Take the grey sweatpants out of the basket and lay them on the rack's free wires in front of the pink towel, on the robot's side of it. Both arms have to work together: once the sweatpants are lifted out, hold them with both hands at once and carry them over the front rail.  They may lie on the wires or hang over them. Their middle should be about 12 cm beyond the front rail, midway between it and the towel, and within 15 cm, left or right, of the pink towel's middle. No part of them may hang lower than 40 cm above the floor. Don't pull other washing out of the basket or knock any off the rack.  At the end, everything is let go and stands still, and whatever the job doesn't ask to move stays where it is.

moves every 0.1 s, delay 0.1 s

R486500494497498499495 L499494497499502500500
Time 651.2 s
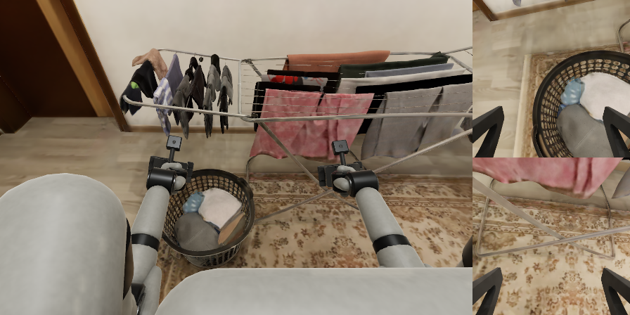C546 R587657387514567573598481498089e574603270 L446652390486563577597523498089e455602271

R475497490496496498495 L501488494498505500500
R467497487495495498500 L501484493498506500500
R471497486494496497494 L501487491498506500500
R472497486494496497494 L502490489497506500500
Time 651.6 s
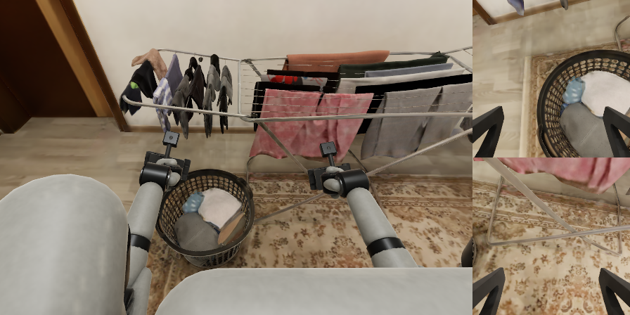C546 R576657382511572569598480506083e573604269 L444646388489564576597525493089e451601269

R471496487495495497500e487505495 L502489489497506500500
R472497487495496497495e485505495 L502488490497506499500
R465499486494495500495 L501488490497506499500
R466498487494495499500 L499488490497505500500
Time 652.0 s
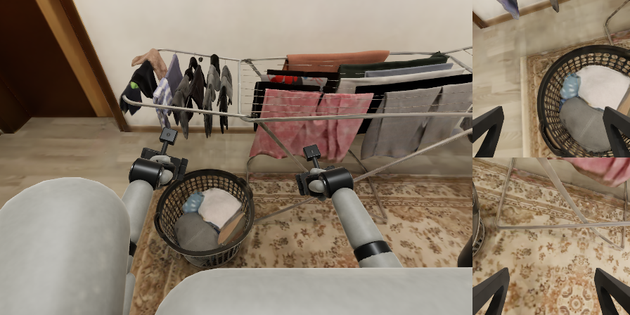C546 R563657376509578563596478514075e569606267 L444640385495566575596525484089e445600266

R472495488495496497494 L500488491497506500500
R471495489495496497494 L501488491497506500500
R470494490495496498500e484502502 L500487490497505500500
R471494490495496498494e483502502 L502487490497506499500
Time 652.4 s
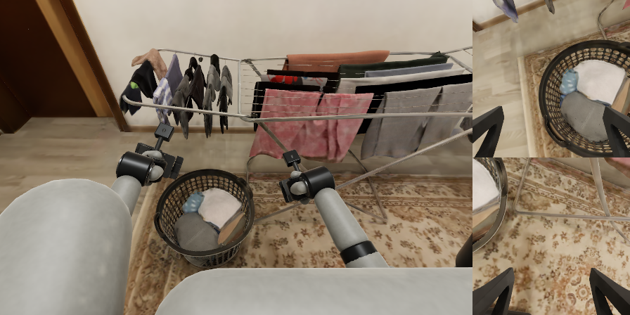C546 R549657370506583555594477524067e566606267 L443634381500569573594525476089e439597263

R466494489495495499494 L501488490497506500500
R466498487494495499500 L500488490497506500500
R470496489495495498495 L501488490497506500500
R472496489495496497495 L500488490497506500500
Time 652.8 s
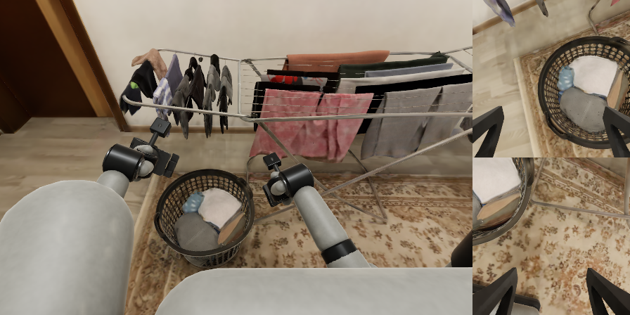C546 R533657363503588547592479534059e559606269 L443627378505571570591525467089e432593261

R471496490495496497500 L501488490497506500500
R470495491495496497494 L501488490497505500500
R471495491495495497494 L502488490497506500500
R473495493496496498500 L502490490497506499500
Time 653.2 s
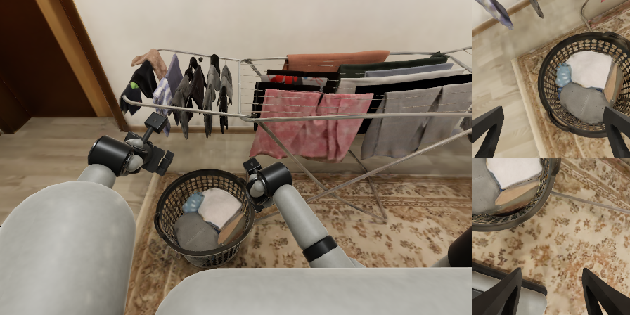C546 R520657358502592540589480542052e554605271 L442622375509573567588525461089e428589260

R485495497498498498500e484498502 L501495493497503499500
R488495498498498498494e486498501 L502497494497503500500
R484499493497498500494 L503495494498503499500
R483500492497498500500 L503493495499503499500
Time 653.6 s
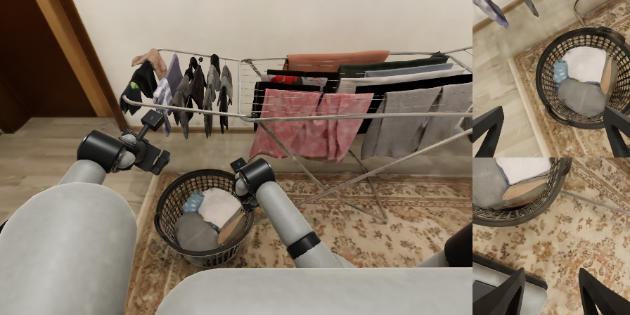C546 R512655355502593537586479547045e548604272 L442618372513575565586524455089e424586259

R490500495497499499500 L502496496499502499500
R493499497 L503500495498502499500
R494499498499499499500 L502500495
R495498499 L502498496498502499500
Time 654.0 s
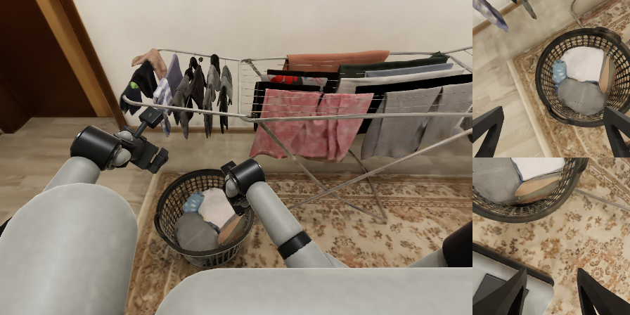C546 R507655353501594533585481549045e545603273 L441616372514575564585524454089e423585259

R496499498499499498500 L503499496498502499500e494493500
R496498499 L503498497
R497499499499499498500 L501497498500501500500
R500498501 L501498499
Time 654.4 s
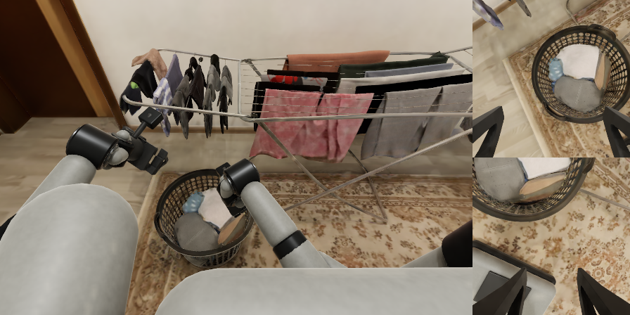C546 R504655352501595532584482551045e544603273 L442616370516577562584522451089e421583259

R502498501
R502497503 L503501499
R502497504 L503501499
R502497504 L503501500
R503497503 L502501500
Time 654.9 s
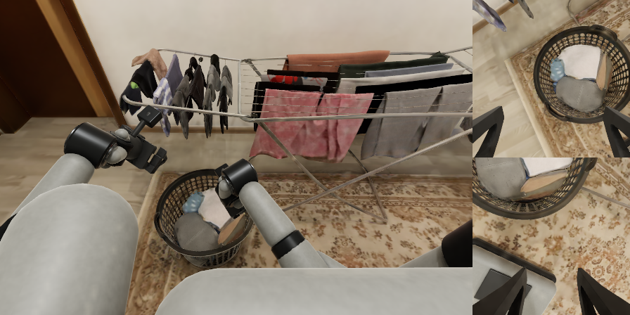C546 R504656351502595531584482551045e543603274 L442615370515577563584523451089e421582259

R502498502
R502499501
R502499502
R502499501
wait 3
B503504499
B506508499
B509512500
B511514500
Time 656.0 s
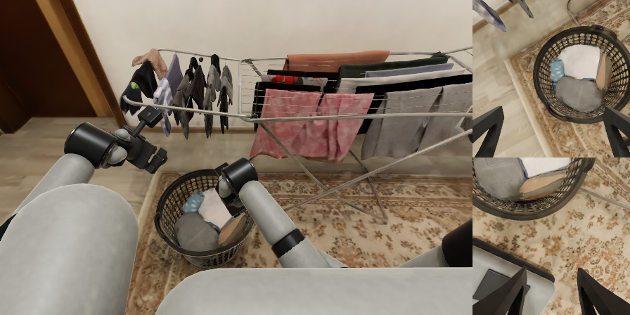C546 R504655352503595531584481551045e543603274 L442615370516577562584523451089e421582259

B511515500
B511515500
B511515500
B512515500
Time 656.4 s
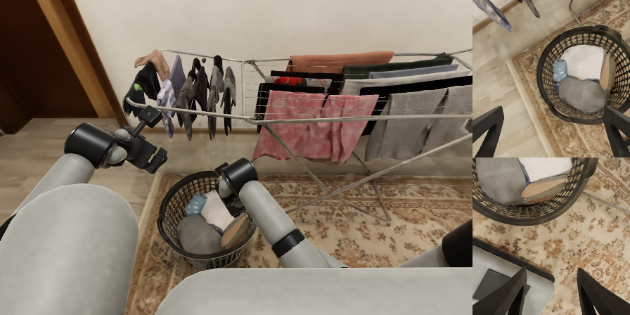C546 R504655352503595531584481551045e543603274 L442615370516577562584523451089e421582259

B512515500
B512515500
B512515500
B512515500
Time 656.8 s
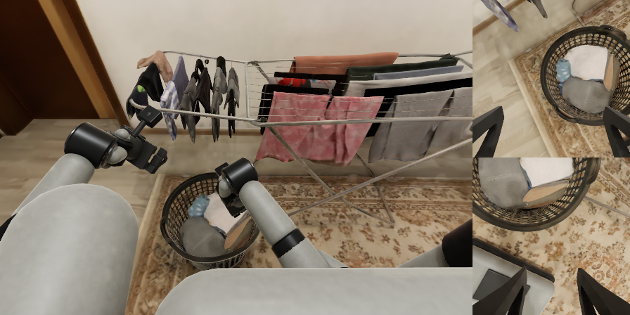C546 R504655352503595531584481551045e543603274 L442615370516577562584523451089e421582259

B512515500
B511515500
B511516500
B511516500
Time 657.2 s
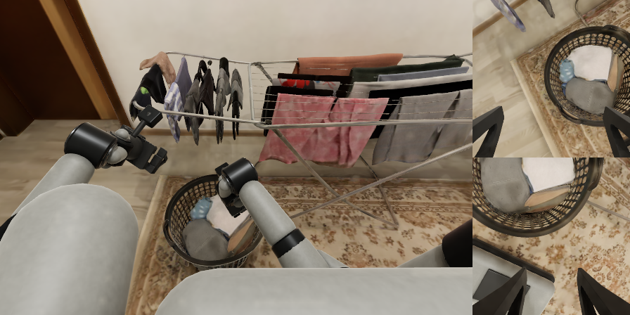C546 R504655352503595531584481551045e543603274 L442615370516577562584523451089e421582259

B512516500
B512515500
B512515500
B512515500
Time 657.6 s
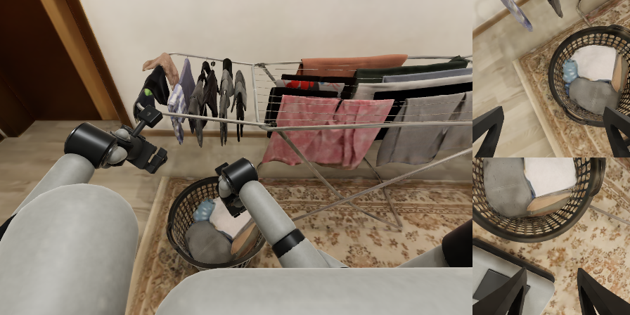C546 R504655352503595531584481551045e543603274 L442615370516577562584523451089e421582259

B512515500
B512515500
B511515500
B511515500
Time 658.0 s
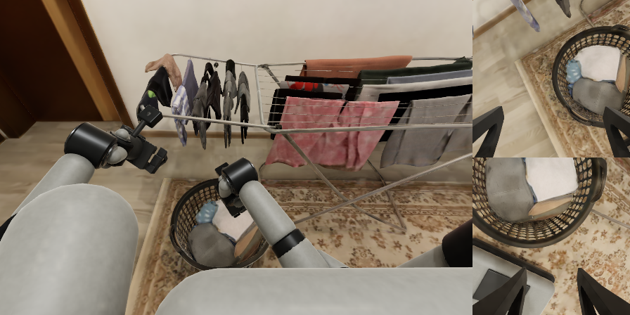C546 R504655352503595531584481551045e543603274 L442615370516577562584523451089e421582259

B511515500
B512515500
B512515500
B512515500
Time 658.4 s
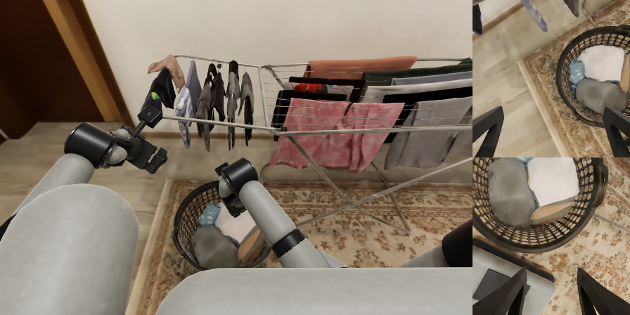C546 R504655352503595531584481551045e543603274 L442615370516577562584523451089e421582259

B512515500
B512515500
B511516500
B511516500
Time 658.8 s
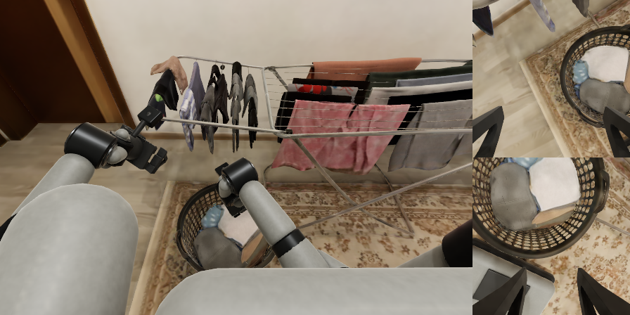C546 R504655352503595531584481551045e543603274 L442615370516577562584523451089e421582259

B511516500
B512515500
B509511500
B506507500
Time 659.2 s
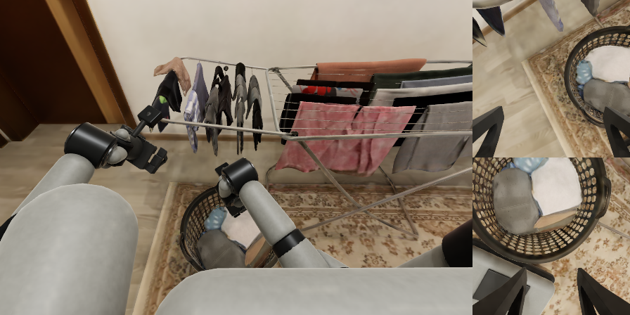C546 R504655352503595531584481551045e544603274 L442615370516577562584523451089e421582258

hold
hold
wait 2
R499507500e499507500 L500507500e499506500
R500514500e499514500 L500514500e499513500
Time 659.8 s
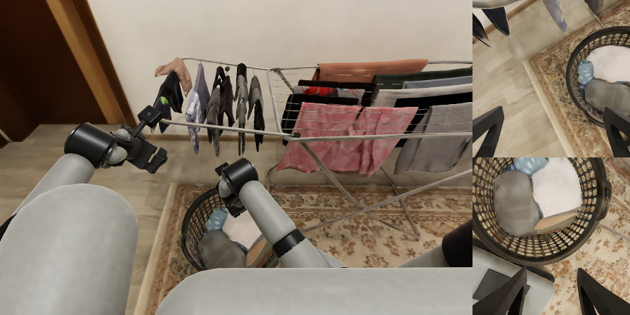C546 R505655352503595531584481551045e543604274 L442615370516577562584522451089e421583259

R499520500e499520500 L501520500e500519500
R498522500e500521500 L500521500e500522500
R498523499e500522500 L500522500e500522500
R498523499e500522500 L500523499e500522500
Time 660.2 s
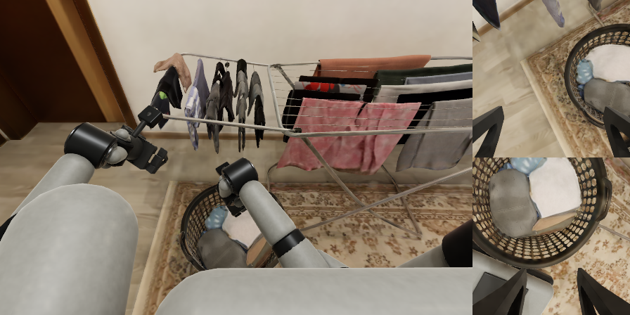C546 R505655352504595532584479551045e543603274 L442615370516577562584522451089e421582259

R497523499e500522500 L500523500e500522500
R497523499e499522500 L500522500e500522500
R497524498e500522500 L500522500e500522500
R497523499e500522500 L499522500e500522500
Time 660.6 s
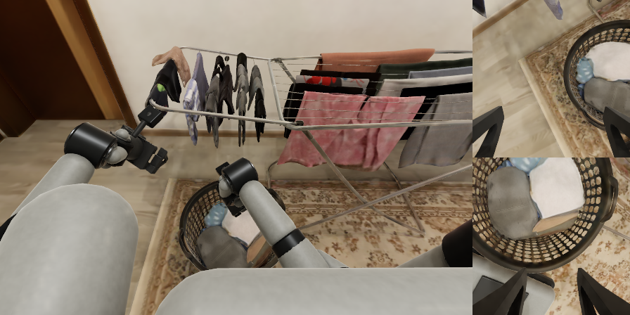C546 R505655352504595532584479551045e543603274 L442615370516577562584522451089e421582259

R498523499e500522500 L499522500e500522500
R498523499e500522500 L500522500e500522500
R498524499e499522500 L500523500e500522500
R497523499e499522500 L500523500e500522500
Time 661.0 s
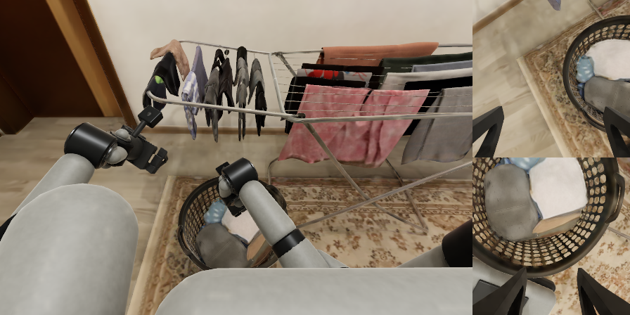C546 R505655352504595532584479551045e543603274 L442615370516577562584522451089e421582259

R497523499e500522500 L500522500e500522500
R497524499e500522500 L500522500e500522500
R497524498e500523500 L499522500e500522500
R497523499e500523500 L499522500e500522500
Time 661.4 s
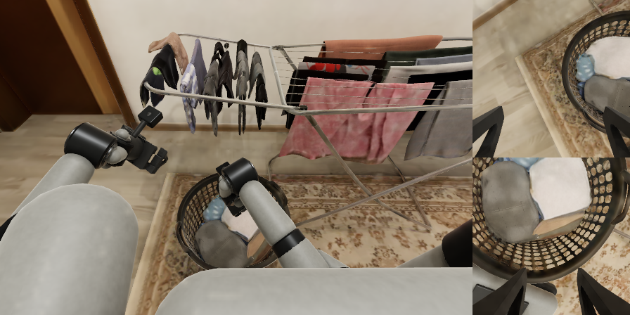C546 R505655352504595532584479551045e543603274 L442615370516577562584522451089e421582259

R498523499e500522500 L500523500e500522500
R498524498e500522500 L500523500e500522500
R497524498e500522500 L500522500e500522500
R497523499e499522500 L500522500e500522500
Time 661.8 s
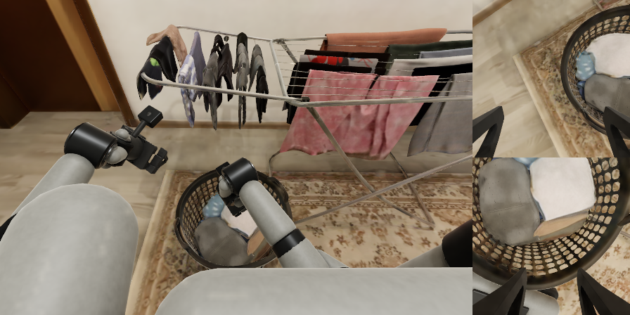C546 R505655352504595532584479551045e543603274 L442615370516577562584522451089e421582259

R498523499e499522500 L500522500e500522500
R497524499e500522500 L499522500e500522500
R497523499e500522500 L499522500e500522500
R497523499e500522500 L500523500e500522500
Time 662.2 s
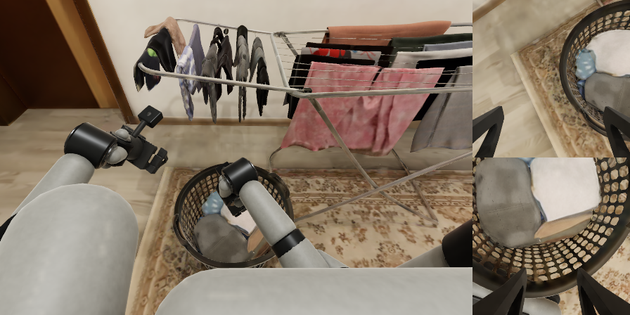C546 R505655352504595532584479551045e543603274 L442615370516577562584522451089e421582259

R498524499e500523500 L500523500e500522500
R497524499e500523500 L500522500e500522500
R497524499e499522500 L500522500e500522500
R497523499e500522500 L500522500e500522500
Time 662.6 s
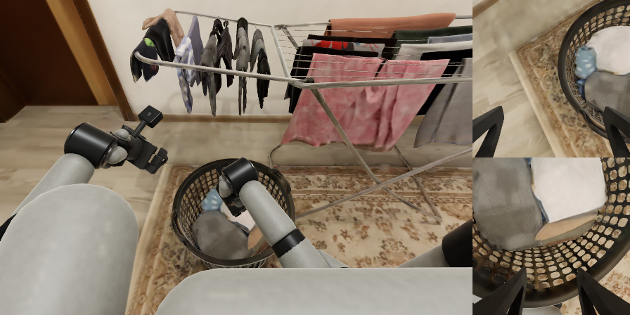C546 R505655352504595532584479551045e543603274 L442615370516577562584522451089e421582259

R497523499e500522500 L499522500e500522500
R498523499e500522500 L499522500e500522500
R497524498e500522500 L500523500e500522500
R497523499e499522500 L500523500e500522500
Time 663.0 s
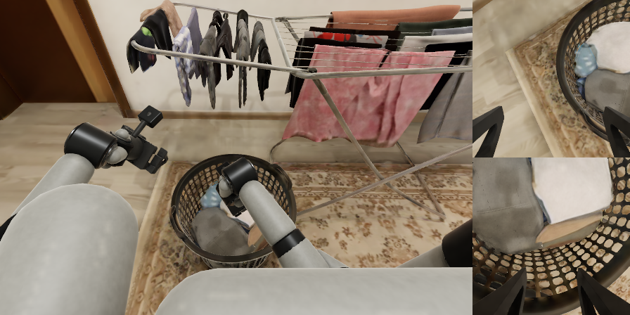C546 R505655352504595532584479551045e543603274 L442615370516577562584522451089e421582259

R497523499e499522500 L499522500e500522500
R497524499e500523500 L499522500e500522500
R497524499e500522500 L499522500e500522500
R497523499e500522500 L500523500e500522500
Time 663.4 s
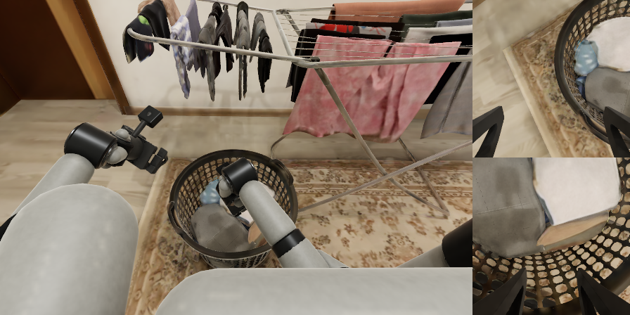C546 R505655352504595532584479551045e543603274 L442615370516577562584522451089e421582259

R497523499e500522500 L500523500e500522500
R498523499e500523500 L500522500e500522500
R498523499e500523500 L500522500e500522500
R497524498e499522500 L499522500e500522500
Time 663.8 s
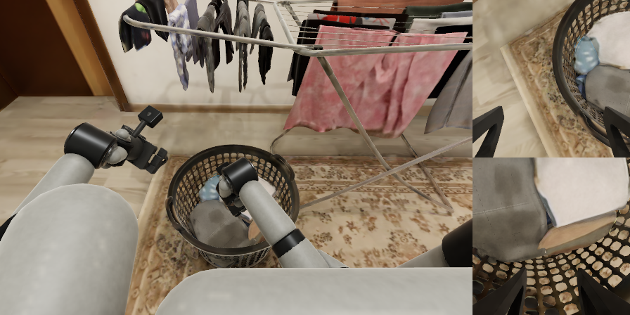C546 R505655352504595532584479551045e543603274 L442615370516577562584522451089e421582259

R497523498e499522500 L499522500e500522500
R497523499e500522500 L500522500e500522500
R497523499e500522500 L500523500e500522500
R498523499e500522500 L499523500e500522500
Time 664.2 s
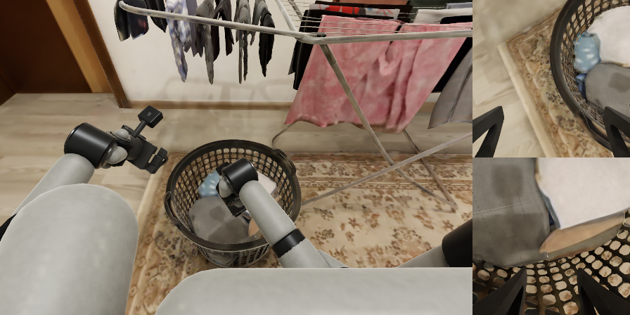C546 R505655352504595532584479551045e543603274 L442615370516577562584522451089e421582259

R498523499e500522500 L500522500e500522500
R498524499e500522500 L500522500e500522500
R498524499e500522500 L499522500e500522500
R497523499e499522500 L500522500e500522500
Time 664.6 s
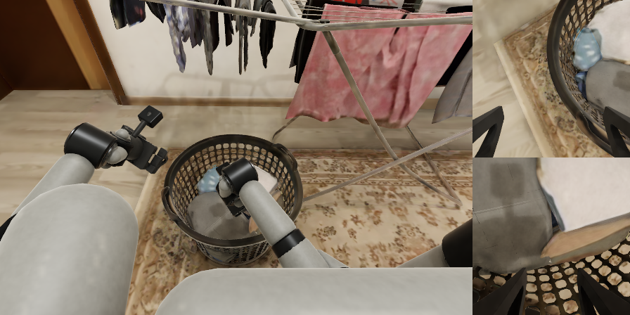C546 R505655352504595532584479551045e543603274 L442615370516577562584522451089e421582259

R497523499e499523500 L500523500e500523500
R497523499e500523500 L499522500e500523500
R497518499e500516500 L500516500e500516500
R497511498e500510500 L500511500e500510500
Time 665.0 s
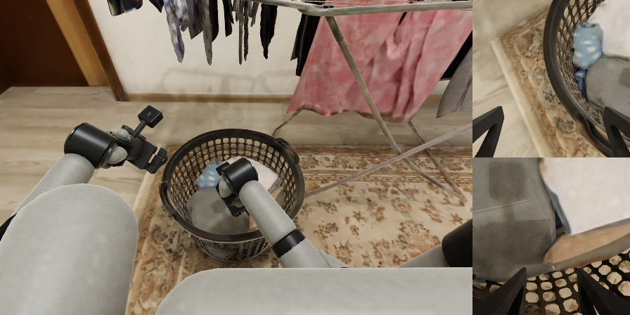C546 R505655352504595532584479551045e543602274 L442615370516577562584522451089e421581259

R497506499e500506500 L500506500e500506500
R497505499e500505500 L500504500e500505500
R497506499e500506500 L501505500e499505500
R497506499e500507500 L502506499e499506500
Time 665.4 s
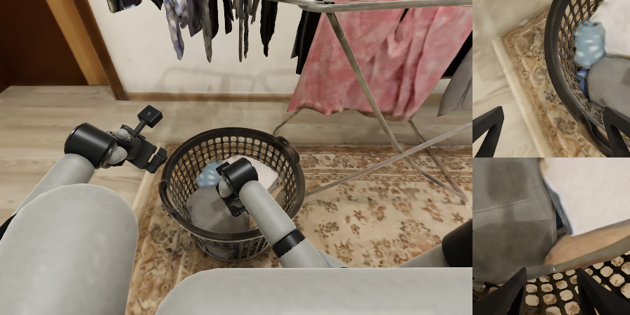C546 R505655352504595532584479551045e543603274 L442615370516576563584523451089e421582259

R497506500e499506500 L501507499e500506500
R497506499e499505500 L499506499e500505500
R496506499e500505500 L500505499e499505500
R496506499e500506500 L500505499e499505500
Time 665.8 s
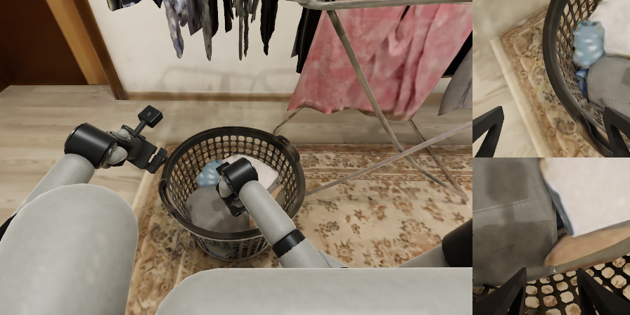C546 R506655352504595532584479551045e543603274 L442615370516576563584523451089e421583259

R497506499e500507500 L501506500e499506501
R497506500e500507500 L500507500e499506501
R497506499e500505500 L500505500e500505500
R497505499e500505500 L501504499e499505500
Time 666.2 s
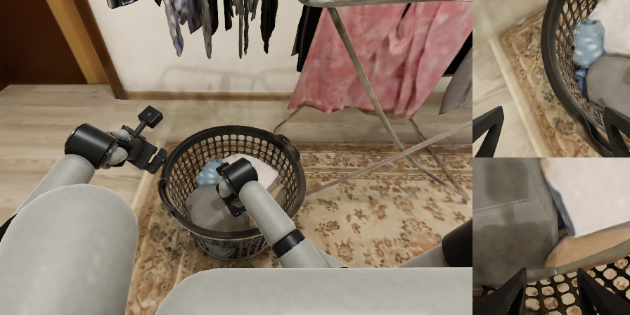C546 R506655352504595532584479551045e543603274 L442616370516576562584522451089e421583258

R497504500e500505500 L500503500e499504500
R496504500e499505500 L500503500e499504501
R496504499e500505500 L501502500e499504501
R496504499e500505500 L501502500e499503501
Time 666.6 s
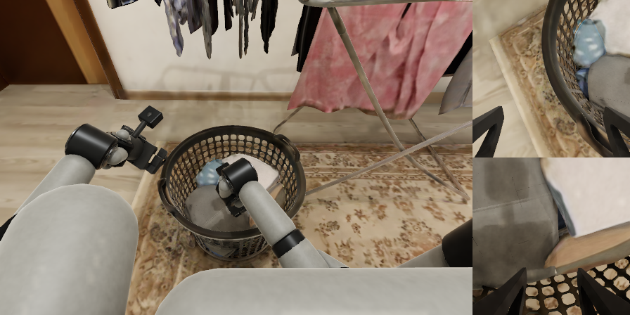C546 R506655352505595532584479551045e543603274 L442615370516576563584523451089e421583258

R496503499e500505500 L501503499e498503501
R497503499 L501503499
R498503499 L500503499
R498503499 L500502500
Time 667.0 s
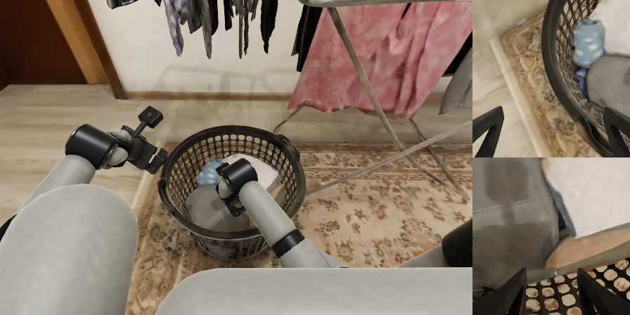C546 R505655352504595532583479551045e543602274 L442616370516576563584523451089e421583258

R499502499
R499502499
R499502499
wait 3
R498510494492499501500
R496520487485498501500
R499521487482498499500
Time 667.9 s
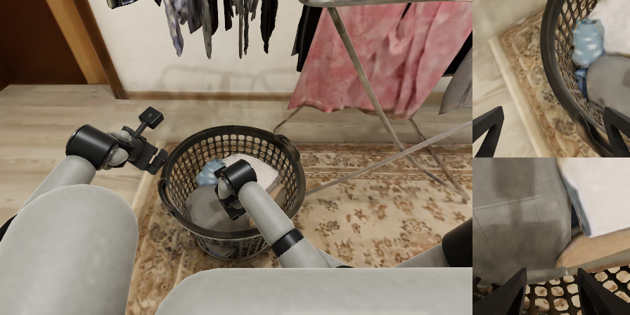C546 R502659349500597524583487554045e543601276 L442616370516576562584523451089e421583258

R502517492484498497500
R502516494484498498500
R498516493483497500500
R498515497489498500500
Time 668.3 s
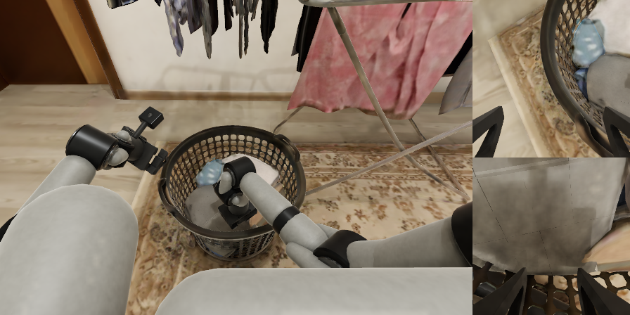C546 R502669342501600496581501558045e543594287 L442616370516576562584523451089e421583258

R499512503497499499500
R499506504
R501507503
R502509506
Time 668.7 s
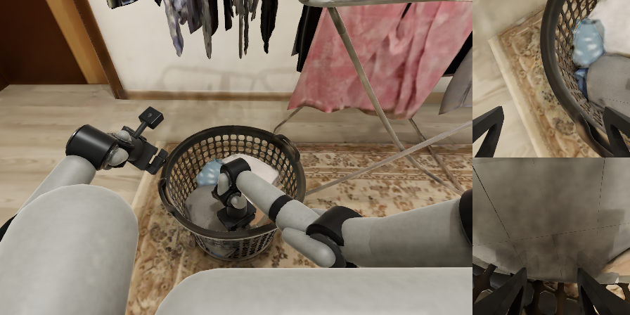C546 R500674340500599488580507559045e541588294 L442616370516576562584523451089e421583258

R503510504
R503506504
R502506504
R502508504
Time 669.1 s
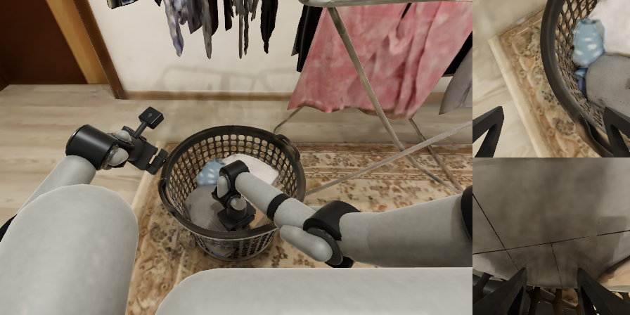C546 R501676341501599489580506559045e540586295 L442616370516576562584523451089e421583258

R502509504
R502510502
R503509501
R504507501e499495505
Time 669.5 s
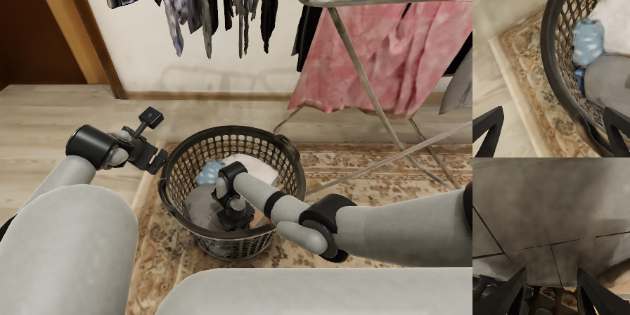C546 R500678341501599489580506560045e538584297 L442616370516576562584523451089e421583258

R504506500e500497504
R505505501
R505506500
R505505500
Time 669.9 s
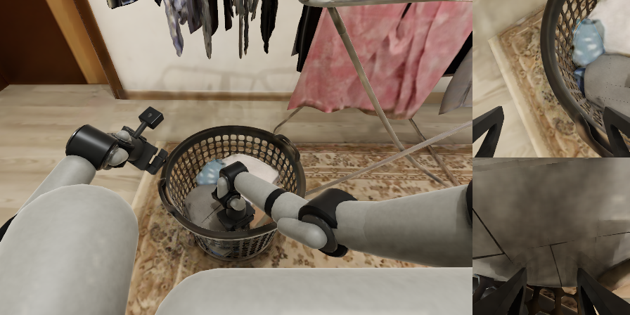C546 R500678342500599489580506559045e538582298 L442616370516576562584523451089e421583258

R505505500
R505505500
R505505500
R506505500
R505505500
R505505500
R505505500
R505505500
R505505500500500499460
R505505500500500499460
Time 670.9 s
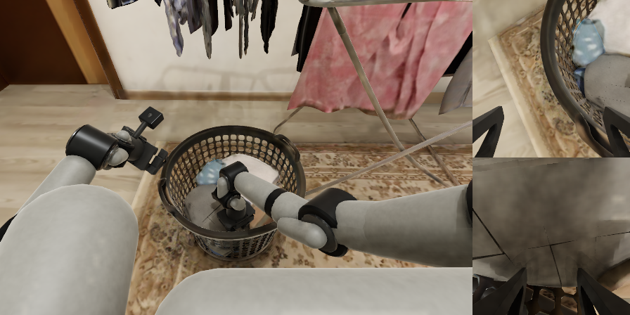C546 R500678342500599489580506559037e538582298 L442616370516576562584523451089e421583258

R503506498500500499470
R505506497500500499481
R508507497500500498485
R508506498500500498486
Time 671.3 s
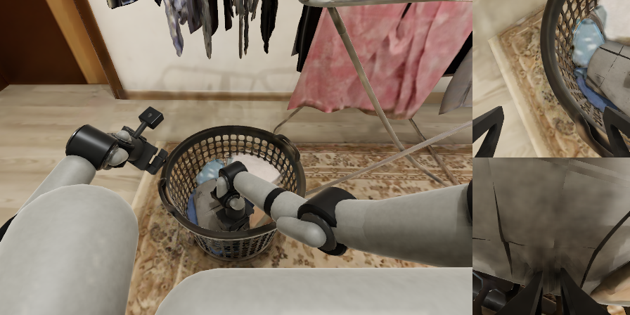C546 R499678342499599490580507559014e537582298 L442616370516576562584523451089e421583258

R508505497499500498486
R508505497
R508505498
R508506498
R507505497
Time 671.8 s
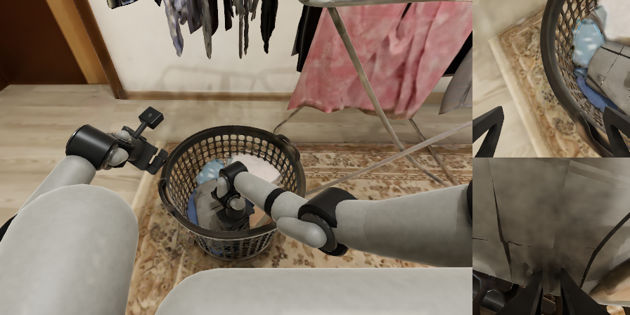C546 R499678342499599490580507559014e537582298 L442616370516576562584523451089e421583258

R506505497
R506505498
R506505497
R506505497
R506505498
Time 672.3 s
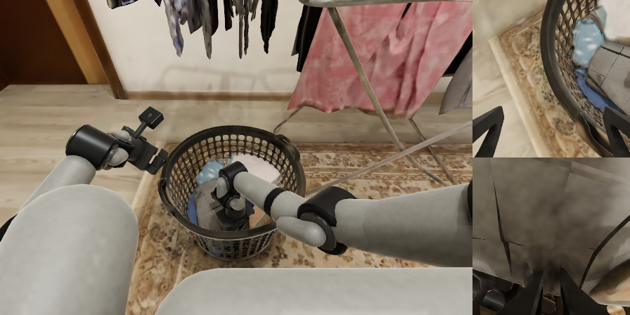C546 R499679342499599490580507559014e537582298 L442616370516576562584523451089e421583258

R507505498
R506505498
R506505498
R506505498
R506505498
R504494500
R502483502
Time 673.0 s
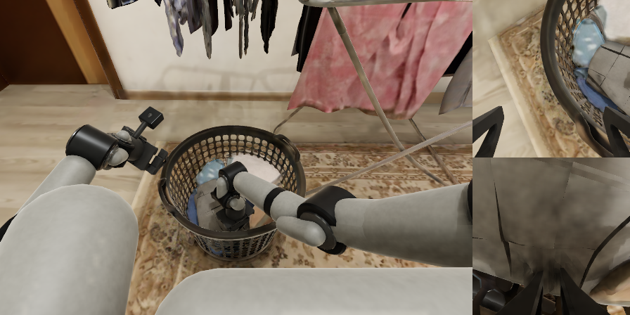C546 R499678342499599489580507559014e537582298 L442616370516576562584523451089e421583258

R501476506
R498474510501499498488
R494473513508499498489
R491471516515499497491
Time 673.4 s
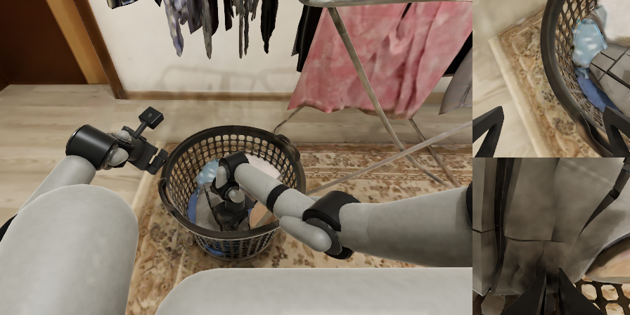C546 R499669344501599490581506559009e539585296 L442616370516576562584523451089e421583258

R487471516518499497492
R487473513517499497492
R487471516518499497492
R485467519519500498492
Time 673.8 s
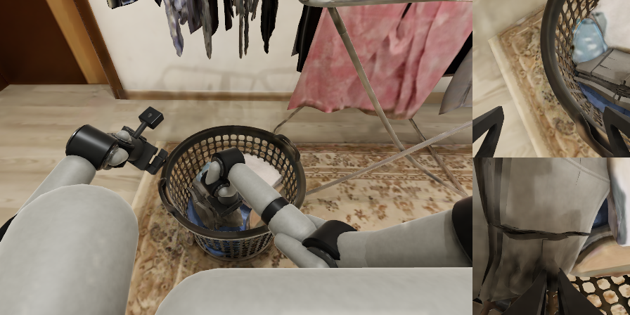C546 R494657351505599516580487559009e538593288 L442616370516576562584523451089e421583258

R489478512511500499492
R495490506504500500492
R501496504
R501496504
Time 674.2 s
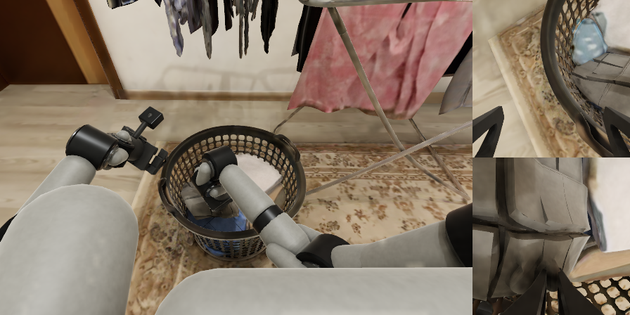C546 R491653353504597524580482557009e536595284 L442616370516576562584523451089e421583258

R500496504
R500495505
R501497504
R500497503
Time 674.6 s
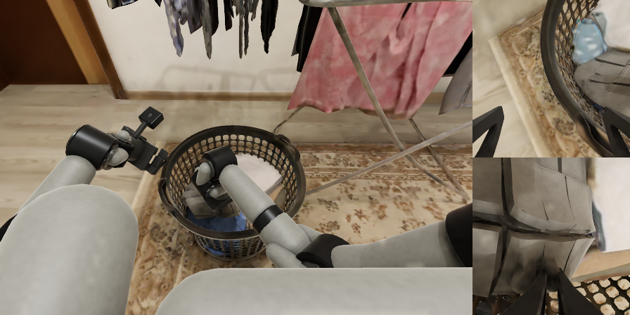C546 R491653353504597525580482557009e536595284 L442616370516576562584523451089e421583258

R500498502
hold
hold
hold
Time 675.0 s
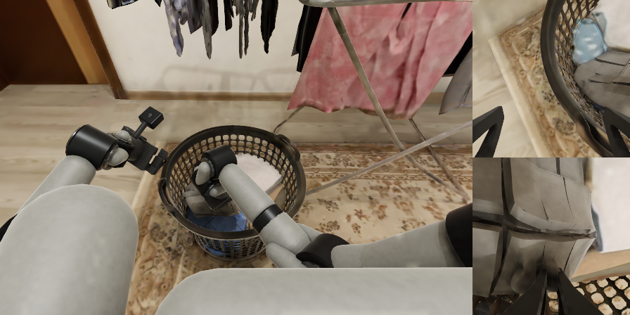C546 R491652353505597525580481557009e536594285 L442616370516576562584523451089e421582258

hold
R500494500e500494500 L500495500e499494500
R500487500e500487500 L500488500e499487500
R500481500e500481500 L500481500e500481500
R500478500e500478500 L499477500e500478500
R499478500e500478500 L499477500e500477500
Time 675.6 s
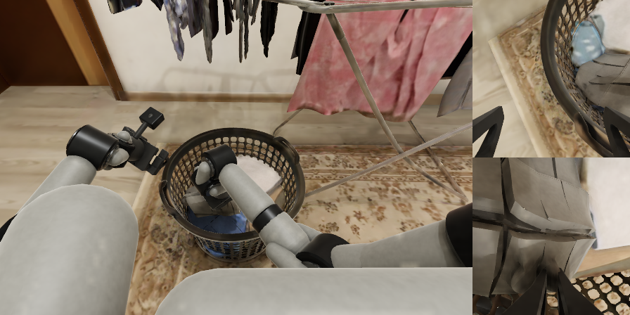C546 R491652354505596526580480557009e536594285 L443616370517577562584522451089e421583258

R499478500e500478500 L500477501e500477500
R499478500e500478500 L499477501e500477501
R499479499e500478500 L499476501e500477500
R499479499e500478500 L499477500e500477500
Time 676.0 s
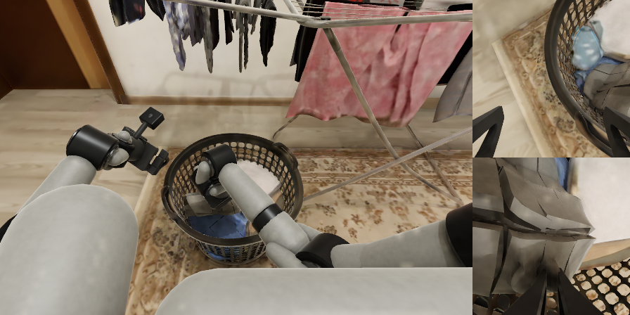C546 R492651354506596526580480557009e536594285 L443616370517577562584522450089e421583258

R499479499e500478500 L499477500e500477500
R498479498e500478500 L500477500e500477500
R498479498e500478500 L500476501e500477501
R498479498e500478500 L499476501e500477501
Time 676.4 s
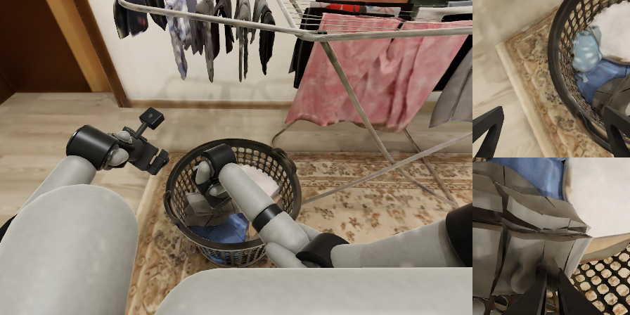C546 R492651354506596527580479557009e536594285 L443616370517577562584522450089e421583258

R498479498e500478500 L499477501e500478500
R498479498e500478500 L499477500e500478500
R499479499e500478500 L499477500e500478500
R499479499e500478500 L499477500e500477500
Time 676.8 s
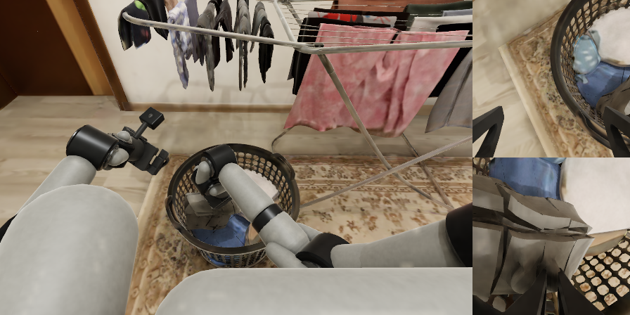C546 R492651354506596527580479557009e536594285 L443616370517577562584522450089e421583258

R498479498e500478500 L499477501e500477501
R498479498e500478500 L499477501e500477501
R499479499e500478500 L499477501e500477500
R498479499e500478500 L499477500e500478500
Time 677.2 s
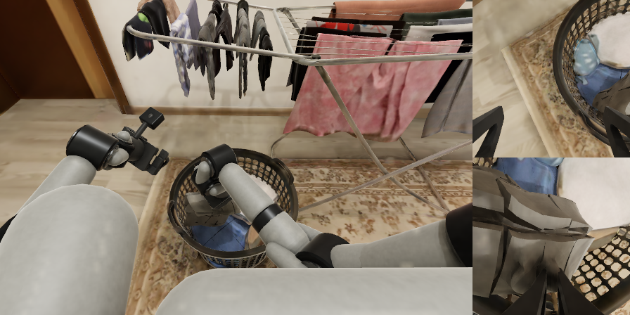C546 R492651354506596527580479557009e536594285 L443616370517577562584522450089e421583258

R498479498e500478500 L499477501e500478500
R498479498e500478500 L499477501e500477500
R498479498e500478500 L499476501e500477500
R498479498e500478500 L499477500e500478500
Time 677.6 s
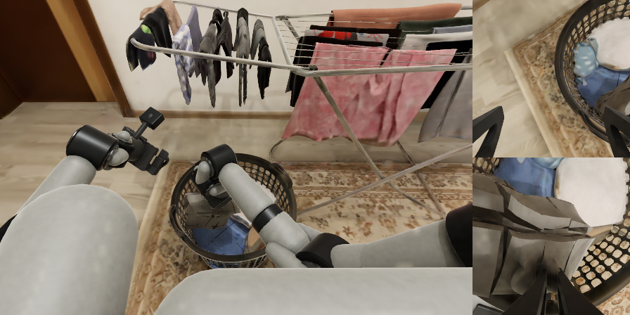C546 R492651354506596527580479557009e536594285 L443616370517577562584522450089e421583258

R498479498e500478500 L499477500e500478500
R499479499e500478500 L500477501e500478500
R499479499e500478500 L499477501e500477501
R498479498e500478500 L499476501e500477500
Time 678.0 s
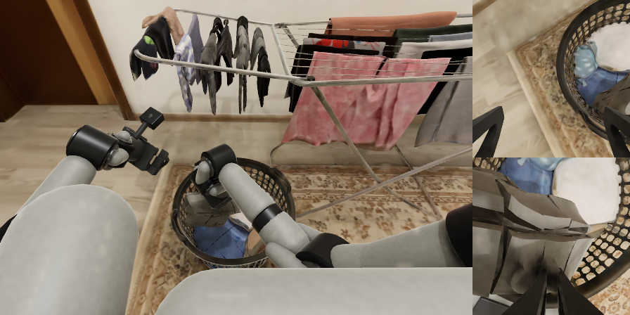C546 R492651354506596527580479557009e536594285 L443616370517577562584522450089e421583258

R498479498e500478500 L499476501e500478500
R498479498e500478500 L499477501e500478500
R498479499e500478500 L499477500e500478500
R499479499e500478500 L500477500e500477500
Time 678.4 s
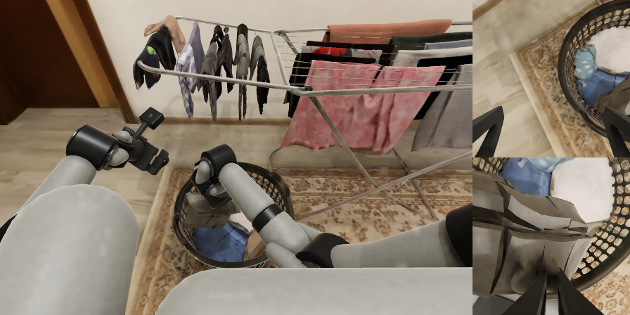C546 R492651354506596527580479557009e536594285 L443616370517577562584522450089e421583258

R498479498e500478500 L500477500e500477500
R498479498e500478500 L499476501e500477500
R498479499e500478500 L499477501e500478500
R498479498e500478500 L499477501e500478500
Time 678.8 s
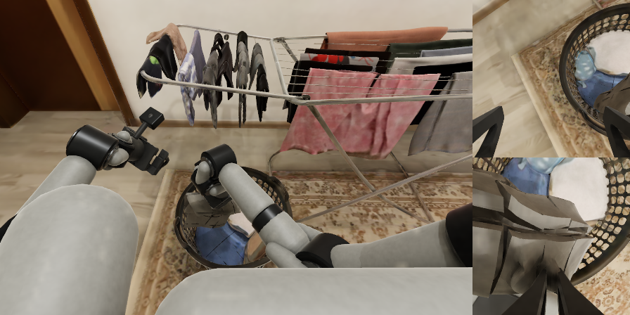C546 R492651354506596527580479557009e536594285 L443616370517577562584522450089e421583258

R498479498e500478500 L499477500e500478500
R499479499e500478500 L499477500e500477500
R499479499e500478500 L499477501e500477500
R498479498e500478500 L499476501e500477501
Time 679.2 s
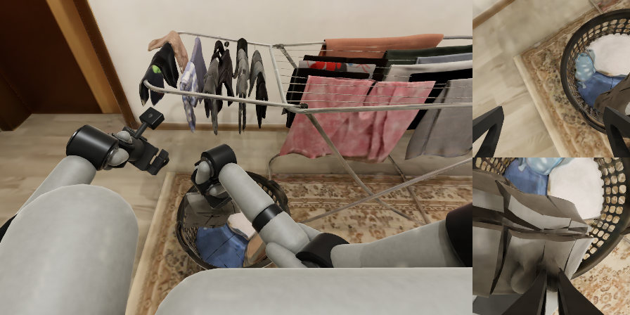C546 R492651354506596527580479557009e536594285 L443616370517577562584522450089e421583258

R498479498e500478500 L500476501e500478500
R499479499e500478500 L500477500e500478500
R498479499e500478500 L499477500e500478500
R498479498e500478500 L499477500e500478500
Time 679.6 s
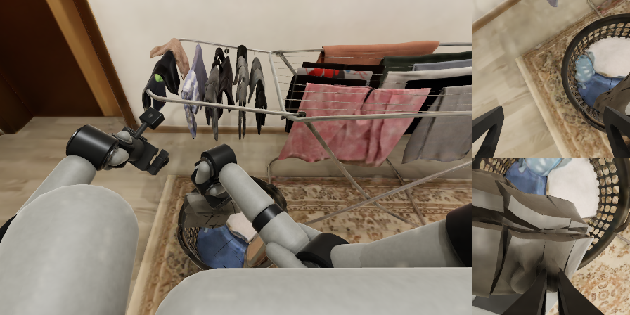C546 R492651354506596527580479557009e536594285 L443616370517577562584522450089e421583258

R498479498e500478500 L499477501e500477501
R499479499e500478500 L499477501e500477501
R499479499e500478500 L499477501e500478500
R498479498e500478500 L499477501e500478500
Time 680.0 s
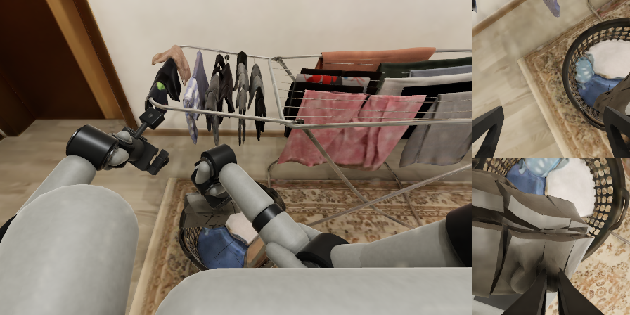C546 R492651354506596527580479557009e536594285 L443616370517577562584522450089e421583258

R498479498e500478500 L499477501e500477500
R499479499e500478500 L499477500e500477500
R499479499e500478500 L500477500e500478500
R498479498e500478500 L499476501e500478500
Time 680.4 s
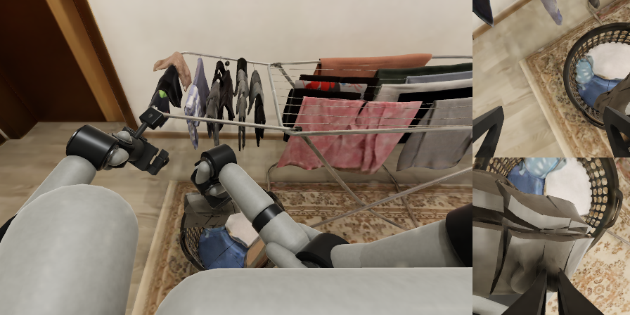C546 R492651354506596527580479557009e536594285 L443616370517577562584522450089e421583258

R498479498e500478500 L499476501e500477500
R498479499e500478500 L499477500e500477500
R498479498e500478500 L499477500e500478500
R498479498e500478500 L499477501e500478500
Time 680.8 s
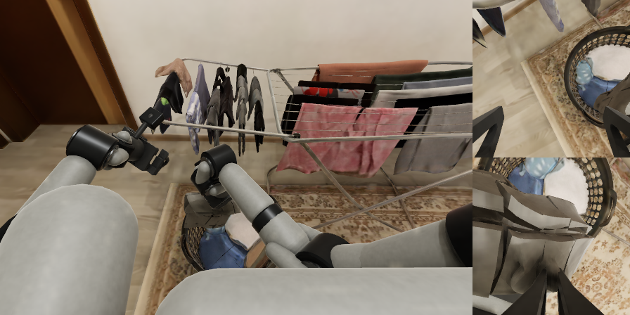C546 R492651354506596527580479557009e536595285 L443616370517577562584522450089e421583258

R498485499e500484500 L499483501e500483501
R498492499e500491500 L500490500e500490500
R499497499e500496500 L500496500e500496500
R499499498e500498500 L499497501e500498500
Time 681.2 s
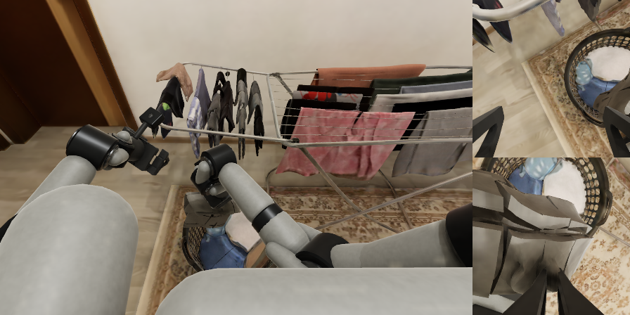C546 R492651354506596527580479557009e536594285 L443616370517577562584522450089e421583258

R498500498e500498500 L498497501e500498500
Re500498500 L499498500e500498500
hold
L499498501
L499497501
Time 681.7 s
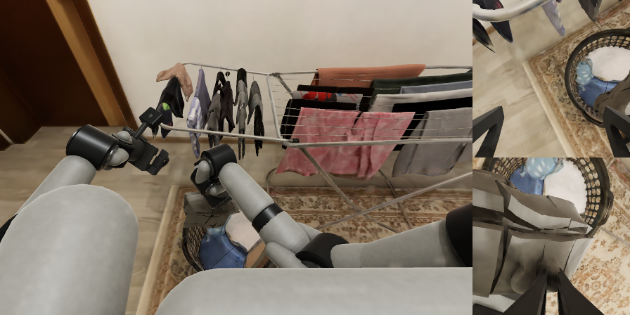C546 R492651354506596526580480557009e536594285 L443616370516577562584522451089e421583258

L500498500
hold
hold
L500498500
L500498500
hold
L499498500
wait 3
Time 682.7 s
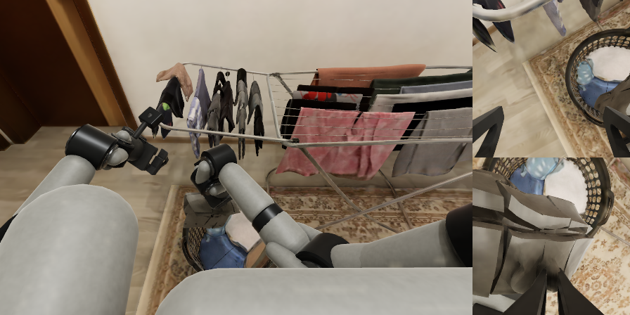C546 R492651354506596526580480557009e536594285 L442616370516577562584522451089e421583258

hold
R502497501 L501499499
R502496502500498499492 L502500499501501499500
R504494504500496499492 L502503496502501497500
R506490506500495499492 L504507491503502495500
R509487507500493499492 L506512487504502492500
R514483511502492498492 L509514485504503490500
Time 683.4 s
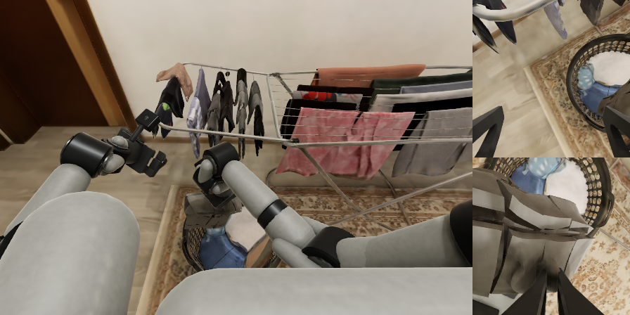C546 R493650354505597526576480562009e540593288 L442617369520572566584522451089e422585254

R516479513501490499492 L510517481504503488500e509509469
R518478514501488498492 L510517480506504487500
R520476516501487497492 L511521477507504487500
R521475517501487498492 L513523475507504485500
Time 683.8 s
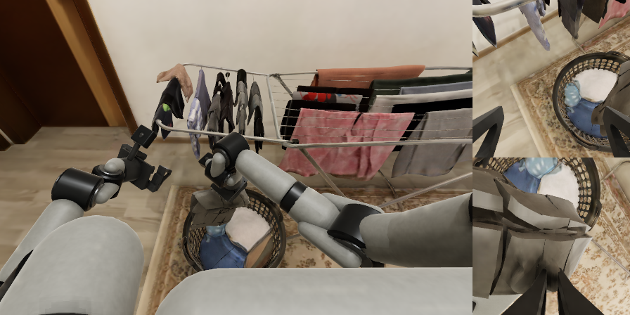C546 R499646358504596526565478573009e551586296 L446622363535560572584514448089e426590242

R521473517501486498492 L515524476507504484500
R519471518502486498492 L517523477508504485500
R518469517502487498492 L522521479508503487500
R515466516502487499492 L527522479507501488500
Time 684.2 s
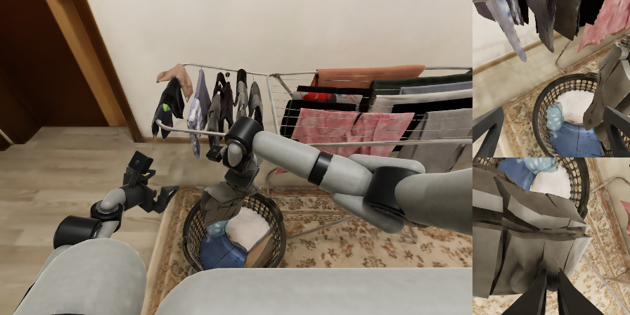C546 R508636363501596527547476585009e564570305 L454631354551539576582504443089e434596230

R508476511501491499492 L517514487504500493500
R507476509501494499492 L517513489504498496500
R506474505500493500492 L523512490507498496500
R506475506500494500492e510464505 L524512490506498495500
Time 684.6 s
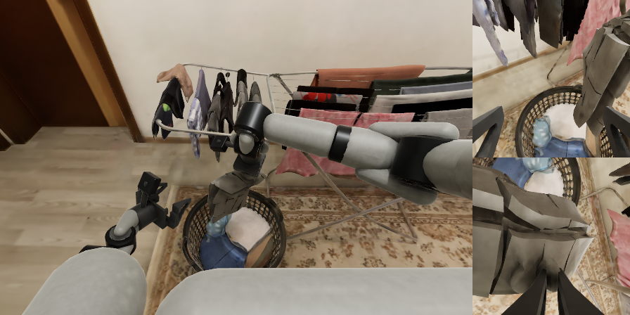C546 R511628365500596527536475590009e570557308 L464636350555527579582502443089e441599224

R505472508501494500492e507462505 L521516488504497497500
R505469507502493499492 L526512490506497497500e514504494
R507469506501494499492 L529512490506498495500
R503468505501493500492 L526516489505497496500
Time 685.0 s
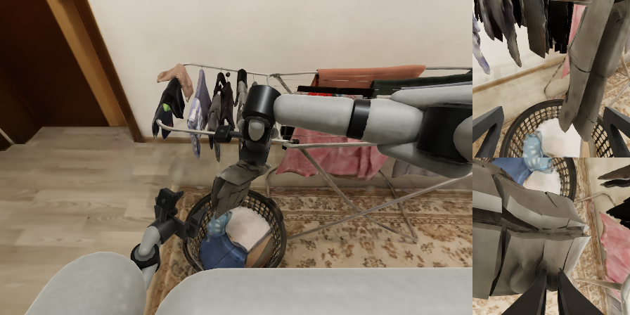C546 R513620367499596527529474592009e573546309 L473641346554518582584502445089e447602222

R502469503500493500492 L527514491505497496500
R502472503501494500492 L526510492504498496500
R502475503501495500492 L519509493504498497500
R501479501500496499492e501474497 L517507495504498497500e506502504
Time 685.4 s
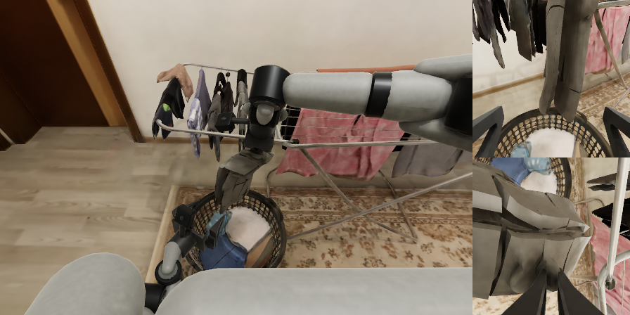C546 R515610368497596528521473594009e575536309 L483646342552509585585501448089e454605222

R501481502500496499492e499475497 L517507496503498498500e503501505
R500483504 L511503498
R501486504 L507500500503499499500
R502490501500498500492 L508501500
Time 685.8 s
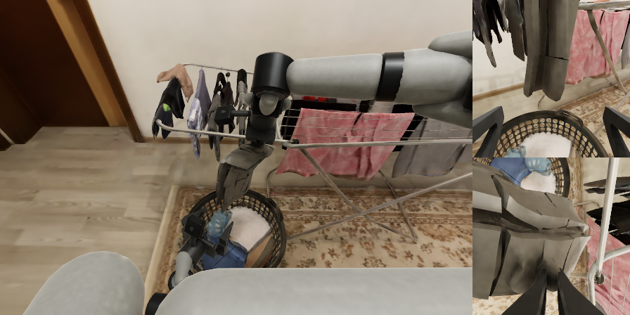C546 R515605368497596528516473595009e576529308 L488649340550504587587501450089e456606223

R500490500 L509502499
R501489501 L507500500502499499500e498499505
R499489501500498500492 L507500499e497499506
R499490501 L507501499
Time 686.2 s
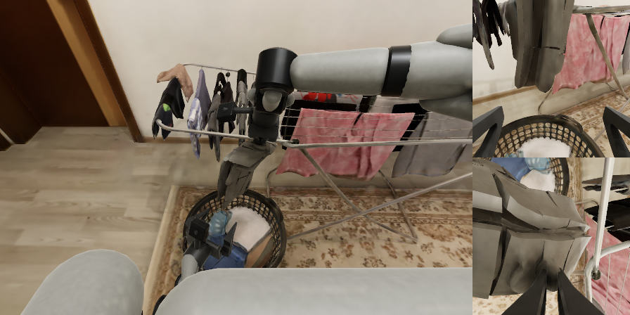C546 R516603368497596528515473595009e576527307 L491650339549502587587499451089e457606224

R499490501500498501492 L505500500502500500500
R499492501 L504500500
R499494501 L503500500
R498495500 L502497501
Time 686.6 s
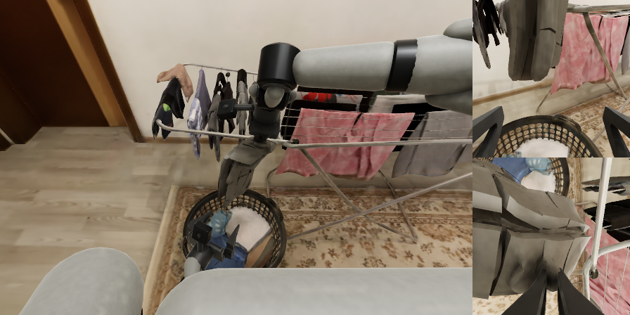C546 R516601368496596527514473595009e577525307 L492651339549500587587500451089e458607224

R498495500 L502498501
R498495500 L501498501
R499496500 L502498501
R499497500 L501498501
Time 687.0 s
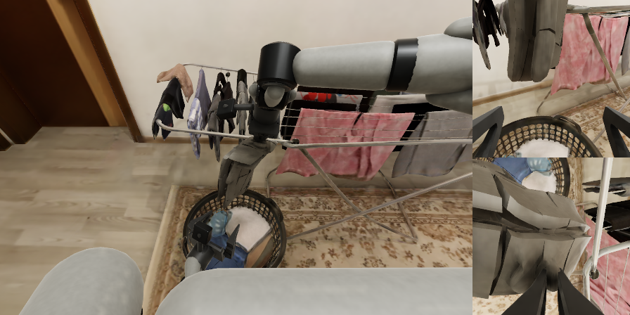C546 R516601368496596527514474596009e577525307 L492651339549500587587500451089e458607224

R500498500 L501498501
R500498500
R500498500
R500498501
hold
R500498501
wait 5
L497490504498500501500
L493481509496500502500
L492476512497500503500
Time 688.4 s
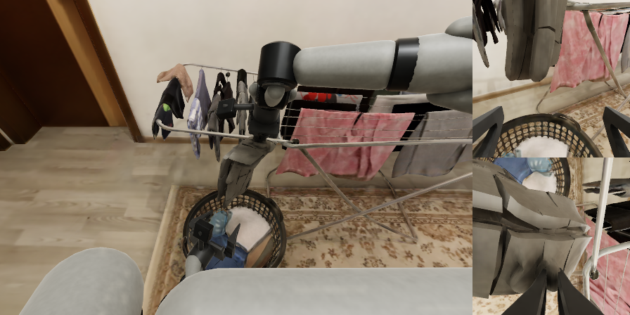C546 R516601368496596527513474596009e577525307 L493648341550503587587500450089e456606224

L491483512496499503500
L498489514497499501500e487496509
L501492516e491498514
L506492518
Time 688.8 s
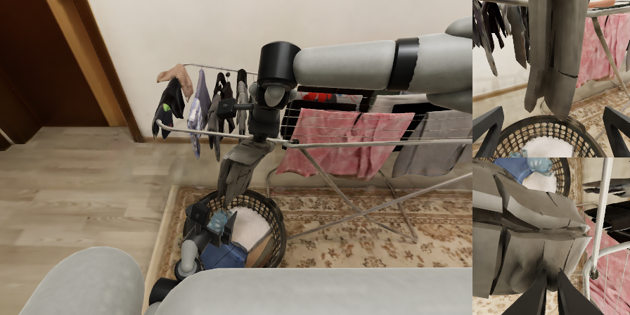C546 R516601368496596527513474596009e577525307 L491643346548507587587501451089e452605225

L504495516
L505498512
L502499507
L502499506
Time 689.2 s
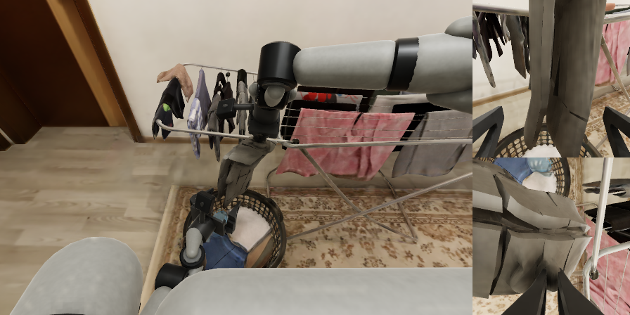C546 R515601368496596527513474596009e577525307 L493641351549506587587500451089e452606230

L502499506
L502499507
L502499507
L502499507
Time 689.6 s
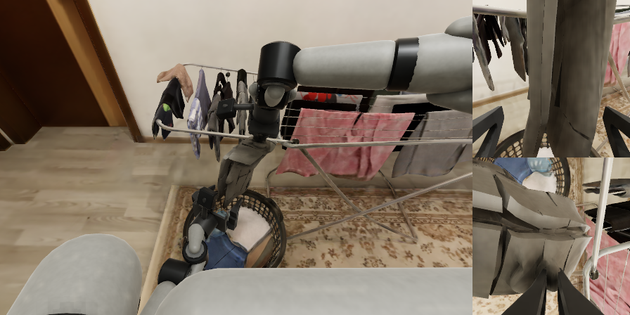C546 R515601368496596527513474596009e577525307 L495640354549506587587500451089e453607232

L502499506
L500499504499500501460
L500500501499500501460
L499500500500500500460
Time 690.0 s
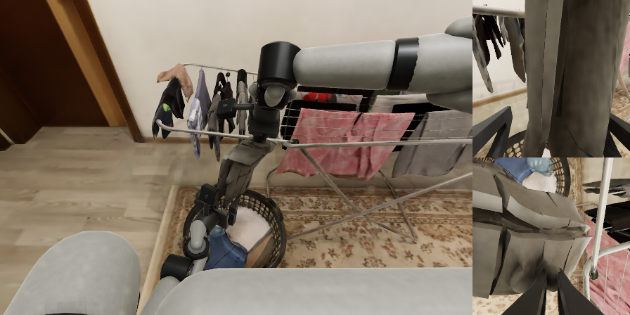C546 R515601368496596527513474596009e577525307 L495641356549507587587500451064e454607234

L499500500500500500460
L499499500500500500460
L500499500500500500465
L500498500500500500465
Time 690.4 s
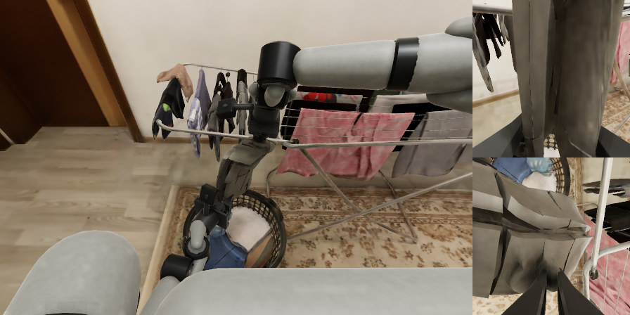C546 R515601368496596527513474596009e577525307 L495641356549507587587501451036e454607234

L499498500500500500465
L500498500
L500499500
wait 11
R502498500500499499492 L499497501501499502490
R503498500 L498495502502499504490
R505496501501497499492 L496492504505498509490
R507494502501496500492 L493489506507497514490
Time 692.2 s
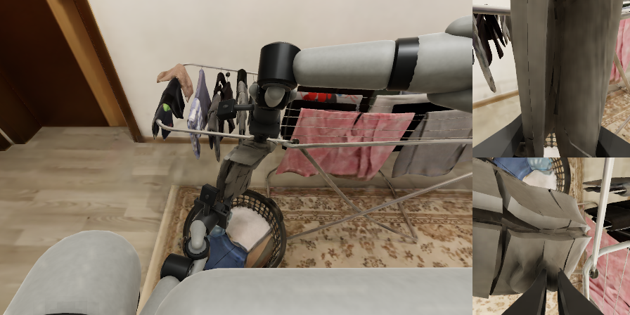C546 R516601368496596527512474596009e577524306 L495641356547508588588505452036e454607234

R510493502501496499492 L493486506508497516490
R509493502501495499492 L494485505509497515490
R509495501501494499492 L494484504508495515490
R510495501501493498492 L495483502507493516490
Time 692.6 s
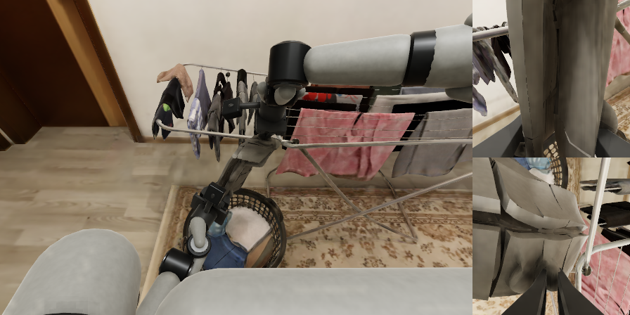C546 R520599369495596528504472596009e580520304 L491636359540508591585533460036e452607235

R510495501500492497492 L497481500507493515490
R508496500500491498492 L499481498507493514490
R508497500500492498492 L499480497506493515490
R509497499500493498492 L499478498506494516490e511501489
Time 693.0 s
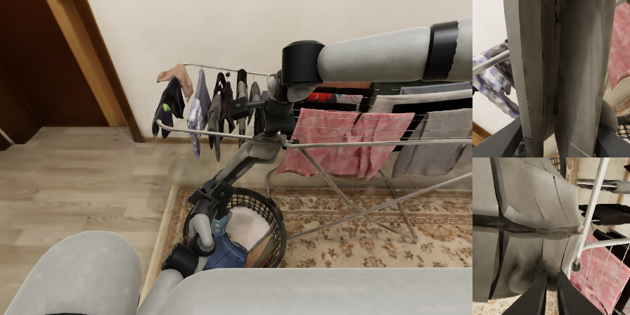C546 R523598370495595530494470595009e582517302 L490631359530508595579553470036e453606233

R508497499500493498492 L499478498506495516490e513501489
R508497499500493498492 L500476499505494515490
R508497500500494499492 L500477500505495516490
R508497500500495499492 L501476501505496515490
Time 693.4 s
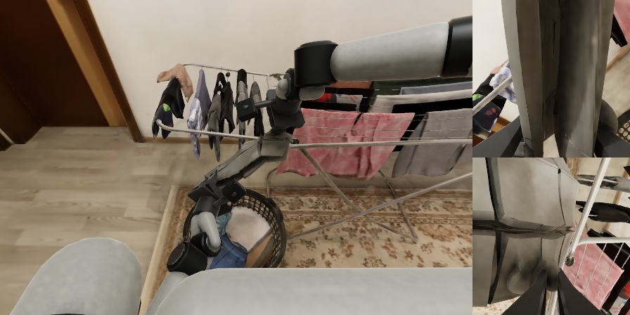C546 R528596372495595531484469594009e584514299 L490623358520508598563575481036e455607230

R507499501499496499492 L500475504505497516490e503499500
R507499502499496499492 L500473506505498517490e502499503
R507499504499497500492 L502474508504499516490
R509500505499498499492 L503473510504499516490
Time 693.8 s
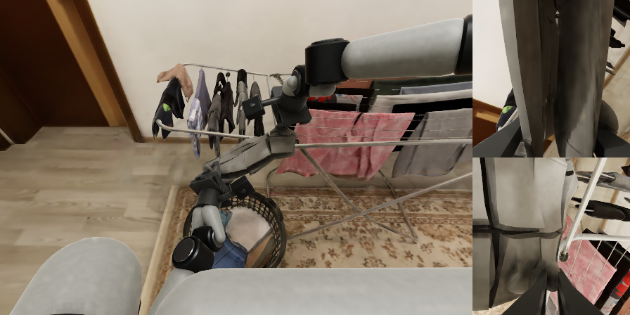C546 R530595373495595532480468592009e586513298 L490617359516507598546588487036e455607230

R509502504 L502470512505499517490
R508503503499499500492 L502471512505500515490
R506503500 L500476509504500509490
R505503500 L499478508504499507490
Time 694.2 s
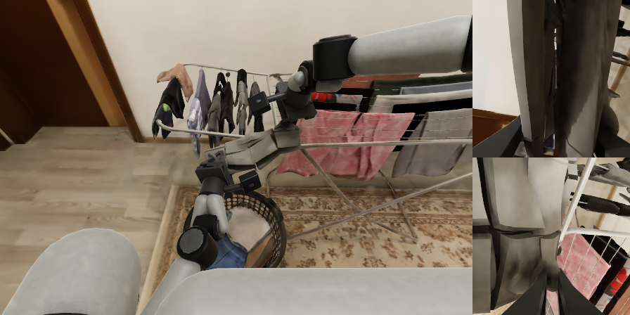C546 R533594377495594533478467592009e586513297 L492611363516507598524596489036e452606235

R504504501 L499479508504499507490
R504504500 L499478509504499507490
R503504499 L499480507504499506490
R503505498 L498480506504499505490
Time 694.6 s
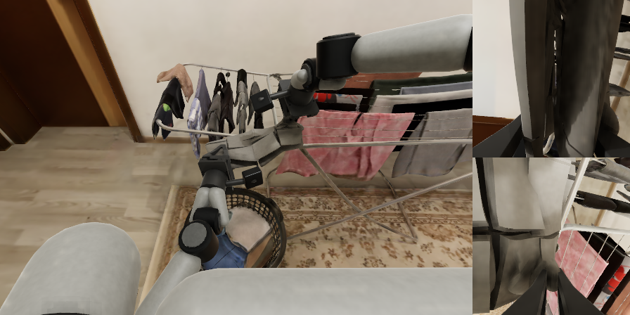C546 R535594378495594534478466591009e586513297 L493607365516507598514599490036e450606238

R503506497 L498482505503499503490e492495510
R503506497 L498481506503498503490e492495511
R503506498 L498481507504499504490
R502506497 L497481506504499503490
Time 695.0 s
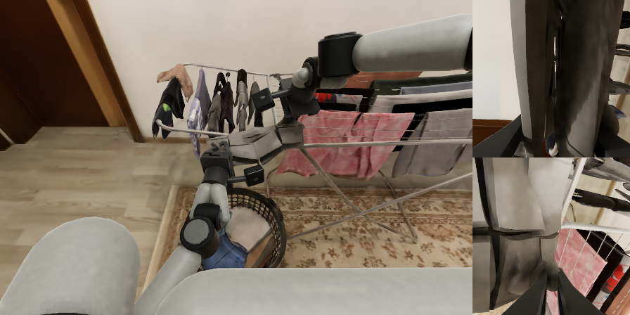C546 R535593379495594534478466591009e586513297 L493606366516508598510599491036e448605240

R501507495 L497485504503499501490
R501508494 L497487503503499500490
R501507494 L497487502503499500490
R501507495 L497487503503499500490
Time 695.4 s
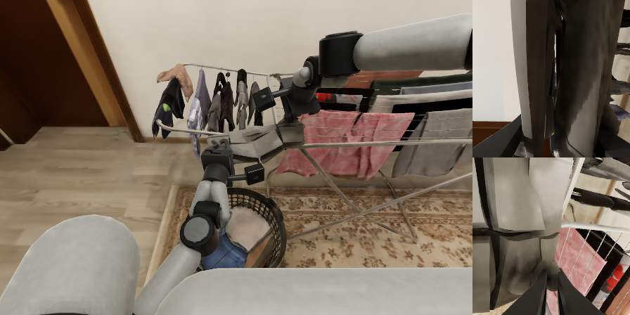C546 R536593380495594534478466591009e587513297 L493605366516508598507599491036e447604241

R501507495 L497486503503498500490
R501505495 L498487502503498500490
R500503496 L498490502
R500502497 L499494501
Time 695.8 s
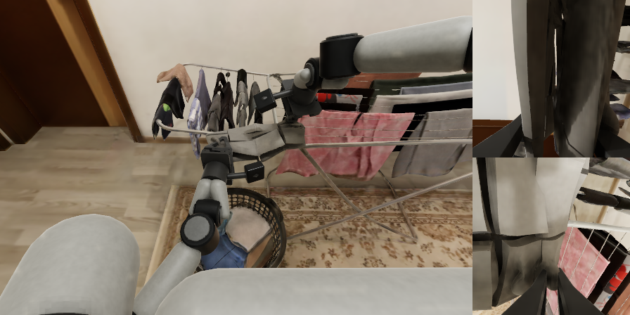C546 R537595379495594533478467592009e587513297 L493603367515506599507600493036e447604242

R499501498 L499497500
R499500498 L500497500
R499500498 L500498500
R499500498
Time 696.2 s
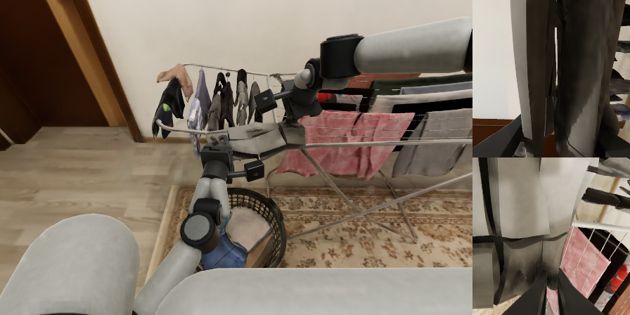C546 R537595379495594533478467592009e587513297 L493602367515505599507600494036e447604242

R498500498
R498499499
R498499499
R498499499
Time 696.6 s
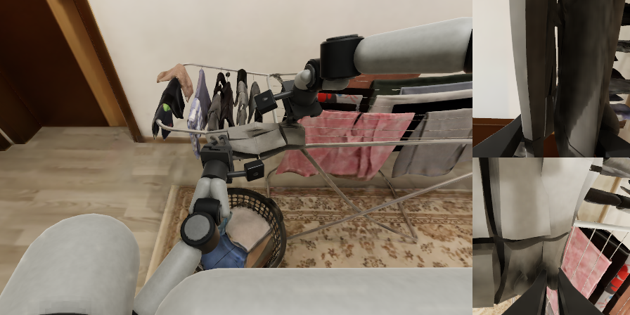C546 R537595379496594533478467592009e587514297 L493602367515505599507600494036e448605242

R498499499
R498498500
R498498500
R498498500
R499498500
R499498500
R499498500 B501496500
R499498500 B501491500
R498498500 B502486500
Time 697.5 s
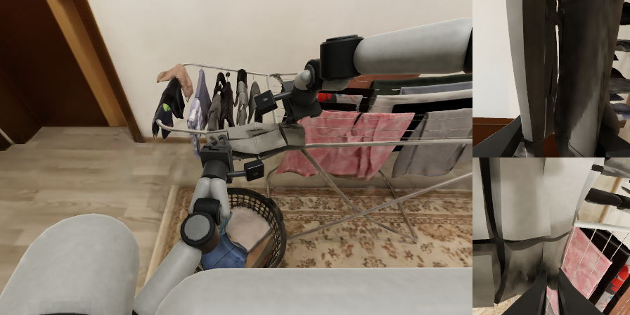C546 R537595379496595532478468592009e587514297 L493602367514505599507600494036e448605242

R499498500 B502483500
R499498500 B503481500
R499498500 B503481500
R499497500 B503481500
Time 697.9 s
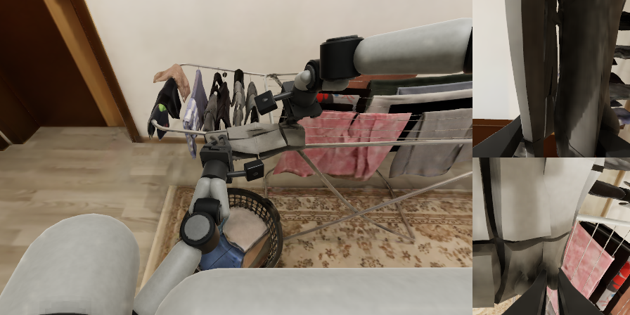C546 R537596379496595532478468592009e587514297 L493602367514505599507600494037e448605242

R498497500 B502481500
R498497500 B502482500
R498497500 B502482500
R498497500 B503482500
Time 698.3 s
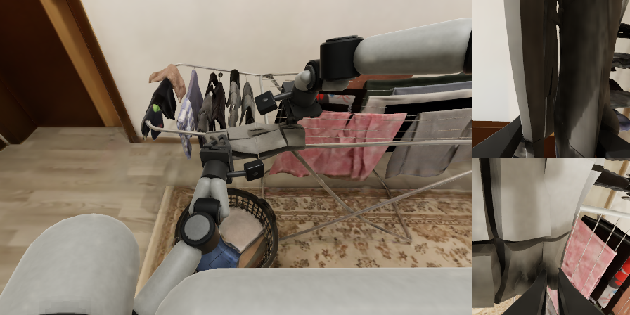C546 R537596379496595532478468592009e587514297 L493602367514505599507600494037e448605242

R498497500 B503482500
R498497500 B503481500
R499497500 B502481500
R498497500 B502481500
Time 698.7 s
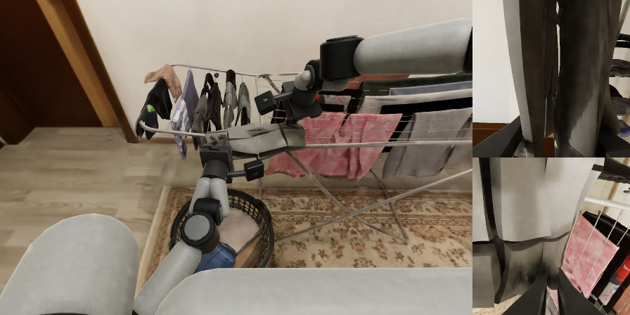C546 R537596379496595532478468592009e587514297 L492602367514505599507600494037e448605242

R499497501 B502481500
R499497501 B502482500
R499497501 B503482500
R499497501 B503482500
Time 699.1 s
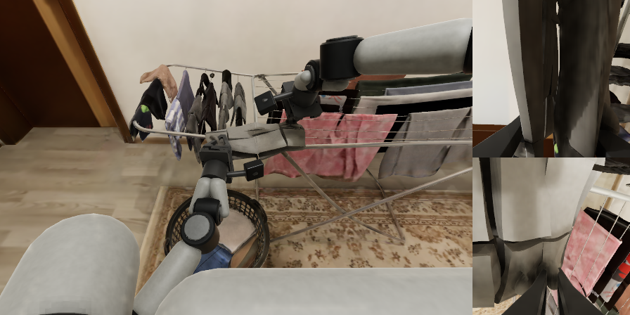C546 R537596379496595532478468592009e587514297 L492602367514505599507600494037e448605242

R499497500 B503482500
R499498500 B502482500
R499498500 B502481500
R499498500 B502481500
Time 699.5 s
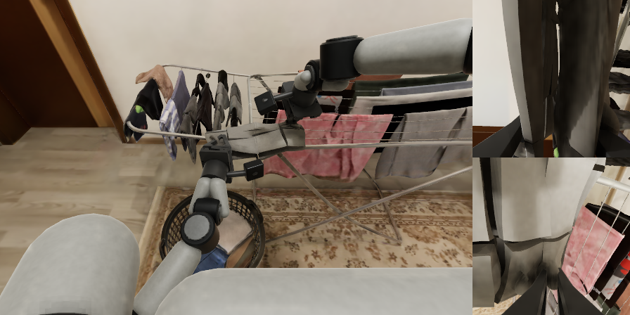C546 R537596379496595532478468592009e587514297 L492602367514505599507600494037e448605242

R499498500 B503481500
B503481500
R499498500 B503482500
R499498500 B502482500
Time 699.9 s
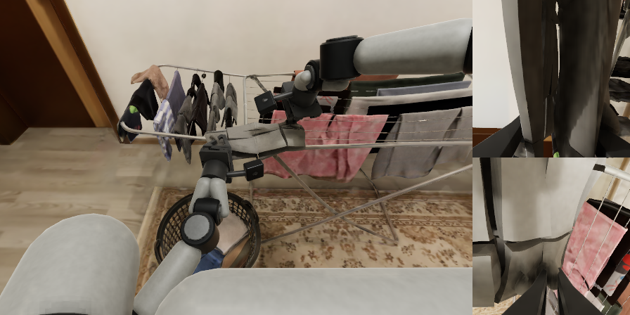C546 R537596379496595532478468592009e587514297 L492602367514505599507600494037e448605242

B502482500
B502482500
R500498500 B503481500
R500498500 B503481500
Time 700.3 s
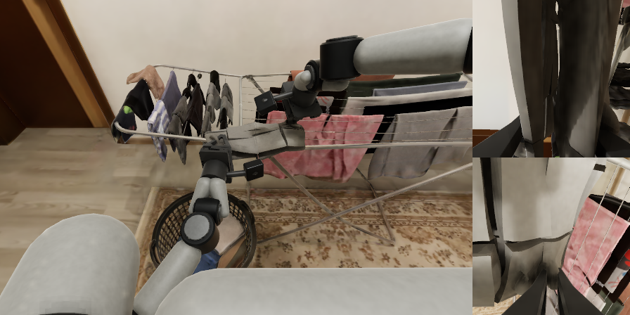C546 R537596379496595532478468592009e587514297 L492602367514505599507600494036e448605242

R500498501 B503481500
R500498501 B502482500
B502482500
B502482500
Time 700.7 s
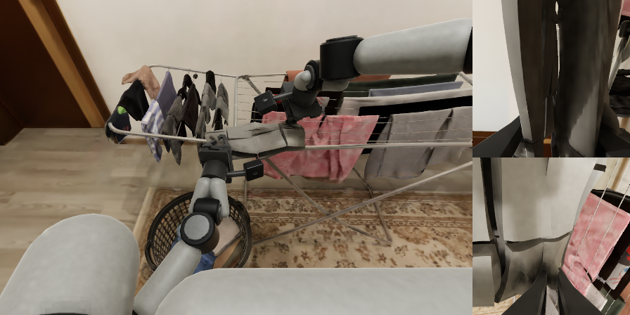C546 R537596379496595532478468592009e587514297 L492602367514505599507600494036e448605242

B503482500
B503481500
B503481500
B502481500
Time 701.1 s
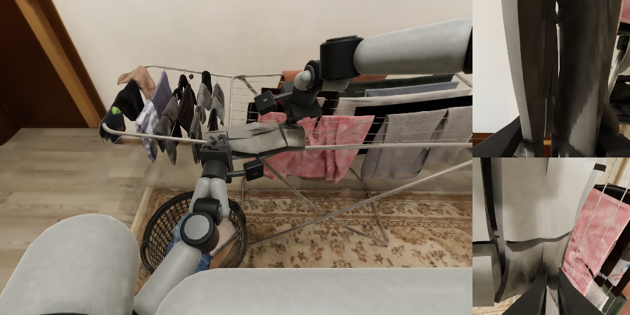C546 R537596379496595532478468592009e587514297 L492602367514505599507600494036e448605242

B504482500
B506483500
B507483500
B508483500
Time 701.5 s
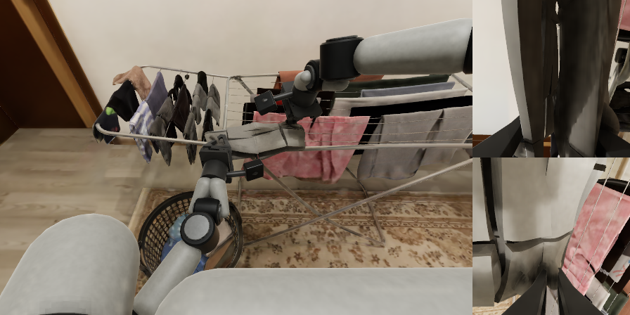C546 R537596379496595532478468592009e587514297 L492602367514505599507600494036e448605242

B508483500
B509483500
B509483500
B509483500
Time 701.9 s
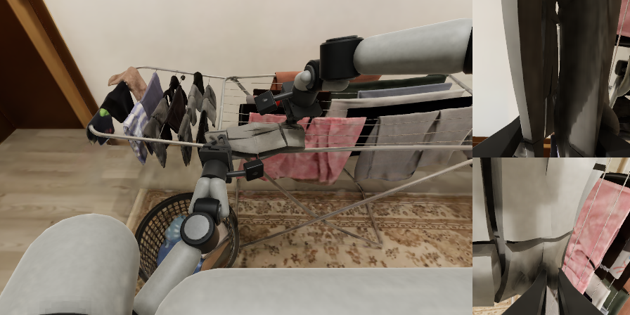C546 R537596379496595532478468592009e587514297 L492602367514505599507600494036e448605242

B509483500
B508483500
B508483500
B508483500
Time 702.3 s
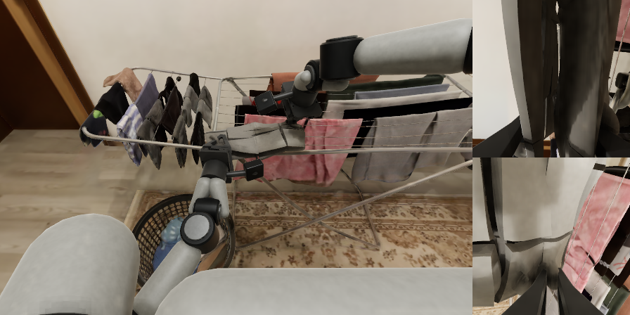C546 R537596379496595532478468592009e587514297 L492602367514505599507600494036e448605242

B509483500
B509483500
B509483500
B509483500
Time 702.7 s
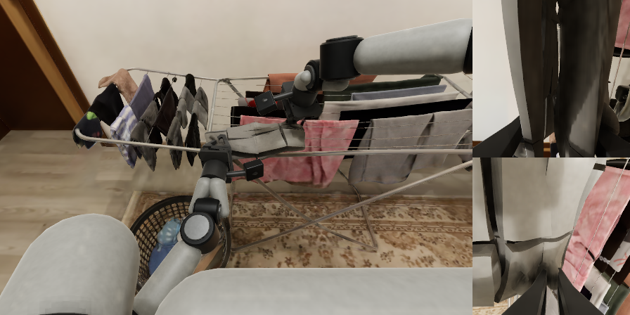C546 R537596379496595532478468592009e587514297 L492602367514505599507600494036e448605242

B509483500
B509483500
B508483500
B508483500
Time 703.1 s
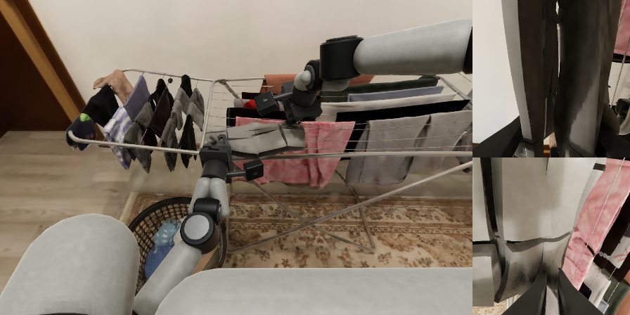C546 R537596379496595532478468592009e587514297 L492602367514505599507600494036e448605242

B508483500
B509483500
B509483500
B509483500
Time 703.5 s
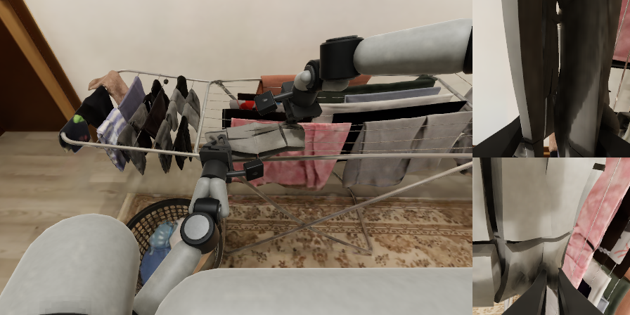C546 R537596379496595532478468592009e587514297 L492602367514505599507600494036e448605242

B509483500
B509483500
B508483500
B508483500
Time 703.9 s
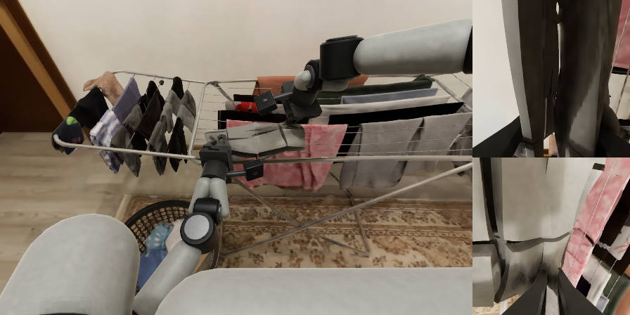C546 R537596379496595532478468592009e587514297 L492602367514505599507600494036e448605242

B508483500
B509483500
B509483500
B509483500
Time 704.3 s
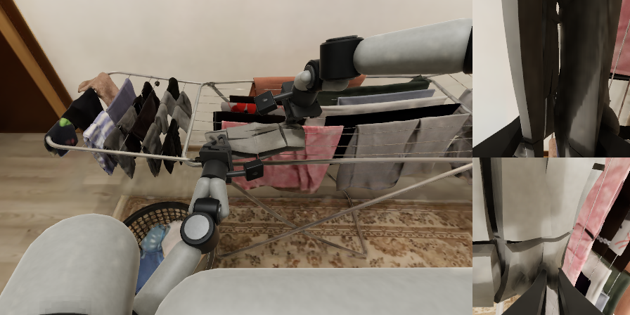C546 R537596379496595532478468592009e587514297 L492602367514505599507600494036e448605242

B509483500
B509483500
B508483500
B508483500
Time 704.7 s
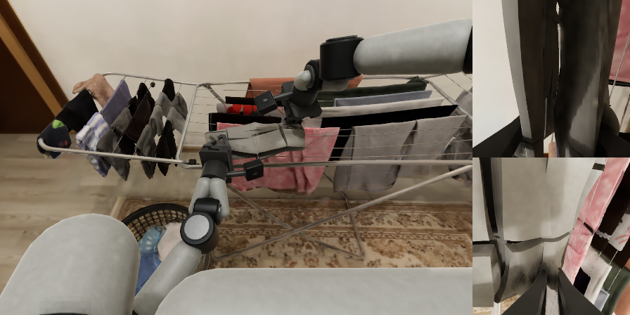C546 R537596379496595532478468592009e587514297 L492602367514505599507600494036e448605242

B508483500
B509483500
B509483500
B509483500
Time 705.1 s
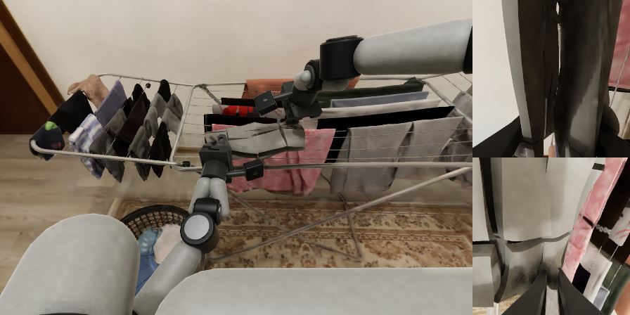C546 R537596379496595532478468592009e587514297 L492602367514505599507600494036e448605242

B509483500
B509483500
B509483500
B508483500
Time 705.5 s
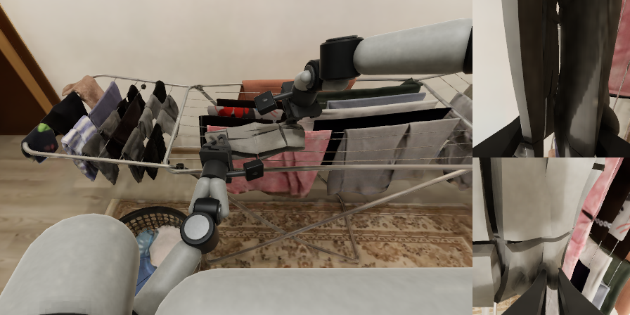C546 R537596379496595532478468592009e587514297 L492602367514505599507600494036e448605242

B508483500
B508483500
B509483500
B509483500
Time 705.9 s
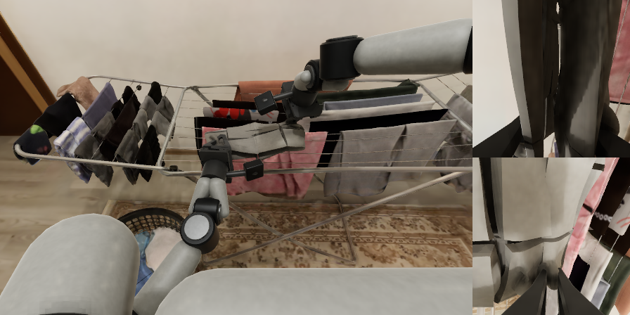C546 R537596379496595532478468592009e587514297 L492602367514505599507600494036e448605242

B509483500
B509483500
B509483500
B509483500
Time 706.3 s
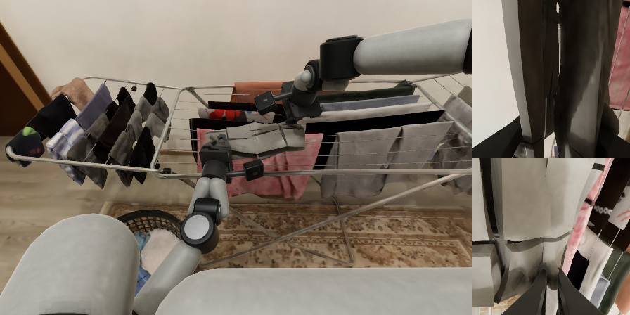C546 R537596379496595532478468592009e587514297 L492602367514505599507600494036e448605242

B508483500
B506487500
B504492500
hold
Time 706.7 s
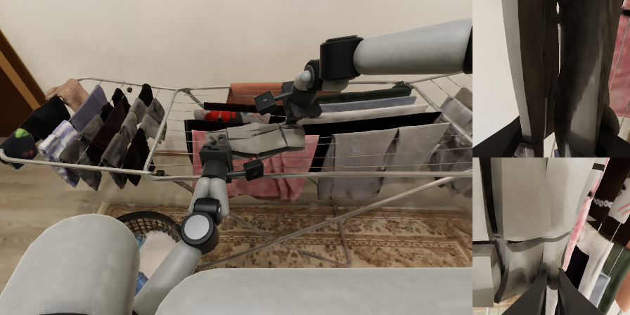C546 R537596379496595532478468592009e587514297 L492602367514505599507600494036e447605242

hold
hold
hold
R500507510501501500492 L501504512499501500490
R501515520 L501509525497501501490
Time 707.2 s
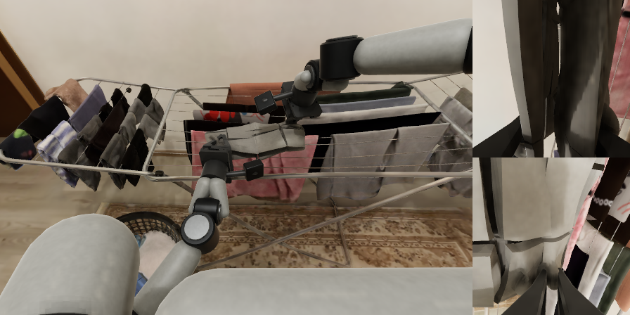C546 R537596379496595532478468592009e586515298 L492602368514505599507600494036e448605243

R499521524 L501507532498501501490
R499519526501500502492 L499505533498500501490
R499519523 L499504531498500501490
R499521520 L500504529498500501490
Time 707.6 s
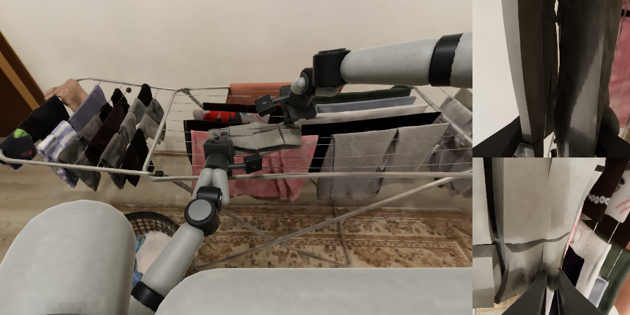C546 R538605390495594533478466592009e582523303 L493609380516511598504599489036e450605253

R498522513 L499506522496500501490
R496523507 L498506516494500501490
R495523503 L498506510494499502490
R495521502 L498505507494499502490
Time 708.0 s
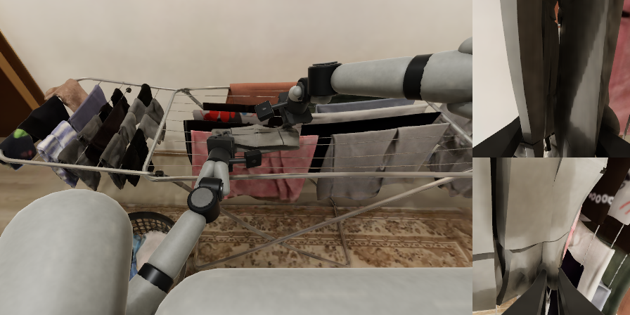C546 R539613394496594533478467592009e579528306 L494615386517519597502598481036e451604258

R496511502 L497503505496499501490
R497505502501502501492 L498502501496499501490
R497502503 L498505499494499502490
R498501503 L500505498495499501490
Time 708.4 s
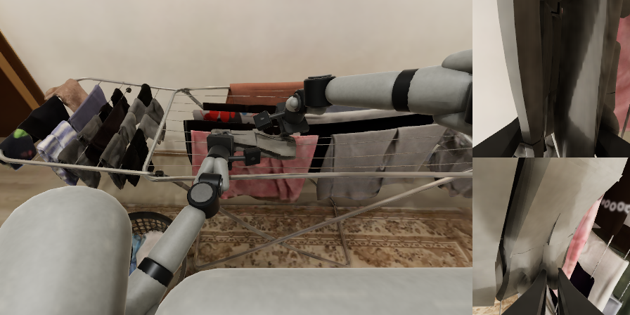C546 R538620393496595531478469593009e577533307 L493616387516525595500597475036e451604260

R499500502501502501492 L500505497495500501490
R500501502501503501492 L500508495493500502490e493495501
R500501502500503501492 L501508494493500502490
R499503501500503501492 L500509494493500502490
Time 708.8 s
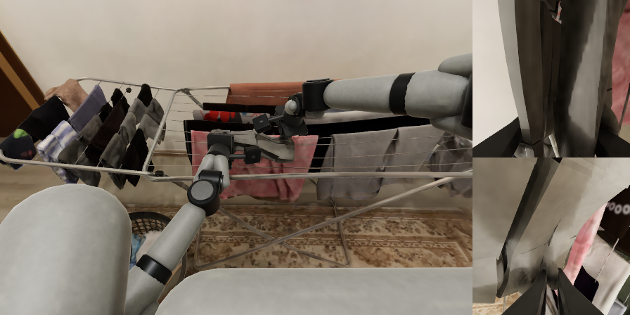C546 R538622392495595530479470593009e577534307 L493616387515530594499595469037e450603261

R500503501500503501492 L501509494493500501490
R501504501500503501492 L501510493493500501490
R501501502501503501492 L502509494495500501490
R501501501501503500492 L502508495497501500490
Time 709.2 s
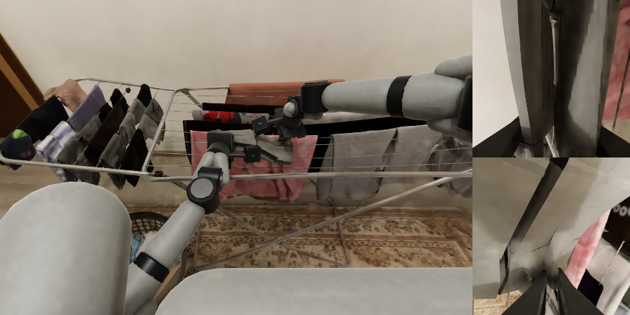C546 R537623392495596529480471593009e577535308 L493617386514536592497593464037e449602262

R502501502501503500492 L502508496497501500490
R502501502 L502508496497501500490
R503501502 L502506496
R503501502 L502507495
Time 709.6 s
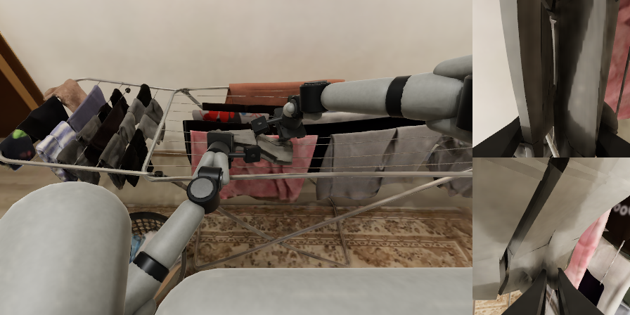C546 R537623392496596529480471594009e576535308 L493617386514537592497593464037e448602262

R503501502 L503506496
R502500502 L503505497
R503500502 L503504497
R503501502 L503503497
R502501502 L503503497
R503500502 L503503497
R503500502 L503503497
R503500502 L503503497
R502501502 L503503497
R502500502 L503503497
R503500502 L503503497
R502500502 L503503497
R503502499 L502504493
R504505495501503501492 L500505490498501501490
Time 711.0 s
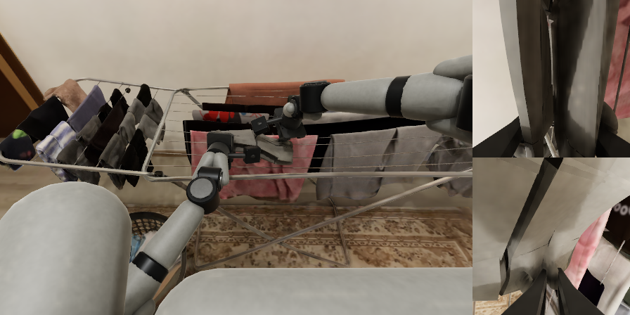C546 R537624391496596529481471594009e577535308 L493618386514537592496593463036e448602261

R504506494501503501492 L499507488498501502490
R505503497502503500492 L498504490499501503490
R505498501502503500492 L498500494
R506499502502503500492 L498499496
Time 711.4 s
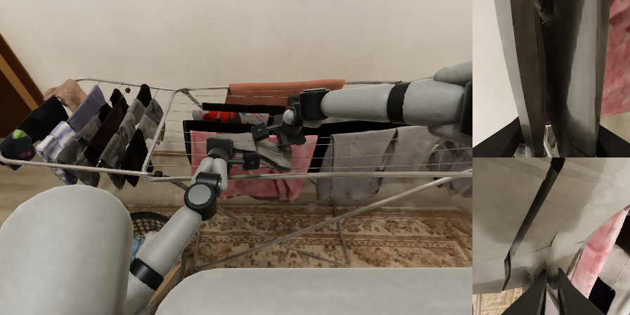C546 R537627388495596528481472594009e578536307 L492620382515540591494592461036e446602259

R507501501502503500492 L499500495500500501490
R507501501502503500491 L499500496
R507502501501503500491 L499500496501501502490
R508504501501503499491 L499500495
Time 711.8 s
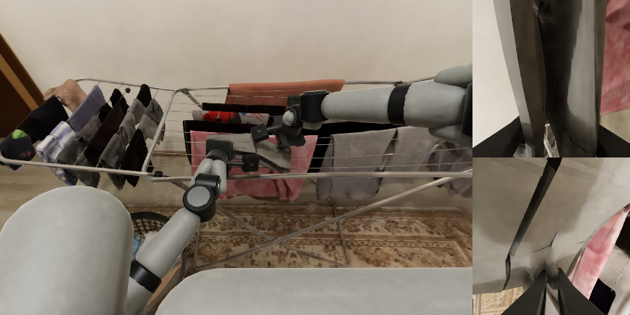C546 R536628388494596529482471594009e578536307 L492621381514540590492591460036e445601258

R508503501501503499491 L499500496
R509502502501503499491 L500499497
R509501503501503499491 L501498498
R509500503501503499491 L501498498
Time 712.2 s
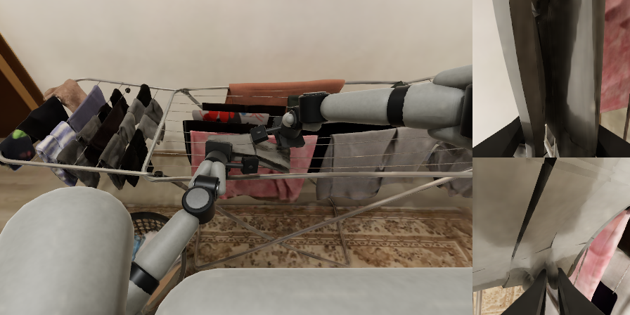C546 R536628387494596529482471594009e578537307 L491622381514541590491591460036e445601258

R508500502501503499491 L501498499
R508500503501503499491 L501498499
R508499503501503499491 L501497499
R508499502 L501497499
R507499502 L501497499
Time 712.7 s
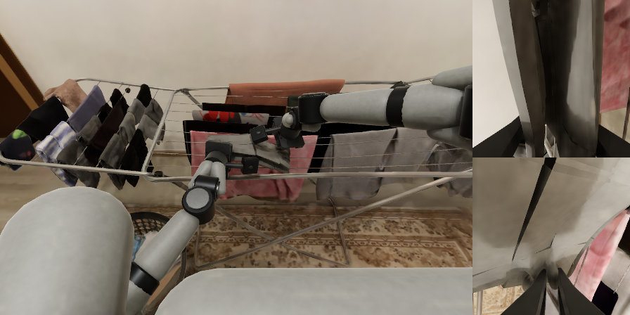C546 R536629387494595529483470594009e578537307 L491622381514541590491591460036e445601258

R506499502 L501498499
R506499502 L500497499
R506499502 L500497499
R505499502 L500497499
R505499502 L500497499
R505499501 L500497499
R505498501 L500497499
R505499501 L500497499
R505499502 L500497499
R505499501 L500497499
R505499501 L500496499501500501529
R505499501 L500496499501500501529
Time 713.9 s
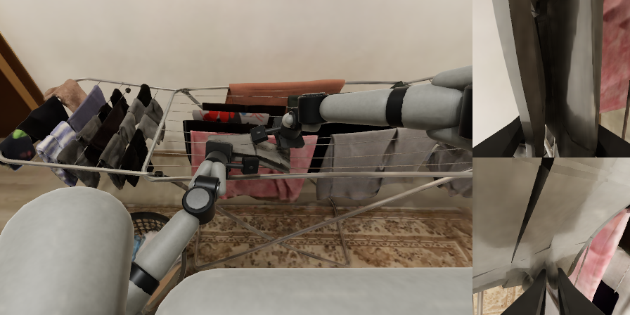C546 R536629387494595529483470594009e578537307 L492622380515541590491591460038e445601258

R504499501 L499495499501500500526
R501498501 L496495501501499500507
R499498500 L495497501
R499498500 L494497501
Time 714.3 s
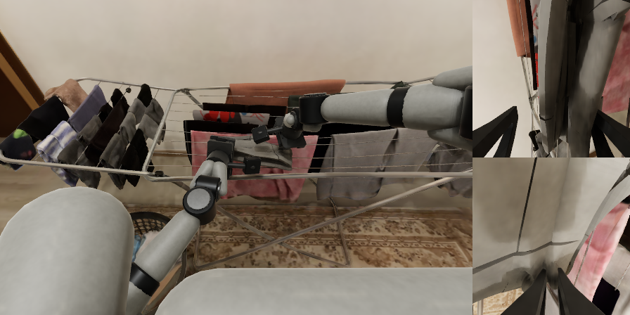C546 R537629388495595530484470594009e578537307 L493620380516540590490592462064e444601257

R499498500 L484497497
R499498500 L473495492
R499498500 L466495490
R499498500 L469494489
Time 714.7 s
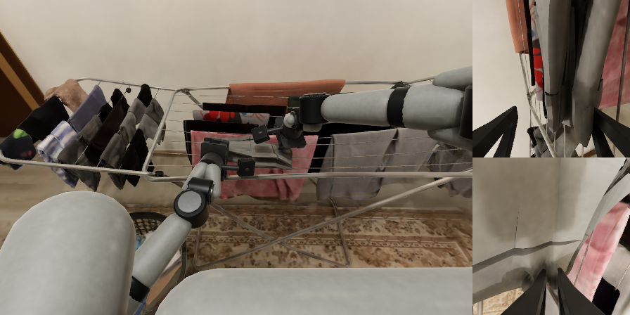C546 R537629388495595530484470594009e578537307 L488620377516540590491591461064e441600254

R499498500 L470492487
R499498499 L470491485
L470488484e475481484
L470488484e475479484
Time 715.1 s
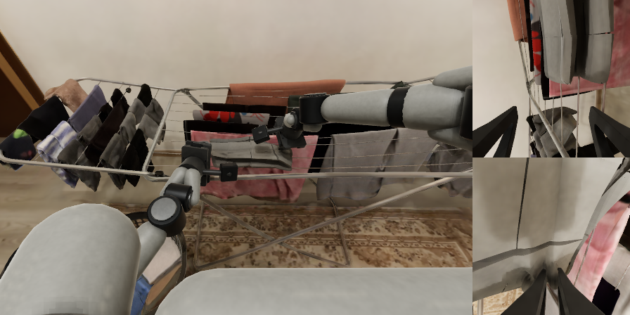C546 R537629388495595530484470594009e578537307 L476617370517540590491591461064e431595246

L469483482
L470480480
L473478479
L483488487
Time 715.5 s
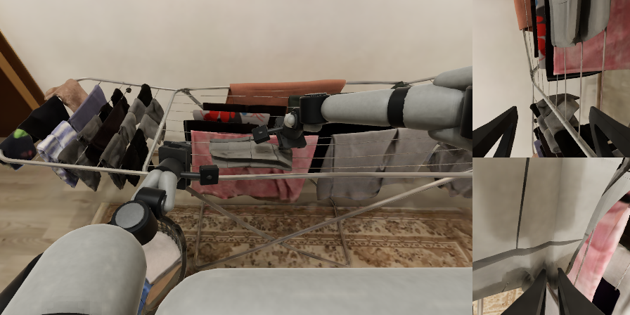C546 R538629388495595530484470594009e578537307 L466609363518538591488592464064e430592236

R498498500 L481487483498496499500e584528463
R498499500 L486486490e569522477
R498499500 L480487496501494500500e547514487
R498501500 L489498498499495498500e510501496
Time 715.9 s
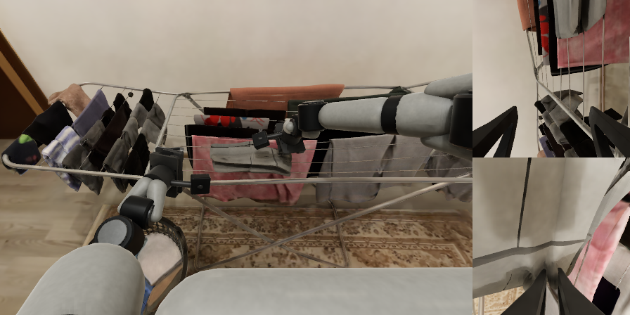C546 R538634387496596529484471594009e577541307 L462612358516540590489592461064e446603226

R498502500 L494497501
R499503500 L493495503
R499502500 L493495503
L494495502
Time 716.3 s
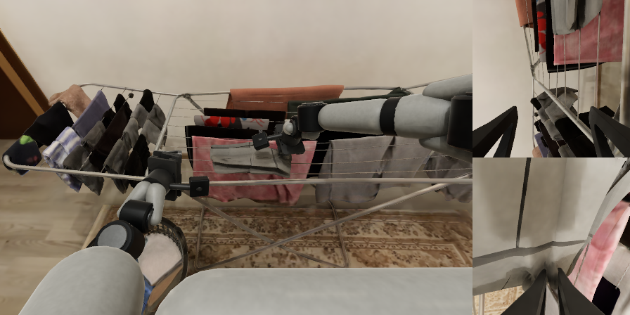C546 R538635387496596529484470594009e577541307 L463613358517541590490591460064e449604225

L495496502
L496497502e497500501
L498498501e496499501
L499498501
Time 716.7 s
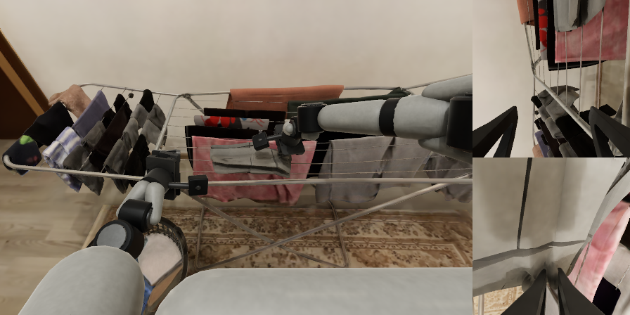C546 R538635387496596529484470594009e577541307 L461612358515540590490591461064e449604225

L499498500
L500498500
R500499500500500500527
R500499499500500500527
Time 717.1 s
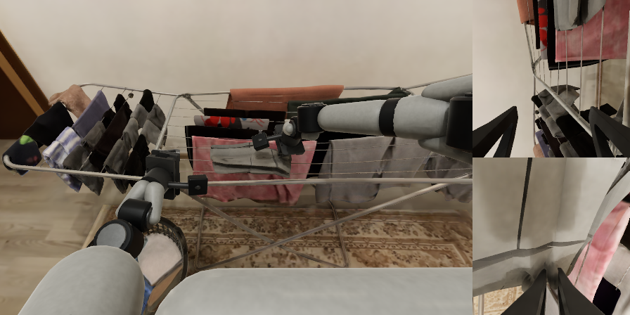C546 R538636387495596529484470594014e577541307 L461612358515540590490591461064e449604226

R500498500500500500521
R500497500500500500505
R500496500
R500495500
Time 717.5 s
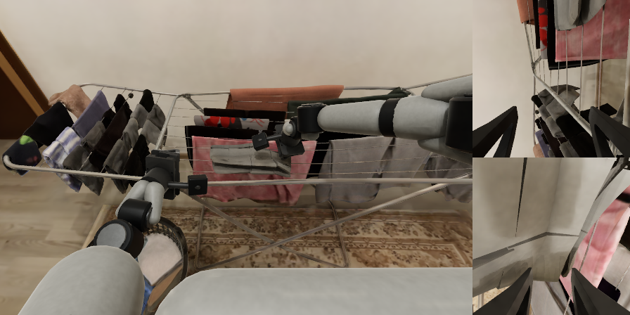C546 R538635388495595530485470594034e577541307 L461612358515540590490591461064e449604226

R501483498
R500471496
R503464494
R507462493
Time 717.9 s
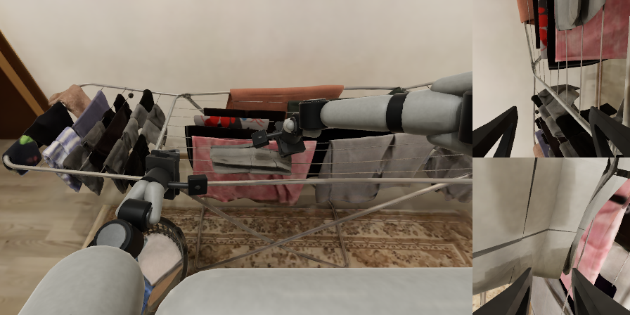C546 R536628385494595530484470594035e581536306 L461612358515540590490591461064e449604226

R516460488
R520458484
R525455481
R527454479
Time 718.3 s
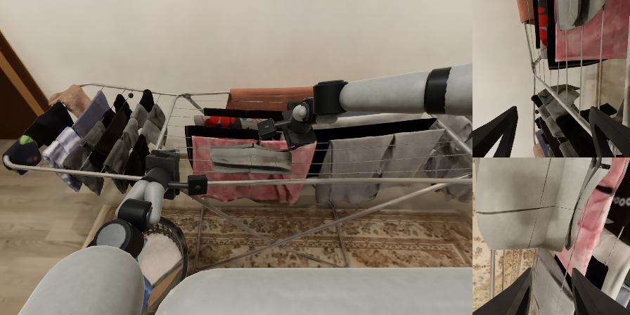C546 R541616379494595529483470594035e587526301 L461612358515540590490591461064e449604226

R519469488
R510485499
R503497500
R501498499
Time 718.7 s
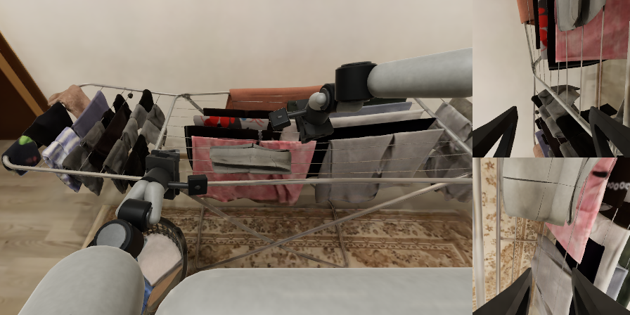C546 R546607376494595531484469594035e592518296 L461612358515540590490591461064e449604226

R501498499
R501498499
R501498499
R501498500
hold
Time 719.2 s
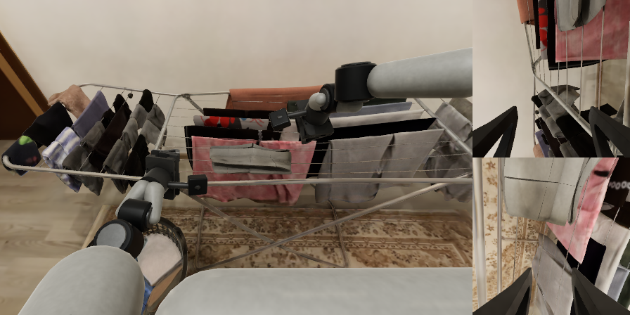C546 R546607375495595530484470594035e592518296 L461612358515540590490591461064e449604226

hold
R501498500
R501498500
R501498500
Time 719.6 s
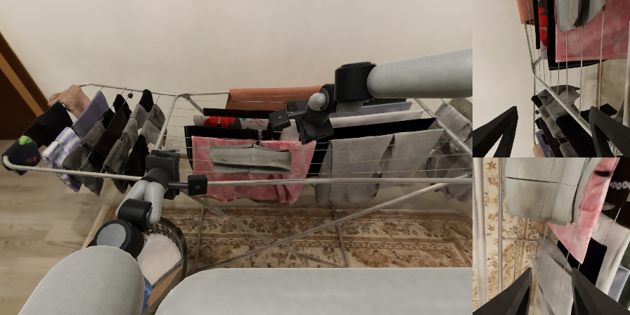C546 R546607375495595530484470594035e592518296 L461612358515540590490591461064e449604226

R500498500
R500498500
R500498500
hold
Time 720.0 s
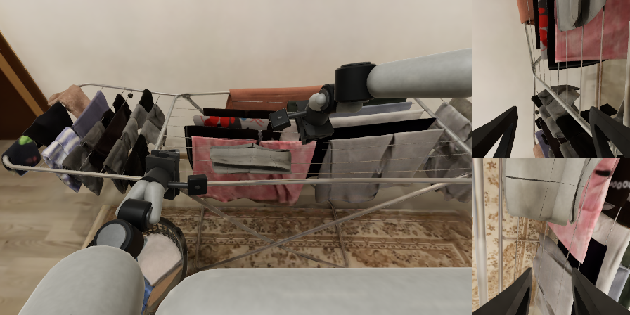C546 R546607375495595530484470594035e592518296 L461612358515540590490591461064e449604226

R500498500
hold
hold
hold
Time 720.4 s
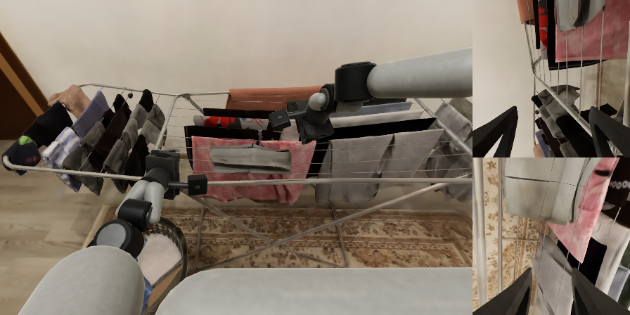C546 R546607375495595530484470594035e592518296 L461612358515540590490591461064e449604226

done
